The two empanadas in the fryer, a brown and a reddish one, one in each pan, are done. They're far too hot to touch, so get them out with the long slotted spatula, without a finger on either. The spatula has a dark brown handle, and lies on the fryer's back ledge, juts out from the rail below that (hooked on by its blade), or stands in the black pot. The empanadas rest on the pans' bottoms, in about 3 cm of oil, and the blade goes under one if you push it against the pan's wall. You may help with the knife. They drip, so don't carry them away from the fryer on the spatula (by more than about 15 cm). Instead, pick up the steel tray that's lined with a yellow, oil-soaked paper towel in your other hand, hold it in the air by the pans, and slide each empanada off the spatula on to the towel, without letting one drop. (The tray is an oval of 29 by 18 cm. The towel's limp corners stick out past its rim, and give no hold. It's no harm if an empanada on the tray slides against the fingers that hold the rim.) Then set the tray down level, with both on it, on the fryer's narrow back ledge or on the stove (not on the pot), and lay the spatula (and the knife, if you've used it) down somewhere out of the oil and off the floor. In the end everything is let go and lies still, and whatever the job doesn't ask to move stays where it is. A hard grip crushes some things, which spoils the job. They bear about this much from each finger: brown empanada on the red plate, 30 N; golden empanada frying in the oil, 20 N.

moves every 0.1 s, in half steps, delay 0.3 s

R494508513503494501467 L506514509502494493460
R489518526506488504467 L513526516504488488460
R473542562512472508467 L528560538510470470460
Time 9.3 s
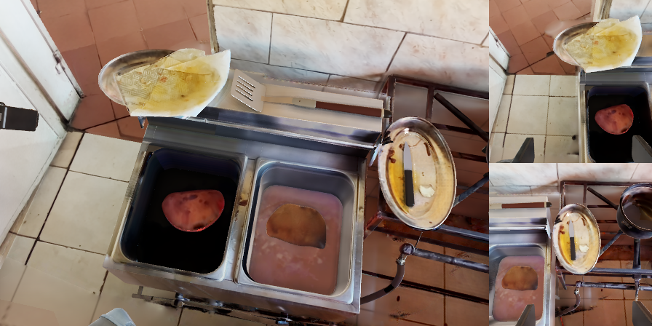C564 R590624294510587547598498483088 L416624328508587548599500483088

R459562593516458513490 L542590557513454456490
R447584622522444517482 L556620572518440441460
R438596643527436519500 L565640584520430432472
R434606655530430521500 L572652590523426427486
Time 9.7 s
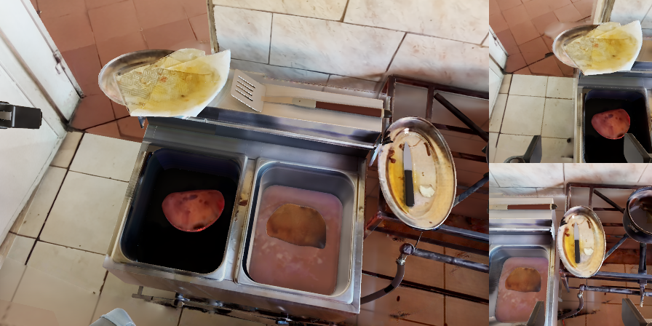C564 R589625296508587549599499486073 L416626329509586549599497487076

R432610660532426522500 L573658592523422422487
R431612663533424524500 L575658591523422422494
R428612662533424524500 L576656588523424422500
R428612662533424524500 L574652585522426425500
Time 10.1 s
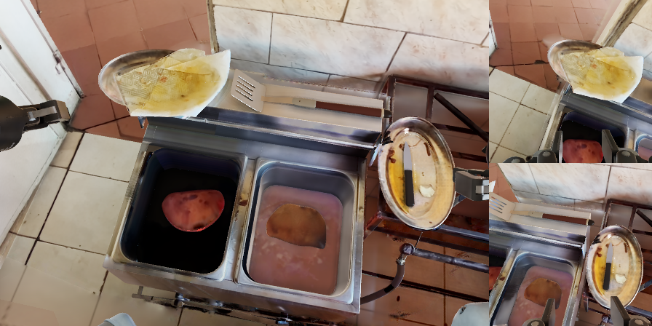C564 R582635311489582556599507510054 L423641339515579559596473511040

R428614662533424524500 L573648581523428427500
R429612663533424524500 L573648581523428427500
R431612663533424524500 L574652583524426424500
R431614663533424524500 L572654585523424422500
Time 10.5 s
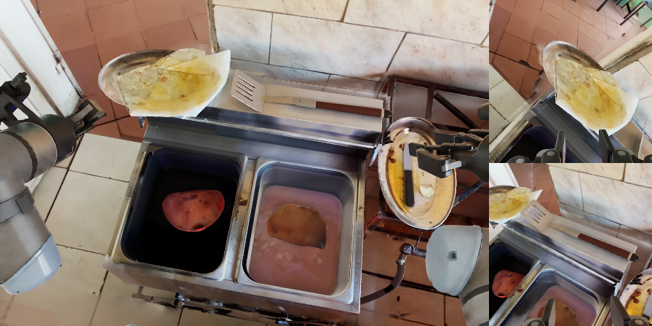C564 R572651334459571558588513545054 L432662352517566573571440537034

R431614663533424524500 L575658587525422421500
R431614663533424524500 L565638573522432431500
R431614663532424526500 L556616560518444443500
R433612658531426524500 L538578537512462461500
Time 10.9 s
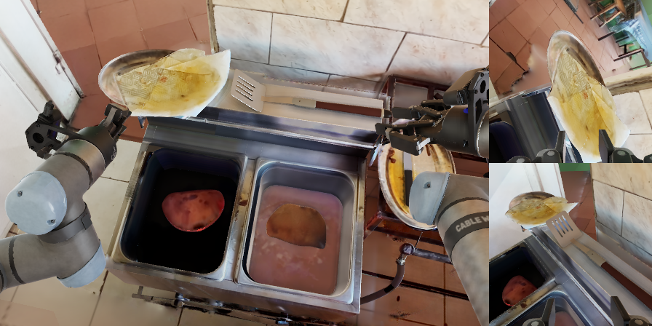C564 R563664353435558549567513573054 L439678362511555582539421548034

R434610653529428525500 L523548521508478476500
R444590625525442520500 L513526510506488487500
R453572600519454516500 L507512506503494492500
R470548566513470512500 L503504503
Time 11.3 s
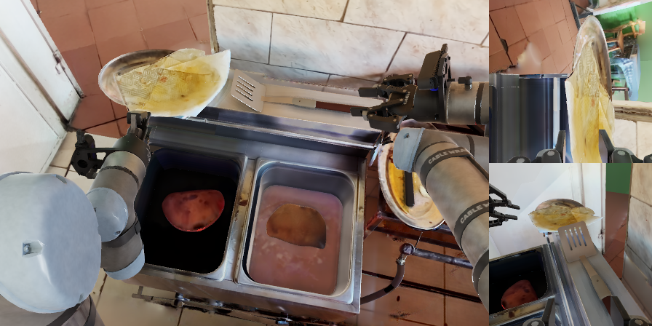C564 R555678373417546532539508592054 L446693370503547588506412547034

R481530540509482507500
R489516521504490505500
R494508511
R496504506
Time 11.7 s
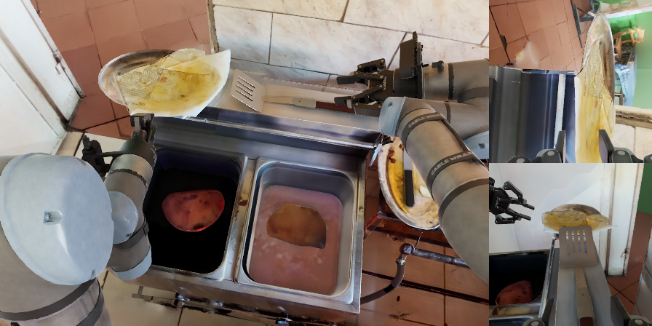C564 R549687386409537517519502598054 L447695371501546589500411546034

R499502503
hold
hold
hold
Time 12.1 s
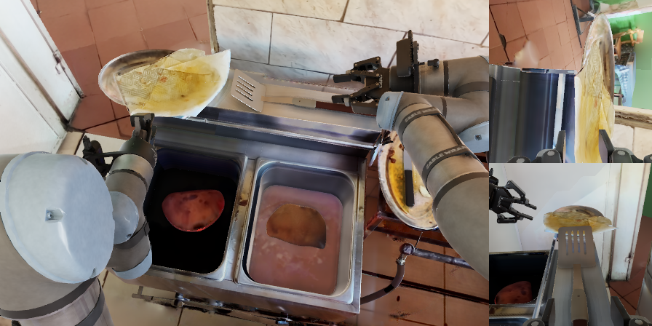C564 R548688388408536515516501599054 L447695371501545589500411545034

hold
hold
R500506500 L499502503
R500514500 L498504507
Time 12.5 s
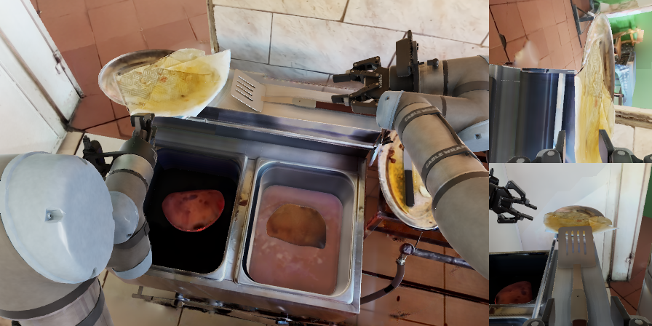C564 R548689388408535514515501599054 L447695371501545589500411545034

R501534497 L498510518
R501554497 L500516528
R501568497501500497500 L500522539499500503500
R503574497 L501526545
R501568497 L500528549
R501562497 L503530551
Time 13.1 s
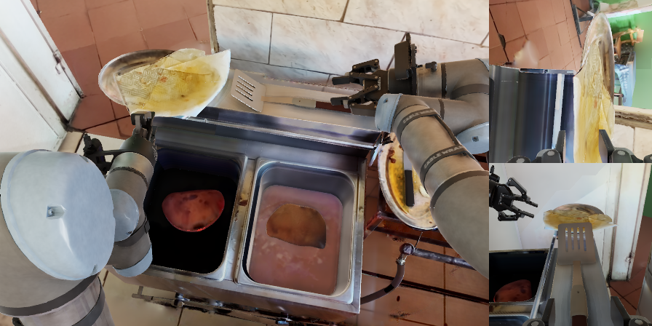C564 R548692388408535514516501599054 L447696373501545589500411545034

R501548497 L501530551
R501536497 L501530551
R501524497 L502528549
R501516497 L501528547
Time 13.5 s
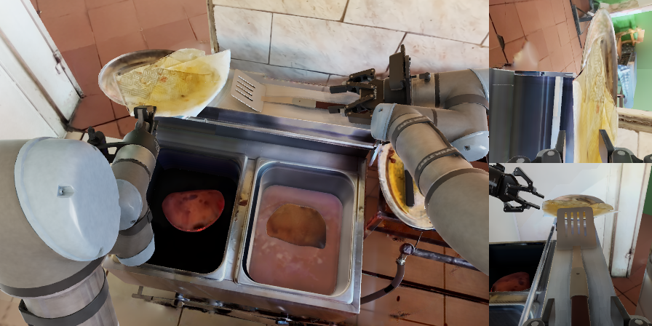C564 R548700388408536515516500599054 L447699378501545589501411545034

R500510500 L503524540
R500506500 L502520532
L502514521
L501510513
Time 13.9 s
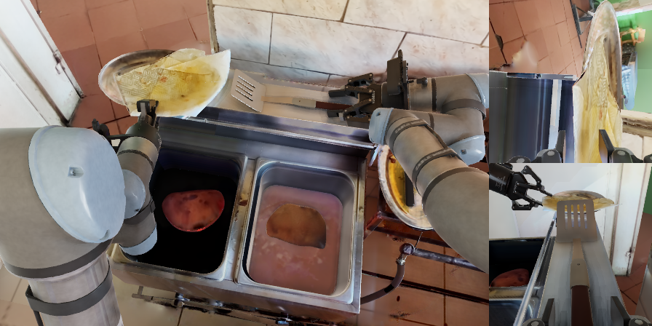C564 R548703388408536515516500599054 L447702384501545589501411545034

L500508506
L501506504
L503504501
hold
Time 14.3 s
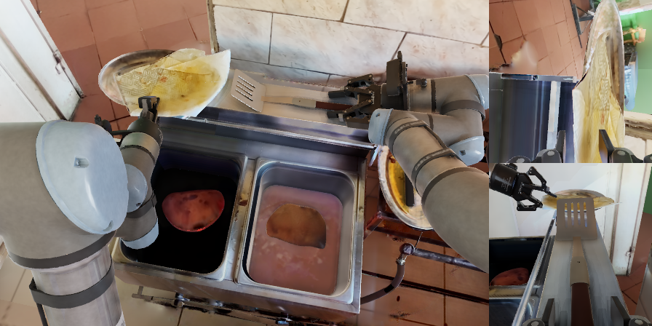C564 R548704388408536515516500599054 L447703387501545589501411545034

hold
hold
hold
R500498500500500500460 L499500498500500500466
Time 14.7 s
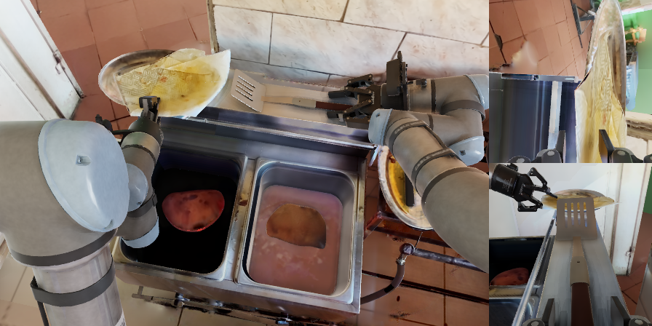C564 R548704388408536515516500599054 L447704388501546589501411546034

R500498500500500500460 L499500498500500500466
R500498500500500500460 L499500498500500500466
L498498501
R500498500500500500460 L498498501500500500477
R500498500500500500476 L498498501500500500492
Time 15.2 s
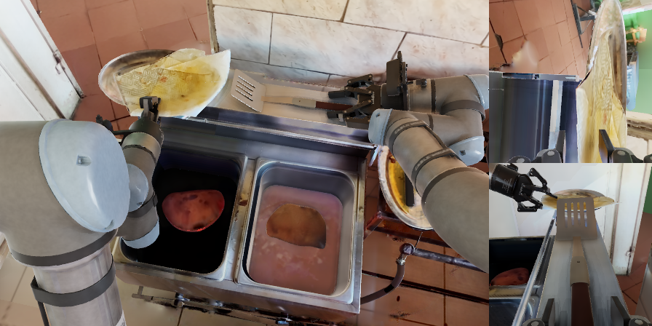C564 R548704387408536515516500599047 L447704387501546589501411546028

R500498500500500500480 L498498501500500500495
R500498500500500500480 L498498501500500500495
R500498500500500500480 L498498501500500500495
hold
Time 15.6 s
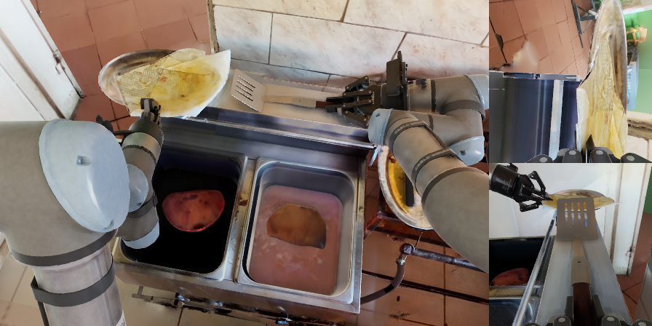C564 R548704387408536514516500599020 L447704387501546589501411546005

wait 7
R502494499 L502494499
R504488499 L502488499
R509468496 L499474498
R514452492 L497460497500502500495
R516438464497508493490 L476458477500514500495
R514430437495514487490 L455458457501524502495
R509432391489526477490 L419472425501544502495
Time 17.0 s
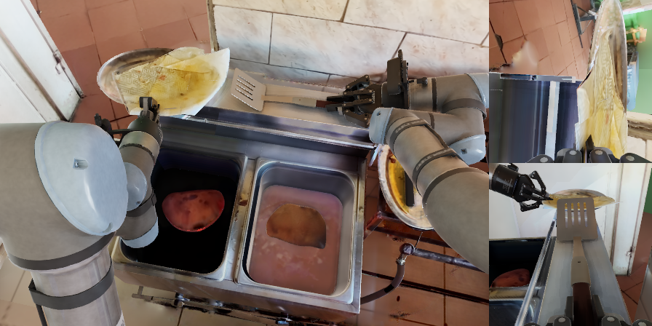C564 R548703387408536514515500599020 L447703387501546589501411546005

R505432354483536468490 L391482397501558502495
R500436326481542462490 L372492378503568501495
R496438306479546459490 L364494367503572501495
R495438298479550457490 L375494375504566500495
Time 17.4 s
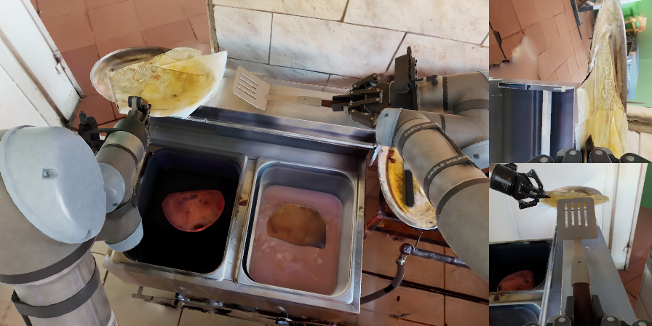C564 R550695382410540517519501598020 L443698384507546588505411546005

R496440293478550455490 L389492387506560498495
R497440291478550455490 L406490404507550497495
R498440288478550455490 L418492418507542495495
R495442291478552455490 L426498428507538495495
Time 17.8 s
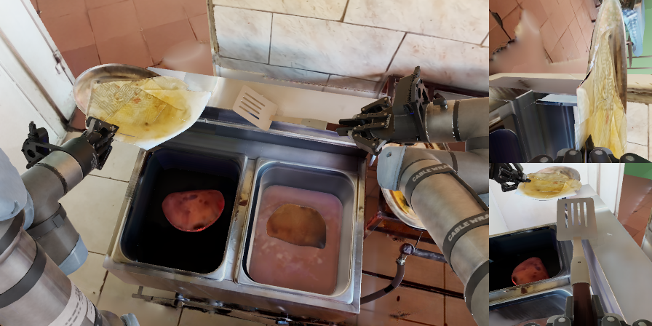C564 R549686358424558529539505592020 L425699368534549581521413544005

R491446293476552456490 L431504433506534498495
R463458319476552460490 L427516430504536499495
R436470343473554465490 L421526424504540499495
R390486380473556474490 L404548409502548499495
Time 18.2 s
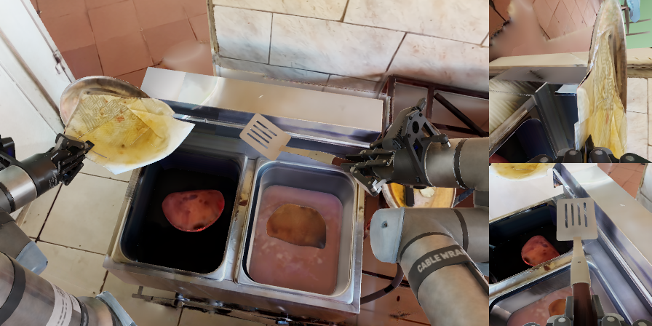C564 R548678333443574536558504582020 L415699358549547573528412538005

R353500412473560481490 L390568395502556499495
R325508433473560485490 L375586379501562497495
R307514447473562487490 L367598370503568497495
R297516453472562489490 L366600368502568495495
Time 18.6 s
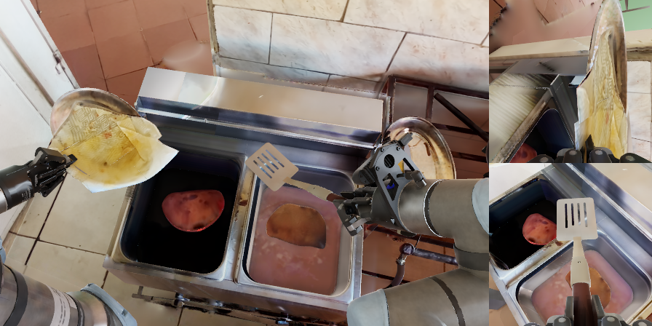C564 R540673313464586537575503566020 L406702350559547566534412533005

R290514458474562489490 L370598371504566494495
R286516460472562489490 L392582394502554495495
R284516458472562489490 L412568414503544497495
R284516458472562489490 L443546443501528497495
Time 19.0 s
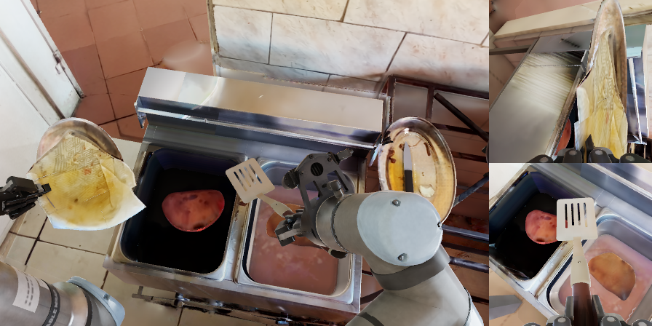C564 R518675306478592533589505544020 L390714336574547548541412523005

R284518458472562489490 L465528466501518497495
R290518458472560489490 L482516481499508498495
R295518460472560489490 L492508490
R330516466477550492490 L496504495
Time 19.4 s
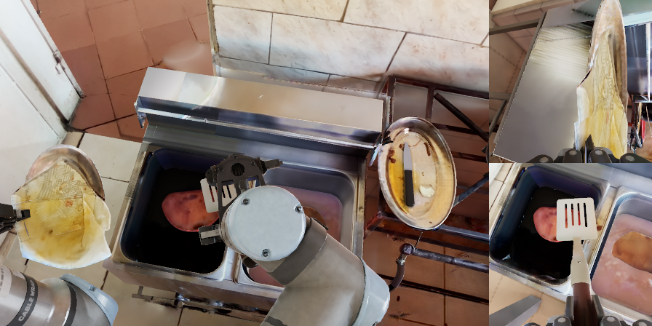C564 R492676302490596526598505519020 L379723325583546533544411514005

R362514473482540492490
R409510482489526494490
R444508490492516497490
R470506495497508497490
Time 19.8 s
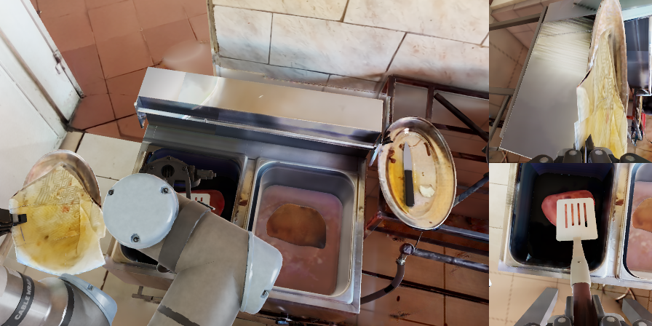C564 R468678297499599516600502494020 L377724324584546531544411513005

R486504497
R493502498
R496502500
hold
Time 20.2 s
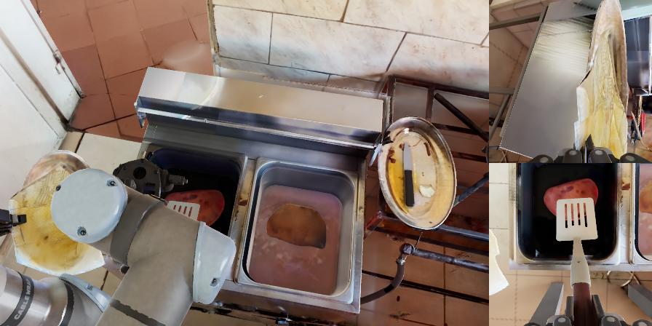C564 R460679296502599513599500486020 L377724323584545531543411513005

hold
hold
hold
hold
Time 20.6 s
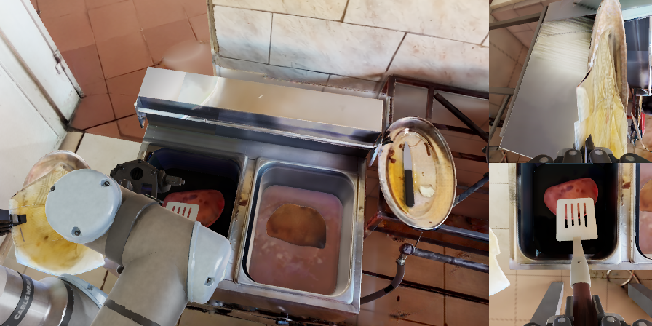C564 R459679295502599512599500485020 L377724323584545531543411513005

hold
R502510506490500502490
R503520514482500503490
R504546533457502506490
R506568547437502510490
R505600552433502509490
R505624552433502511490
R505646539452502508490
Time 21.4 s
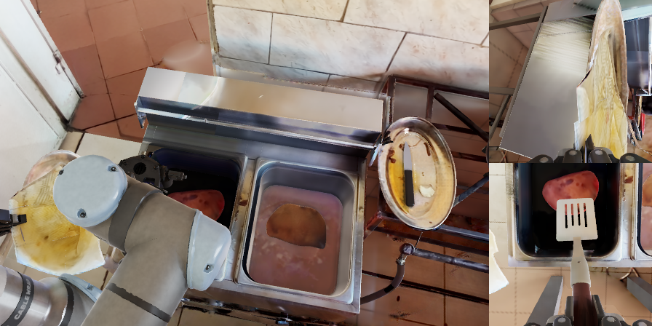C564 R459681296502600508599499485020 L377724323584545531543411513005

R504660526468502506490
R501648514483502505490
R503634507490502502490
R502612499500502500490
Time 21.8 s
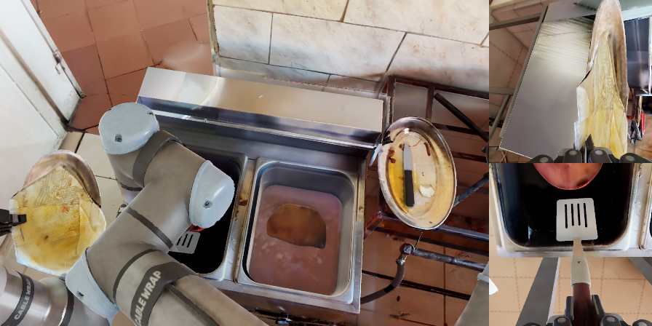C564 R459696303498598478599499485020 L377724323584545531543411513005

R503592497506500500490
R501578491520500496490
R498570484535500495490
R498568484546500492490
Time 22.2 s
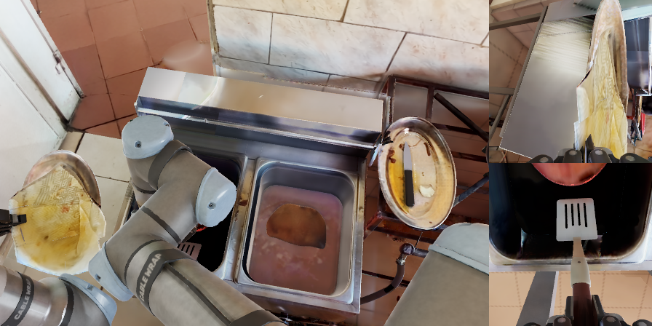C564 R459712304496596474599499484020 L377724323584545531543411513005

R498566484555500493490
R499564492559500492490
R500564500560500494490
R502562510555502493490
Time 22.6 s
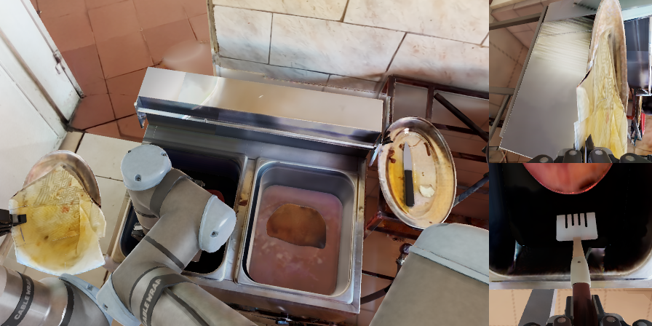C564 R459722303499599485599499485020 L377724323584545531543411513005

R504560520552502495490
R505560528545502495490
R508558536541500495490
R508554542536500494490
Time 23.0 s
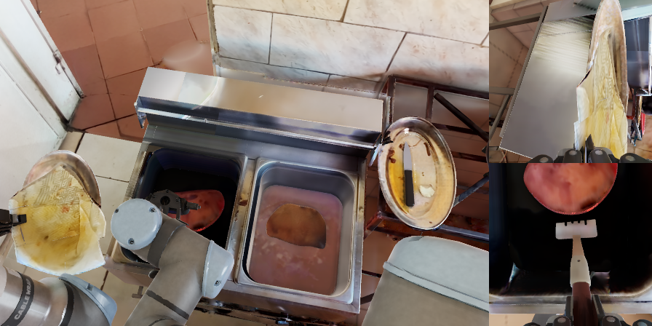C564 R459730302502599510599499485020 L377724323584545531543411513005

R508552548533500496490
R511544554528500495490
R512538558525500497490
R512528562516500498490
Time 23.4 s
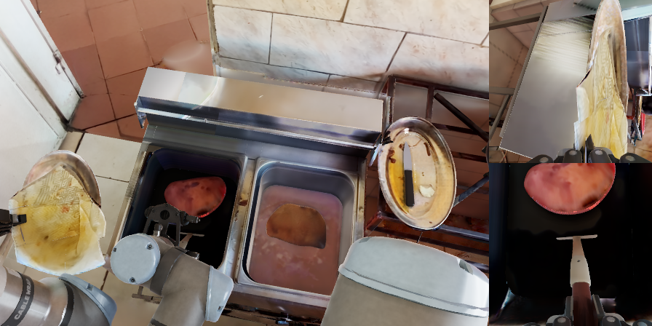C564 R460737307504596527599500484020 L377724323584545531543411513005

R512520564512500497490
R510508558510500498490
R508498548508500499490
R504482526510500498490
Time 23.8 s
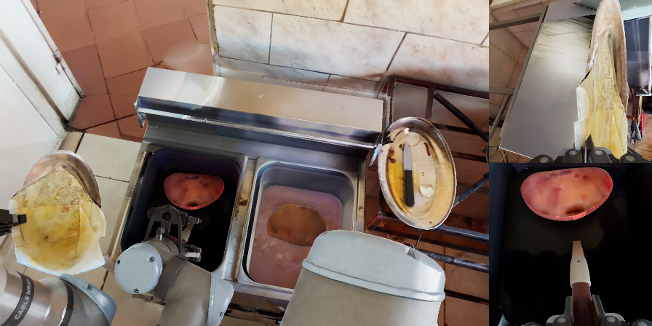C564 R461741313506593537599500485020 L377724323584545531543411513005

R503472507513502499490
R500448494513502499490
R497428482513502499490
R498402479510500498490
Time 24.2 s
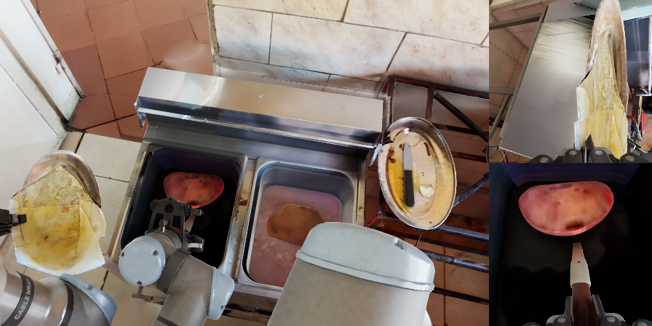C564 R462742319506591541599500485020 L377724323584545531543411513005

R498382479506500500490
R499368481
R500360483504500500490
R498354484
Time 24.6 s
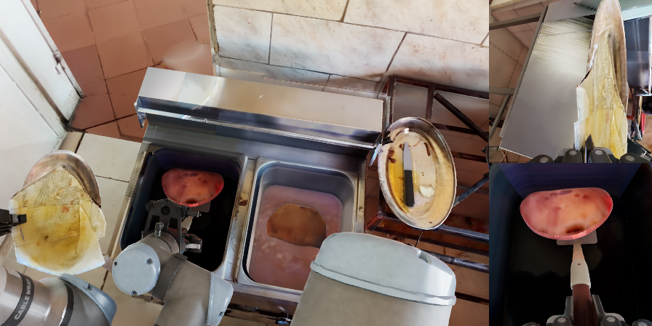C564 R462734317507589545599500484020 L377724323584545531543411513005

R496350484
R498350484
R498350484504500500490
R498354484
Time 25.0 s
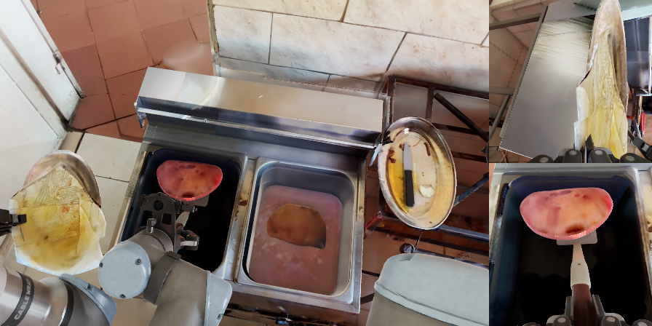C564 R461718315507588547599500484020 L377724323584545531543411513005

R498356484
R499380486
R500402489
R500434494
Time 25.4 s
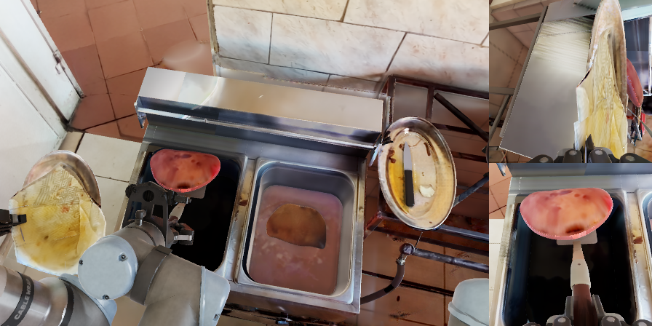C564 R461700313507588548599500484020 L377724323584545531543411513005

R500458496
R499476498
R499486498
R500492500
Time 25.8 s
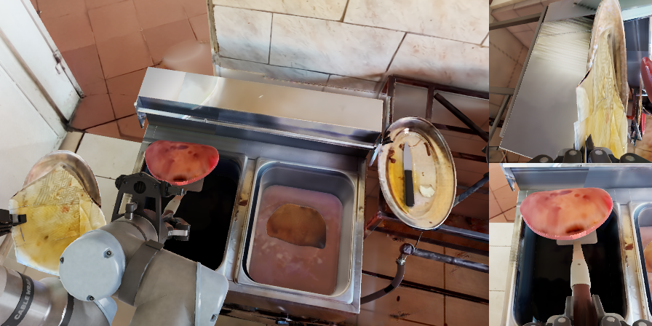C564 R461688312507587548599500484020 L377724323584545531543411513005

R500494500
R500496500
hold
hold
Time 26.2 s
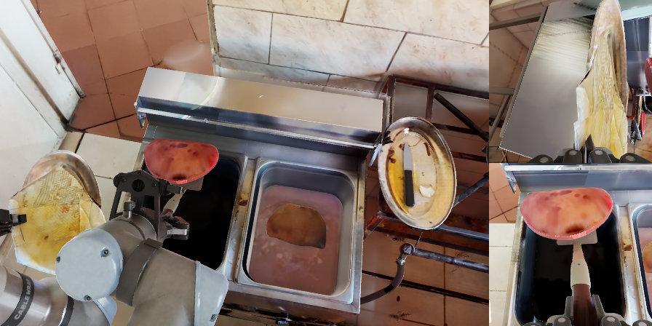C564 R461686312507587548599500484020 L377724323584545531543411513005

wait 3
R503500501502498499490 L514500503
R505498502502494499490 L526500505
R512496502502486499490 L562500510
R519496503502480499490 L592500515
R524494506502472499490 L619500520
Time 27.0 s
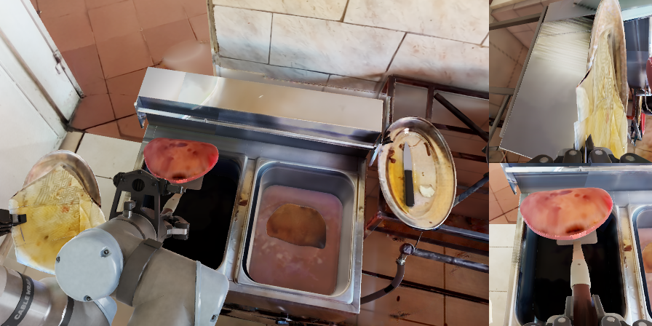C564 R461686312507587549599501484020 L377724323584545531543411513005

R528494506502468499490 L638500523
R531494507502466499490 L650500525
R533492506502464499490 L656500525
R533492506502464499490 L660500525501502502495
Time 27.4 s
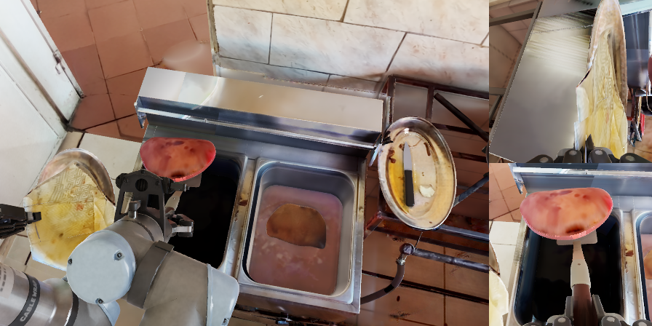C564 R462685312504587550600501490020 L385724325584545531543411513005

R533492506502464499490 L660498525
R533492506502464499490 L662498524
R533492508502464499490 L662498524
R532494509500466500490 L658498524
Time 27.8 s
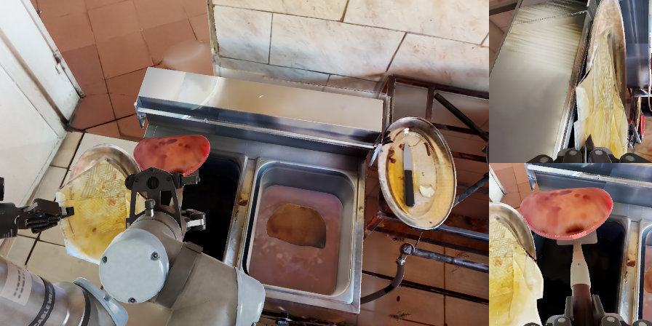C564 R466684313496586551600500507020 L405724328584545530544411513005

R529496512496468500490 L654498525
R519504521488474496490 L628498520
R509510529478482494490 L605498516
R501508534473488491490 L570498509
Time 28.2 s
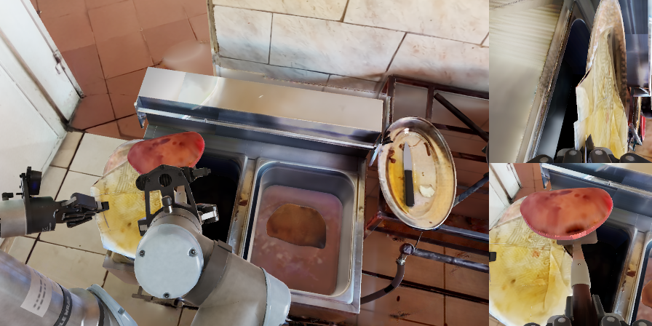C564 R470683314489586550598500522020 L425724332584546530544411513005

R494506539468494489490 L543498505
R490496540468496489490 L522500502
R488486541468498489490 L511500500
R488478541468500489490 L504500500
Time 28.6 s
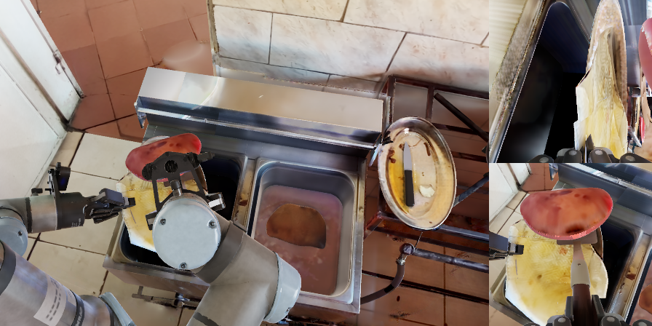C564 R471683317487589543595500531020 L438724334584546530544411513005

R488474539468500489490
R488470539468500491490
R488468539470500490490
R488468539470500490490
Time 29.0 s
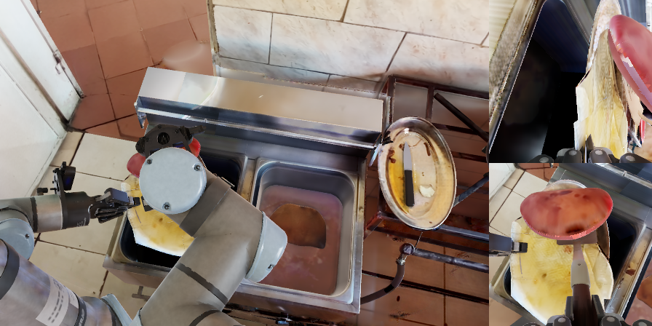C564 R470682322490595530595500532020 L440724334584546530544411513005

R489468539470500490490
R489466537470500490490
R489466537468502489490
R491464536465502488490
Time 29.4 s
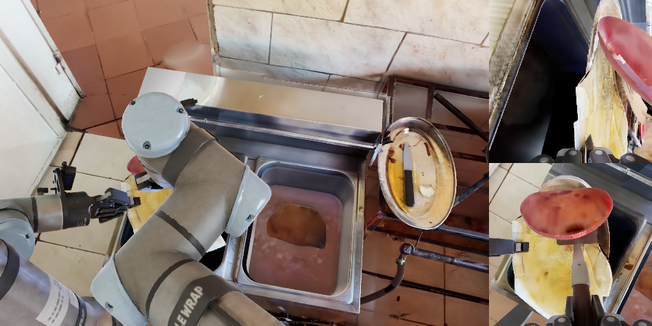C564 R468678326494598520595500532020 L440724334584546530544411513005

R490464534463502487490
R493464526463500487490
R496466517461500488490
R503470497465500488490
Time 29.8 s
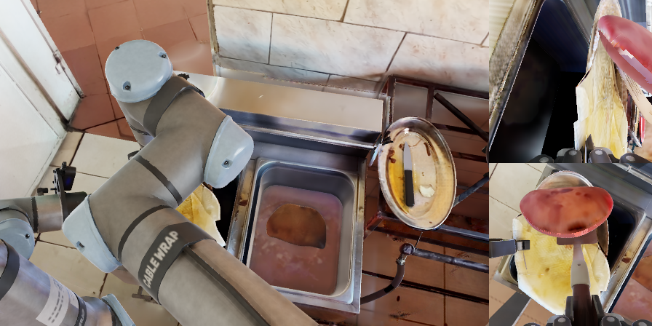C564 R467674330498600507595500532020 L440724334584546530544411513005

R508474482470500490490
R513480467480500493490
R516486459487500494490
R517486455492500497490
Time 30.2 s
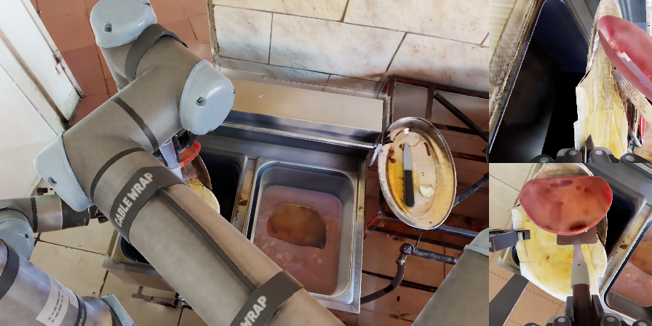C564 R466669333504600492595499532020 L440724334584546530544411513005

R518482454
R518476452
R516472453
R517468455
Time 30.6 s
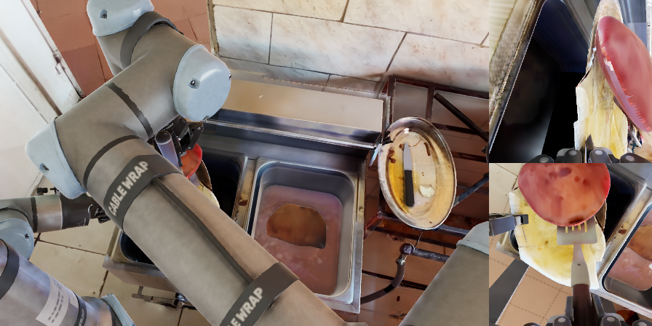C564 R467667329507598484595499532020 L440724334584546530544411513005

R517468455
R535468458503502501490
R555470459508502503490
R600474465516502507490
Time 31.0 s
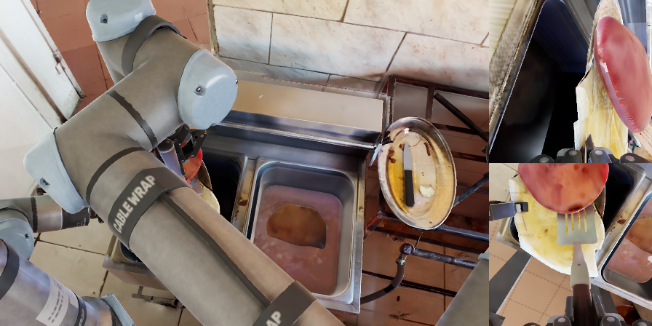C564 R469663323507598483595499532020 L440724334584546530544411513005

R638478469525502509490
R664494459530508510490
R678510445533516508490
R672538417533532506490
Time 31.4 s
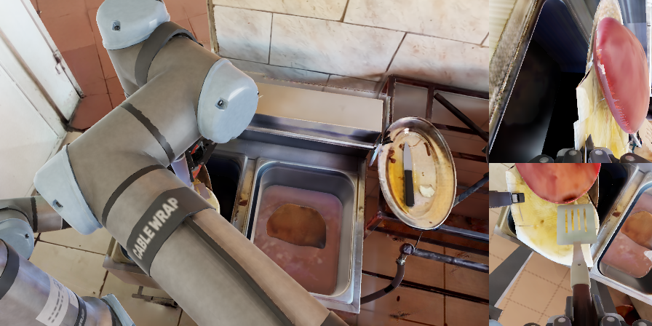C564 R475660319505599486595499532020 L440724334584546530544411513005

R662562393530544505490
R651580376529554503490
R644592364527560502490
R636596360527562502490
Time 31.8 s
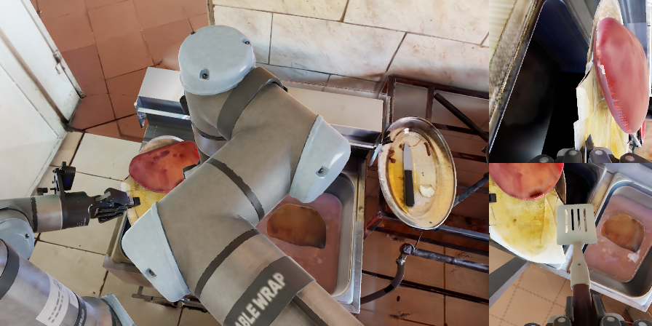C564 R496660312501600499597499525020 L440724334584546530544411513005

R633598362525562503490
R610582386520552503490
R588568407516542502490
R558548440512528502490
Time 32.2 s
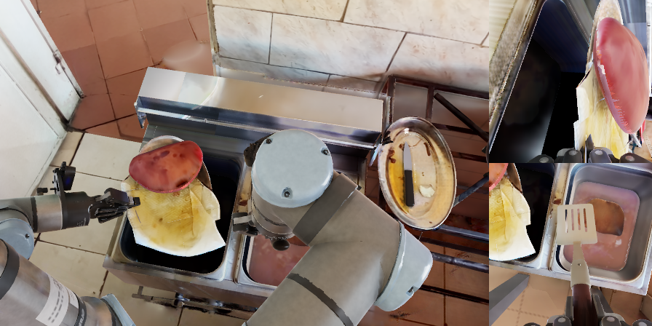C564 R513669296502599511600498502020 L440724334584546530544411513005

R535530463506518500490
R518518480503510501490
R509510490
R506506493
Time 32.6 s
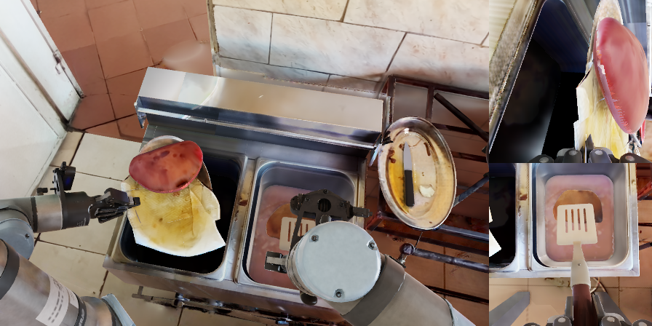C564 R525678285503598518599500483020 L440724334584546530544411513005

R503504497
R501504497
hold
hold
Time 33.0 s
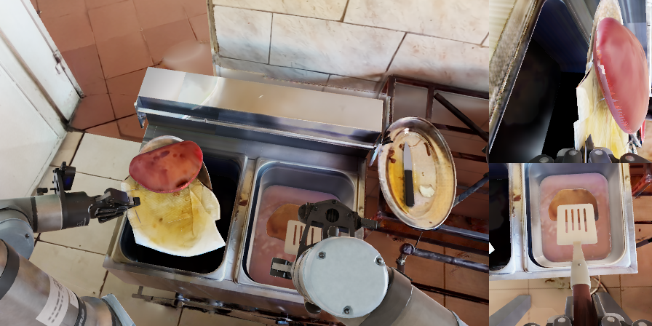C564 R526679283504598519598500480020 L440724334584546530544411513005

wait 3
R501516508494500500490
R504530516486500501490
R505574530469500504490
R508610542454500508490
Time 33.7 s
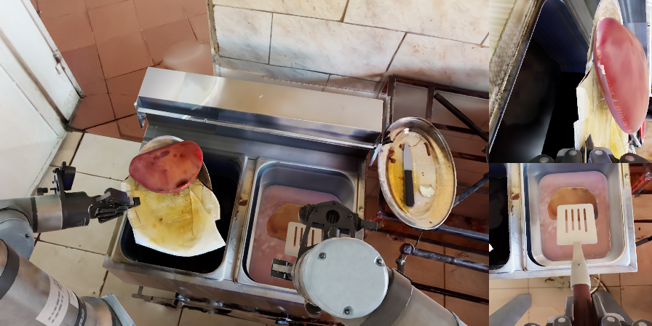C564 R526679283504598519598500479020 L440724334584546530544411513005

R507646540456500509490
R506670536461500509490
R506672526475500508490
R505668513484500504490
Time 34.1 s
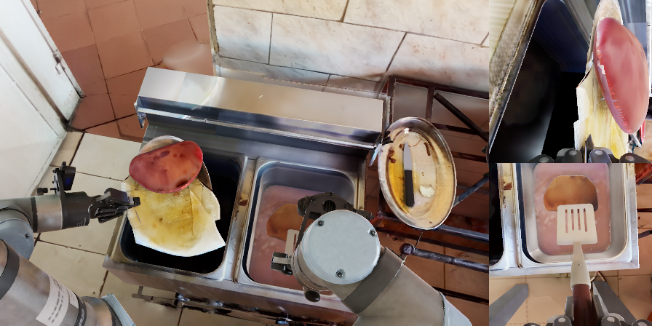C564 R527687285503600508598499480020 L440724334584546530544411513005

R505640507493500503490
R503616501
R503594497506500498490
R500580496514500497490
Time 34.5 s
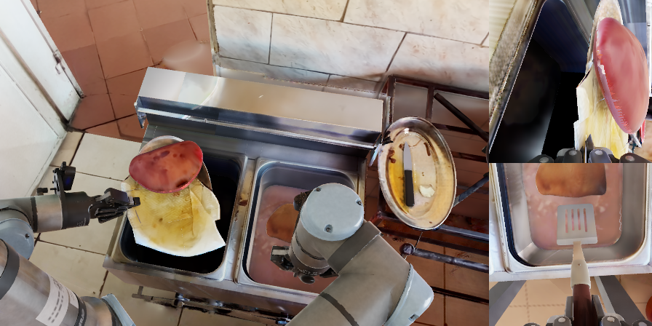C564 R527707289500600495598499480020 L440724334584546530544411513005

R500572496528500493490
R500568496538500493490
R501566502546500491490
R502564510548500492490
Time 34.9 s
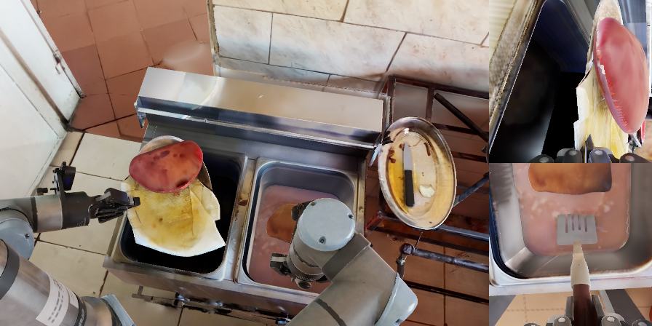C564 R528720289500600496598499480020 L440724334584546530544411513005

R503562518548500492490
R506558526545500493490
R507556534542500492490
R508552538538500493490
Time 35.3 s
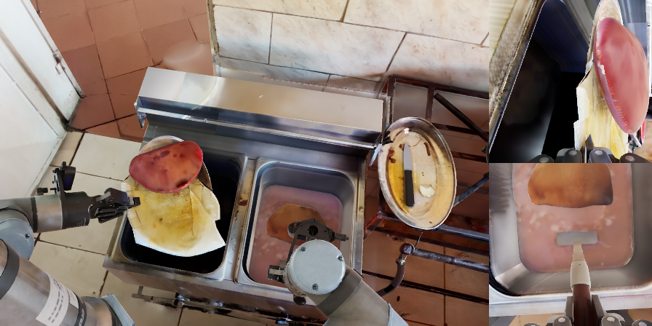C564 R528729289504599514598499480020 L440724334584546530544411513005

R509548544535500495490
R508544548532500494490
R511536554526500496490
R510530558520500496490
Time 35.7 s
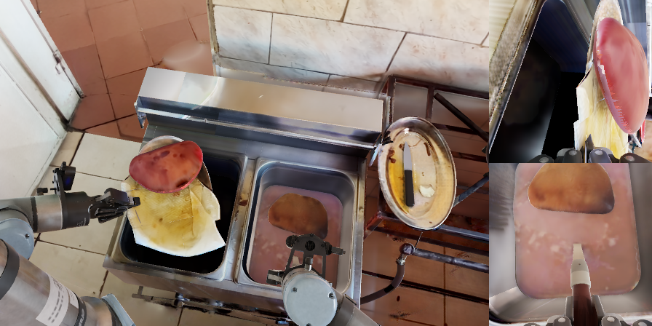C564 R529736293507595531598500479020 L440724334584546530544411513005

R512520562514500497490
R513512566510500498490
R509500555508500499490
R508490542508500499490
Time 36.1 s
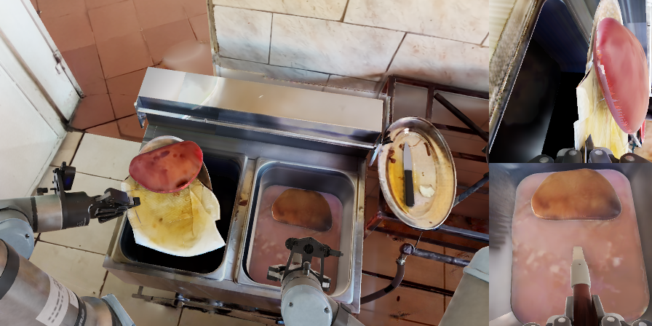C564 R530741299509591541598500480020 L440724334584546530544411513004

R502476521510500498490
R499464503514500499490
R494442491514500499490
R495422483512500497490
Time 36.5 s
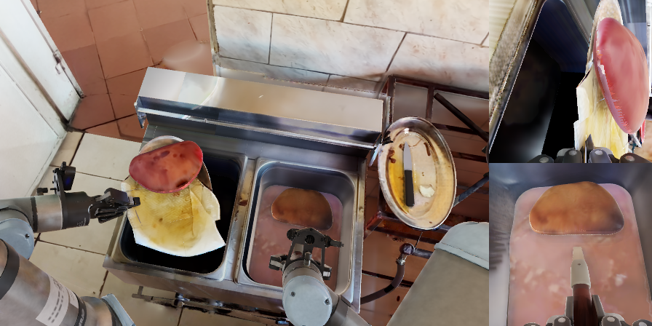C564 R531742305509589544598500480020 L440724334584546530544411513004

R495400481510500498490
R495382481506500500490
R495368483
R497362482504500500490
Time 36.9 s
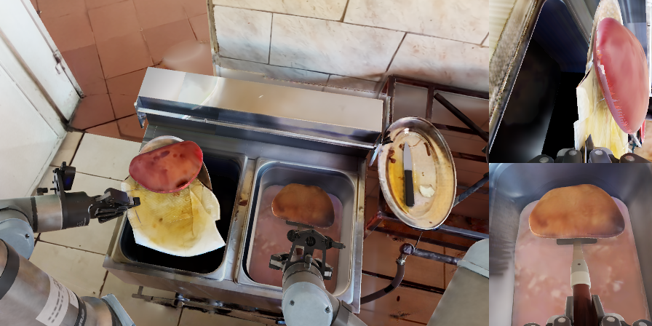C564 R531735305510587549598500480020 L440724334584546530544411513004

R495356483
R495354483
R495354483504500499490
R496352484
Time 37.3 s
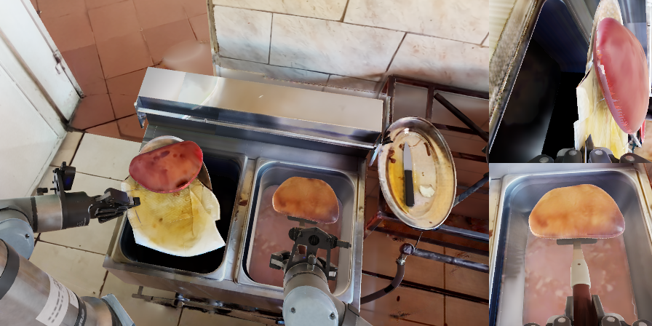C564 R530721303510586551598500480020 L440724334584546530544411513004

R496356484
R498358484504498500490
R499382486
R498404490
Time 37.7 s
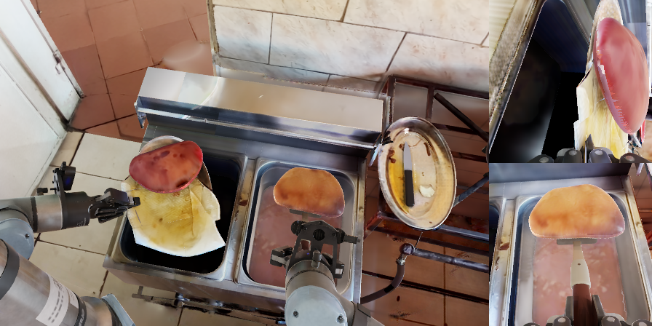C564 R530706301511585552598500480020 L440724334584546530544411513004

R500434494
R499458496
R499476498
R497486499
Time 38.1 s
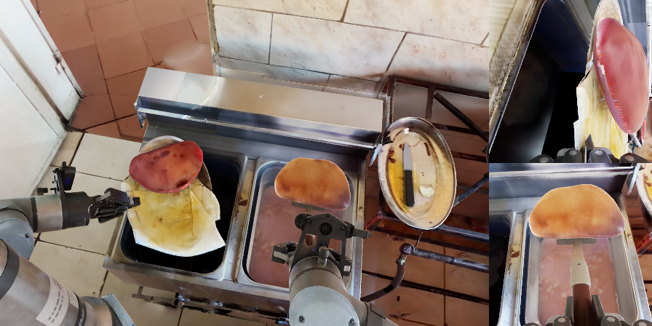C564 R530690299511584553598500480020 L440724334584546530544411513004

R498492501
R498494501
R498496501
hold
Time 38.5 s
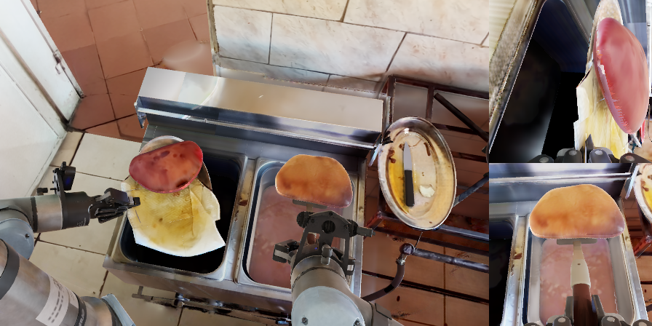C564 R530686299510584553598500480020 L440724334584546530544411513004

hold
hold
hold
hold
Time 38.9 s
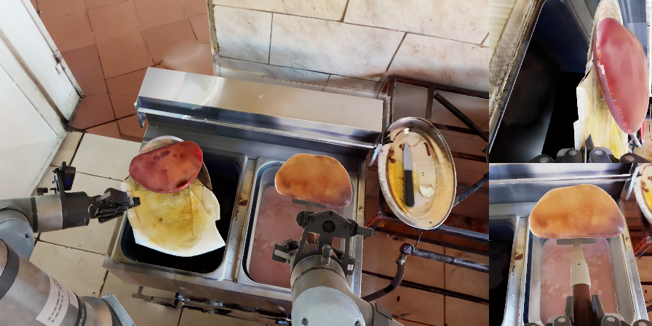C564 R529685299510584553598501480020 L440724334584546530544411513004

R488500496500498500490
R473500491500494500490
R441498480499484498490
R411496471497474499490
R381494461497466499490
R364494455497460499490
R352492451497456499490
R346492449498456501490
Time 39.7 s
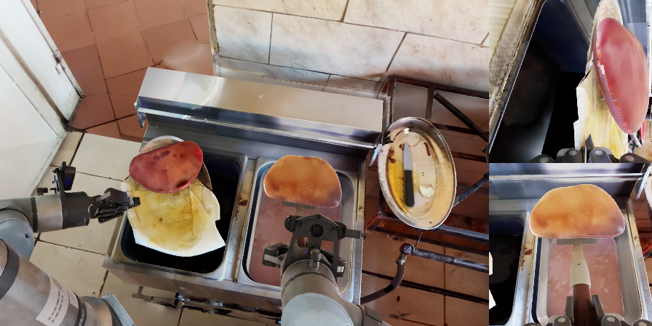C564 R525685298508584554599501484020 L440724334584546530544411513004

R343492446498454501490
R341492446498454501490
R346494449496456500490
R352494453493458498490
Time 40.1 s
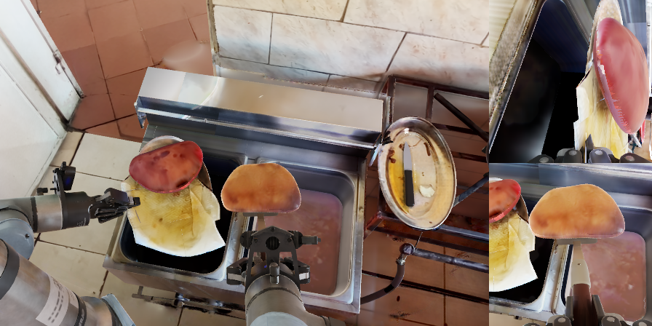C564 R506684292498585553600500503020 L440724334584546530544411513004

R378502473486466497490
R401508489478474494490
R431508510471482492490
R453506527466490490490
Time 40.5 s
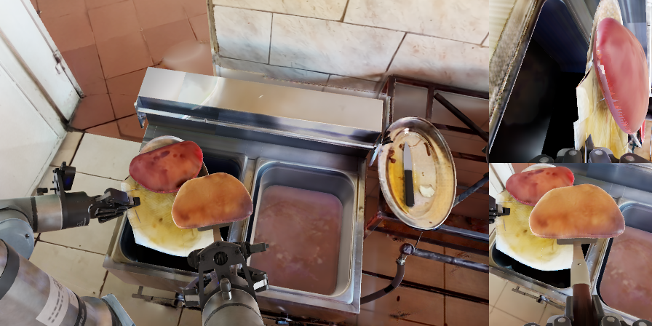C564 R488683286488585551598500522020 L440724334584546530544411513004

R469496536466494490490
R479488540466498490490
R484478541468500489490
R486474542468500489490
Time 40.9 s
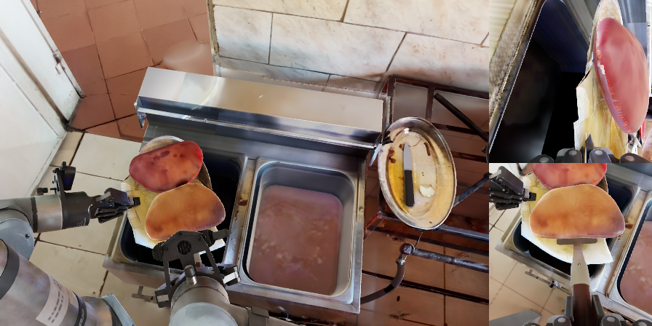C564 R478684286487591540595500530020 L440724334584546530544411513004

R486470542470500488490
R486468542470500490490
R488466541470500490490
R488466541470500490490
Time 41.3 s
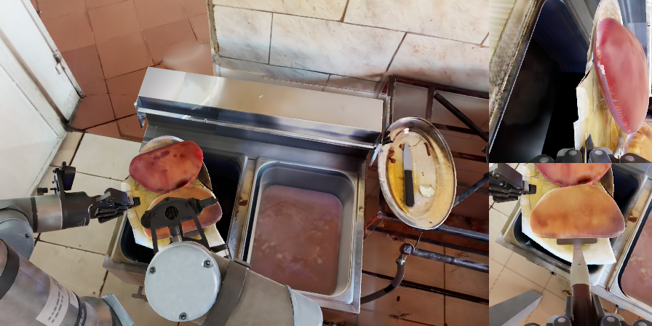C564 R475682290491595529595500531020 L440724334584546530544411513004

R488464539468500491490
R488464539468500489490
R489462537465500488490
R490462534463500487490
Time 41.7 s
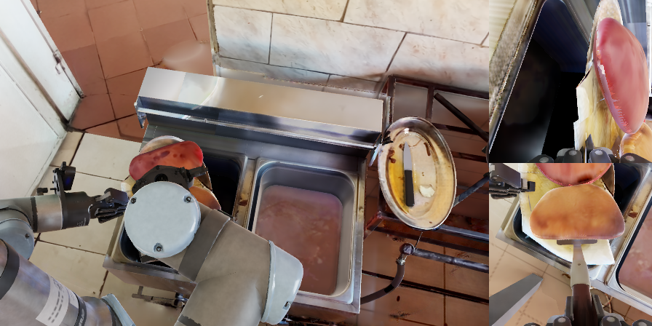C564 R474678295495598517595500531020 L440724334584546530544411513004

R492462524461500488490
R497464514460500486490
R503468497465500488490
R509474479472502489490
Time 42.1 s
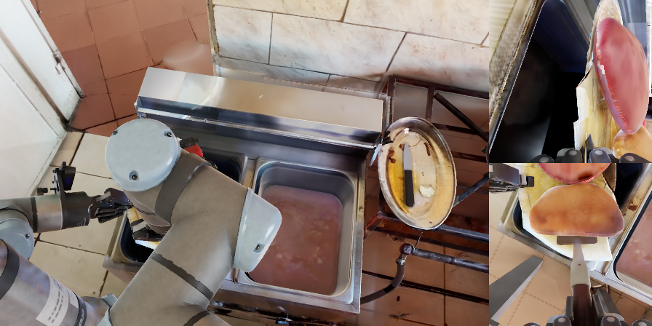C564 R472673300500600501595499531020 L440724334584546530544411513004

R515480466481502495490
R517484457488502496490
R518482454493500498490
R518478452
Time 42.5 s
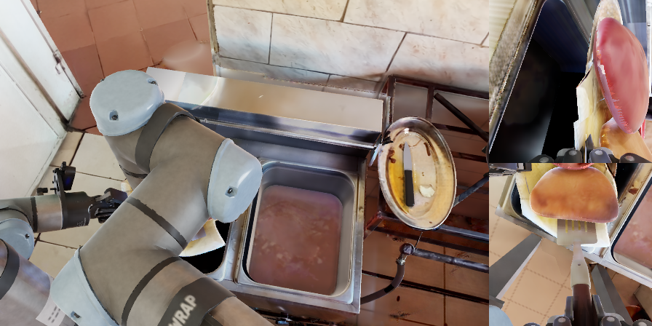C564 R472669300505599488595499531020 L440724334584546530544411513004

R517474450
R516470453
R518468454
R521466455
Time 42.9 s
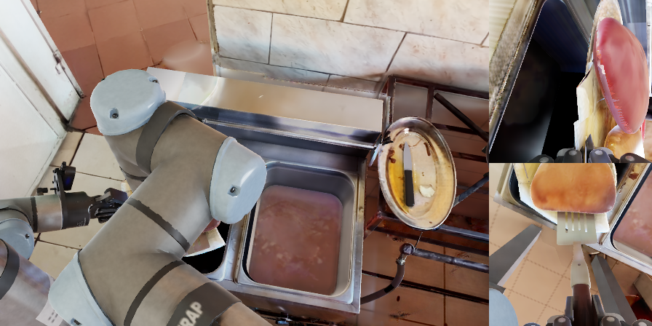C564 R474666295506598483595499531020 L440724334584546530544411513005

R548460459507500502490
R574454464515500505490
R615446474524500508490
R647440481532500511490
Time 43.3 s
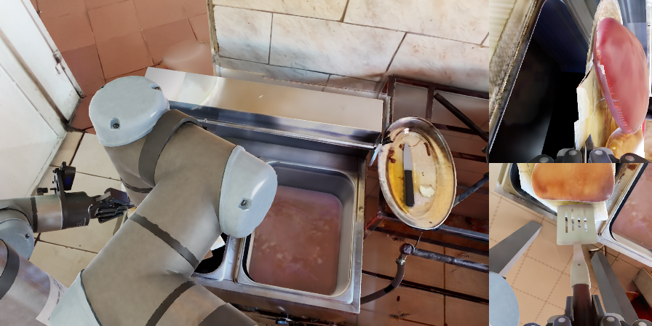C564 R476662290506598483595499531020 L440724334584546530544411513005

R641446487532500511490
R626456493528500511490
R588472495520500507490
R555484498512500504490
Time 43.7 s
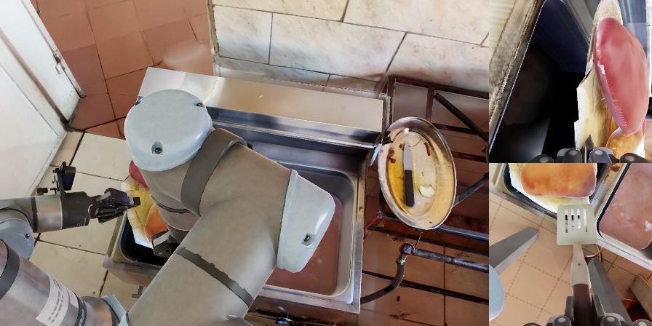C564 R485656286504599490595499531020 L440724334584546530544411513005

R530494499507500502490
R515498500
R508500499
R504502500
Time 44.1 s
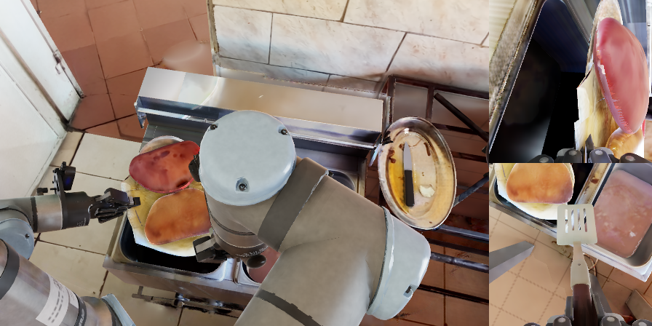C564 R499651286500600501595500531020 L440724334584546530544411513005

hold
hold
hold
hold
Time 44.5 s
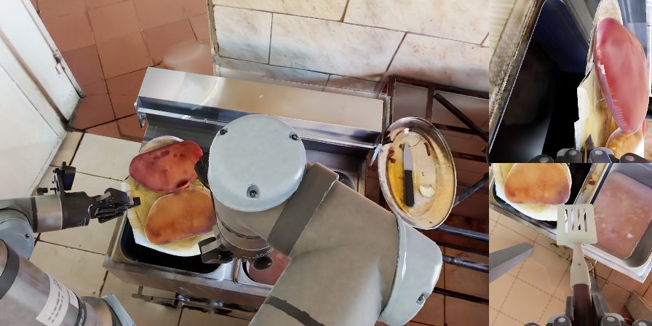C564 R501651286500600503595499531020 L440724334584546530544411513005

hold
R510506513502496506490 L501488502502496499495
R519512527509492512490 L501478502502494499495
R547530565520478524490 L501448504502486499495
R573544598532466537490 L501420504500478500495
R596558628541456548490 L500394506499470498495
R612568647548448556490 L500378506499466498495
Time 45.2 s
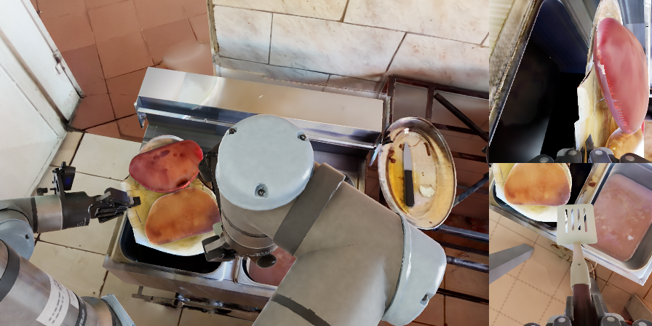C564 R502652287498600504595501532020 L440723334583546531544411513005

R623572658554446560490 L505374513499462498495
R629572664557444563490 L507376517500460500495
R633574667559442563490 L514400531500458500495
R636572666562442564490 L521424541502458499495
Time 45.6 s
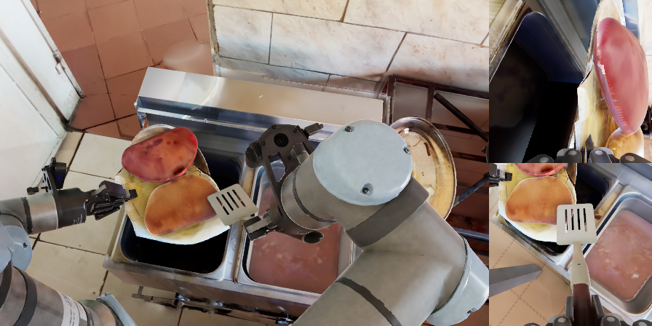C564 R510657299481597514588511546020 L440714335580545538542411517005

R638574665562442564490 L526450550502460499495
R640574664562442564490 L529468553502462499495
R640574664560444565490 L532480554502466499495
R639572667561444566490 L532488554502466499495
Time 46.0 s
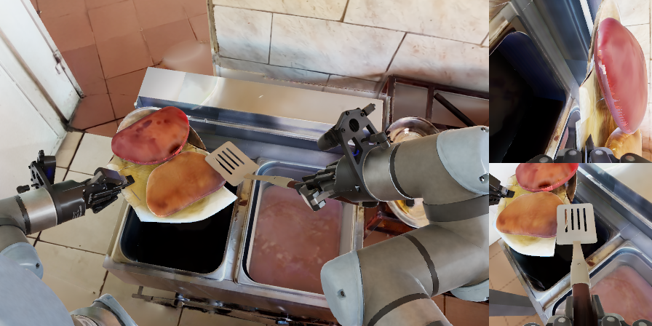C564 R526668322447581527567520571020 L441700338571546553538411525005

R634572664557448563490 L537492561502464499495
R629574664554450560490 L540494568502460499495
R609574661542462548490 L546496583502452499495
R591572660531474535490 L551494596502444499495
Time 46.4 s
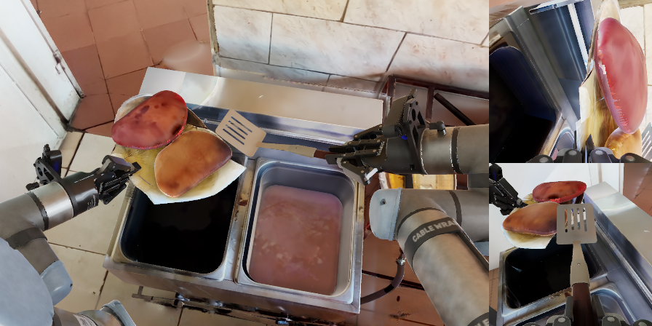C564 R542677342422556526542516590020 L444697345563546563534411531005

R568570656520486522490 L556494609504438499495
R552570654510492513490 L560490614505432496495
R538568635505496507490 L560488614507434495495
R529566622 L557486613507434495495
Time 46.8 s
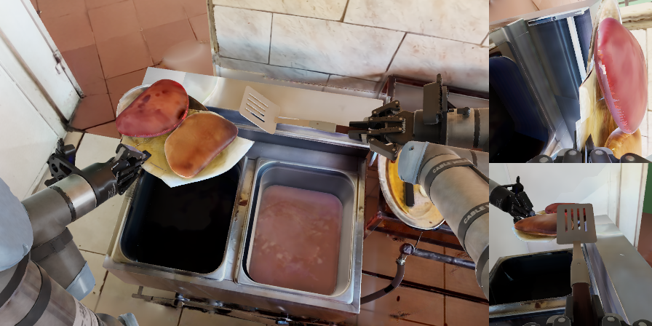C564 R555686361408534519522505597020 L449698353551548572530412537005

R520560589 L553490606506444498495
R512554562 L546494600506454498495
R506548536 L536498591504468499495
R504542520 L529504585504480499495
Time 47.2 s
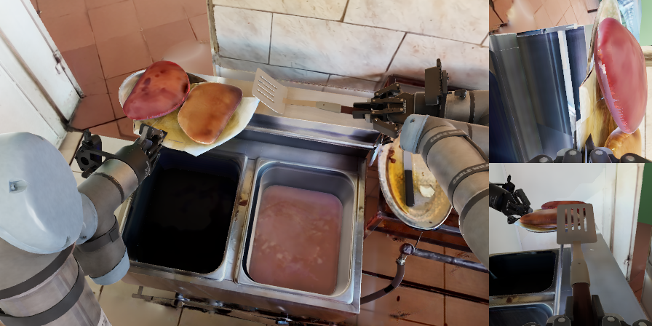C564 R560694378406530518520503598020 L456698367530547583518412543005

R502534510 L520510574502490499495
R500526504 L516516562
R499518503 L509520546
R499510503 L506524532
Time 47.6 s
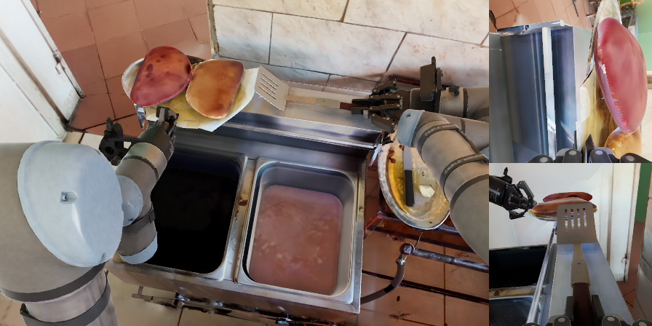C564 R562699383406529518520503598020 L460698377518546587511411544005

R499506503 L503524518
R499504503 L502526510
L500520506
L501516504
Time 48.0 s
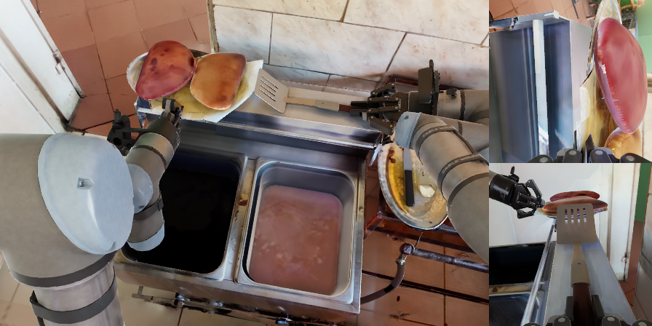C564 R562702384406529518520503598020 L462701385516546587510411545005

L501508502
L501504502
hold
hold
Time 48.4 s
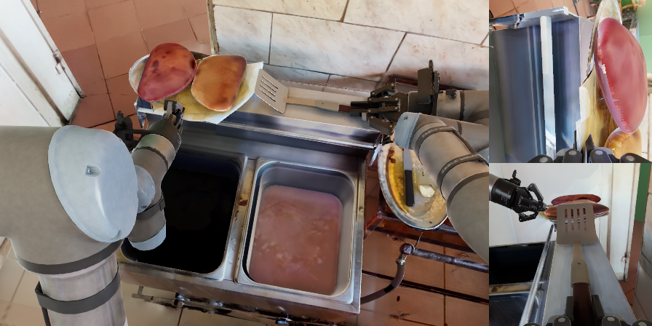C564 R562703384406529518520503598020 L462704385516546588510411544005

hold
hold
R499500498500500500530 L498498501500500500523
R499500498500500500530 L498498501500500500523
R501500497500500500530 L498498501500500500523
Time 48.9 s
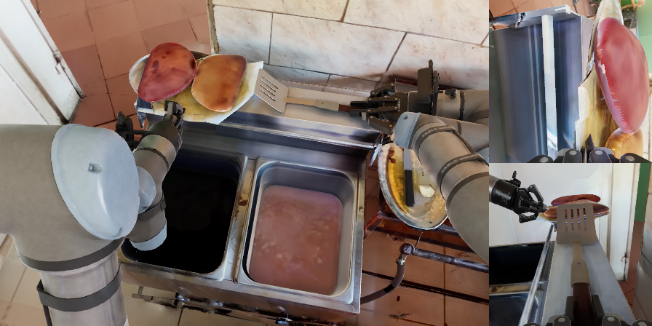C564 R562703384406529518520503598020 L462704386516545588510411544005

R501500497500500500530 L498498501500500500523
R501500497500500500523 L498500501500500500515
R502498499500500500506 L498500501
hold
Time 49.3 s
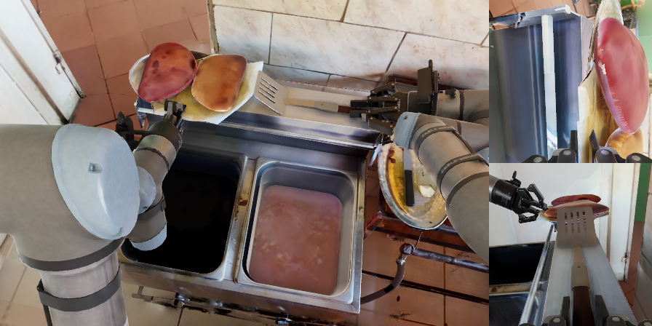C564 R562703384406529518520503598027 L462704386516545588510411544012

hold
hold
hold
hold
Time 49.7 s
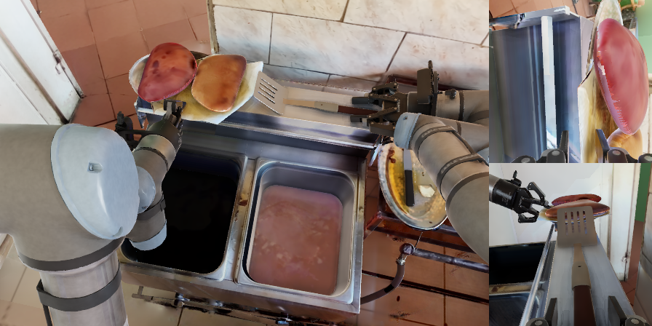C564 R561703384406529518520503598050 L462704386516545588510411544027

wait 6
R502492499 L500496494
R504480499 L499494487
R512452497 L496486469
R518426497 L493478455
R524406495 L490468437
R526392496 L487460423
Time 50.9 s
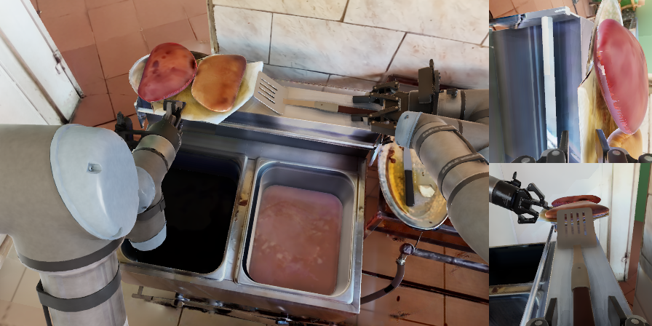C564 R562701384406529518520503598050 L462704385516545588510411544027

R524404495 L485450407
R520418496 L482444393
R514446497 L483448403
R507466497 L484456416
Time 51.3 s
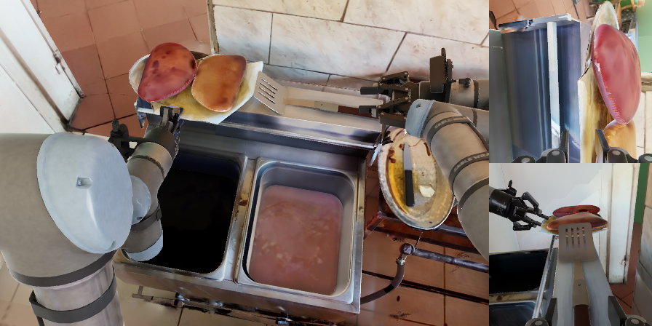C564 R564691384406529518520503598050 L461700378516545588510411544027

R504482499 L490470442
R502492499 L494482464
R502496499 L496490480
L498496490
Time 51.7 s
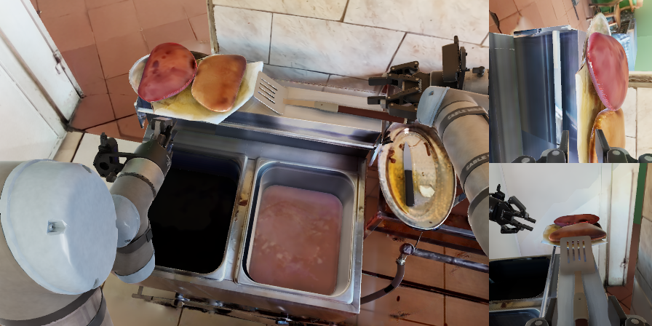C564 R566684383406529518520503598050 L459694367516545588510411544027

L498498494
hold
hold
hold
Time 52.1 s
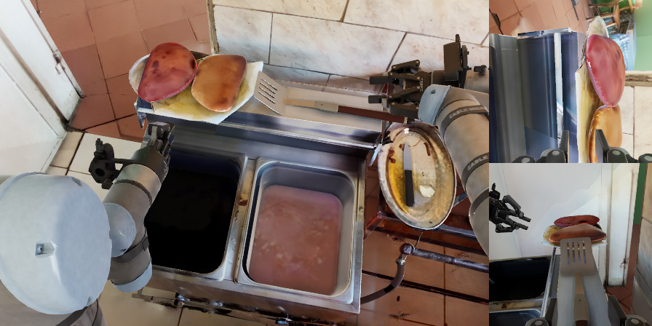C564 R567683383406529518520503598050 L458693364516545588510411544027

hold
hold
hold
hold
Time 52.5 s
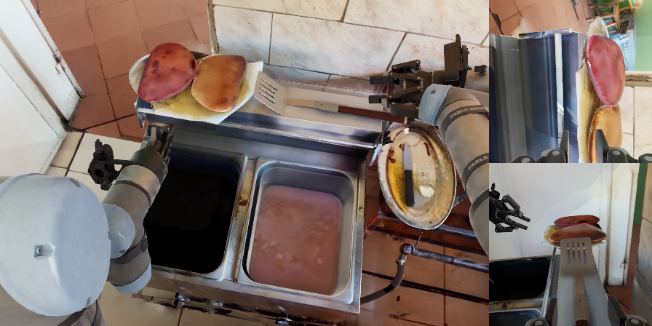C564 R567683383406529518520503598050 L458693363516545588510411544027

hold
hold
hold
hold
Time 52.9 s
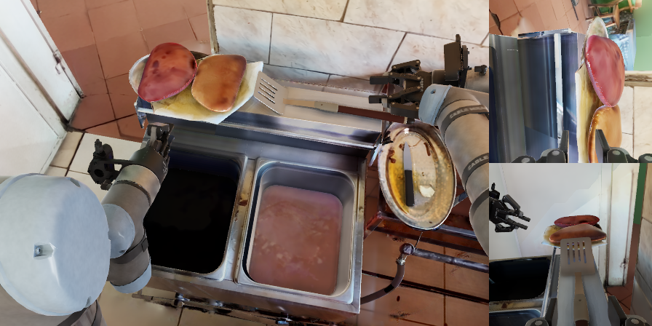C564 R567683383406529518520503598050 L458692363516545588510411544027

hold
hold
hold
hold
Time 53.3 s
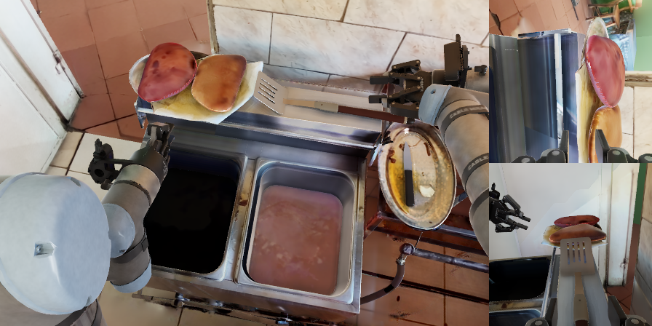C564 R567683383406529518520503598050 L458693363516545588510411544027

done
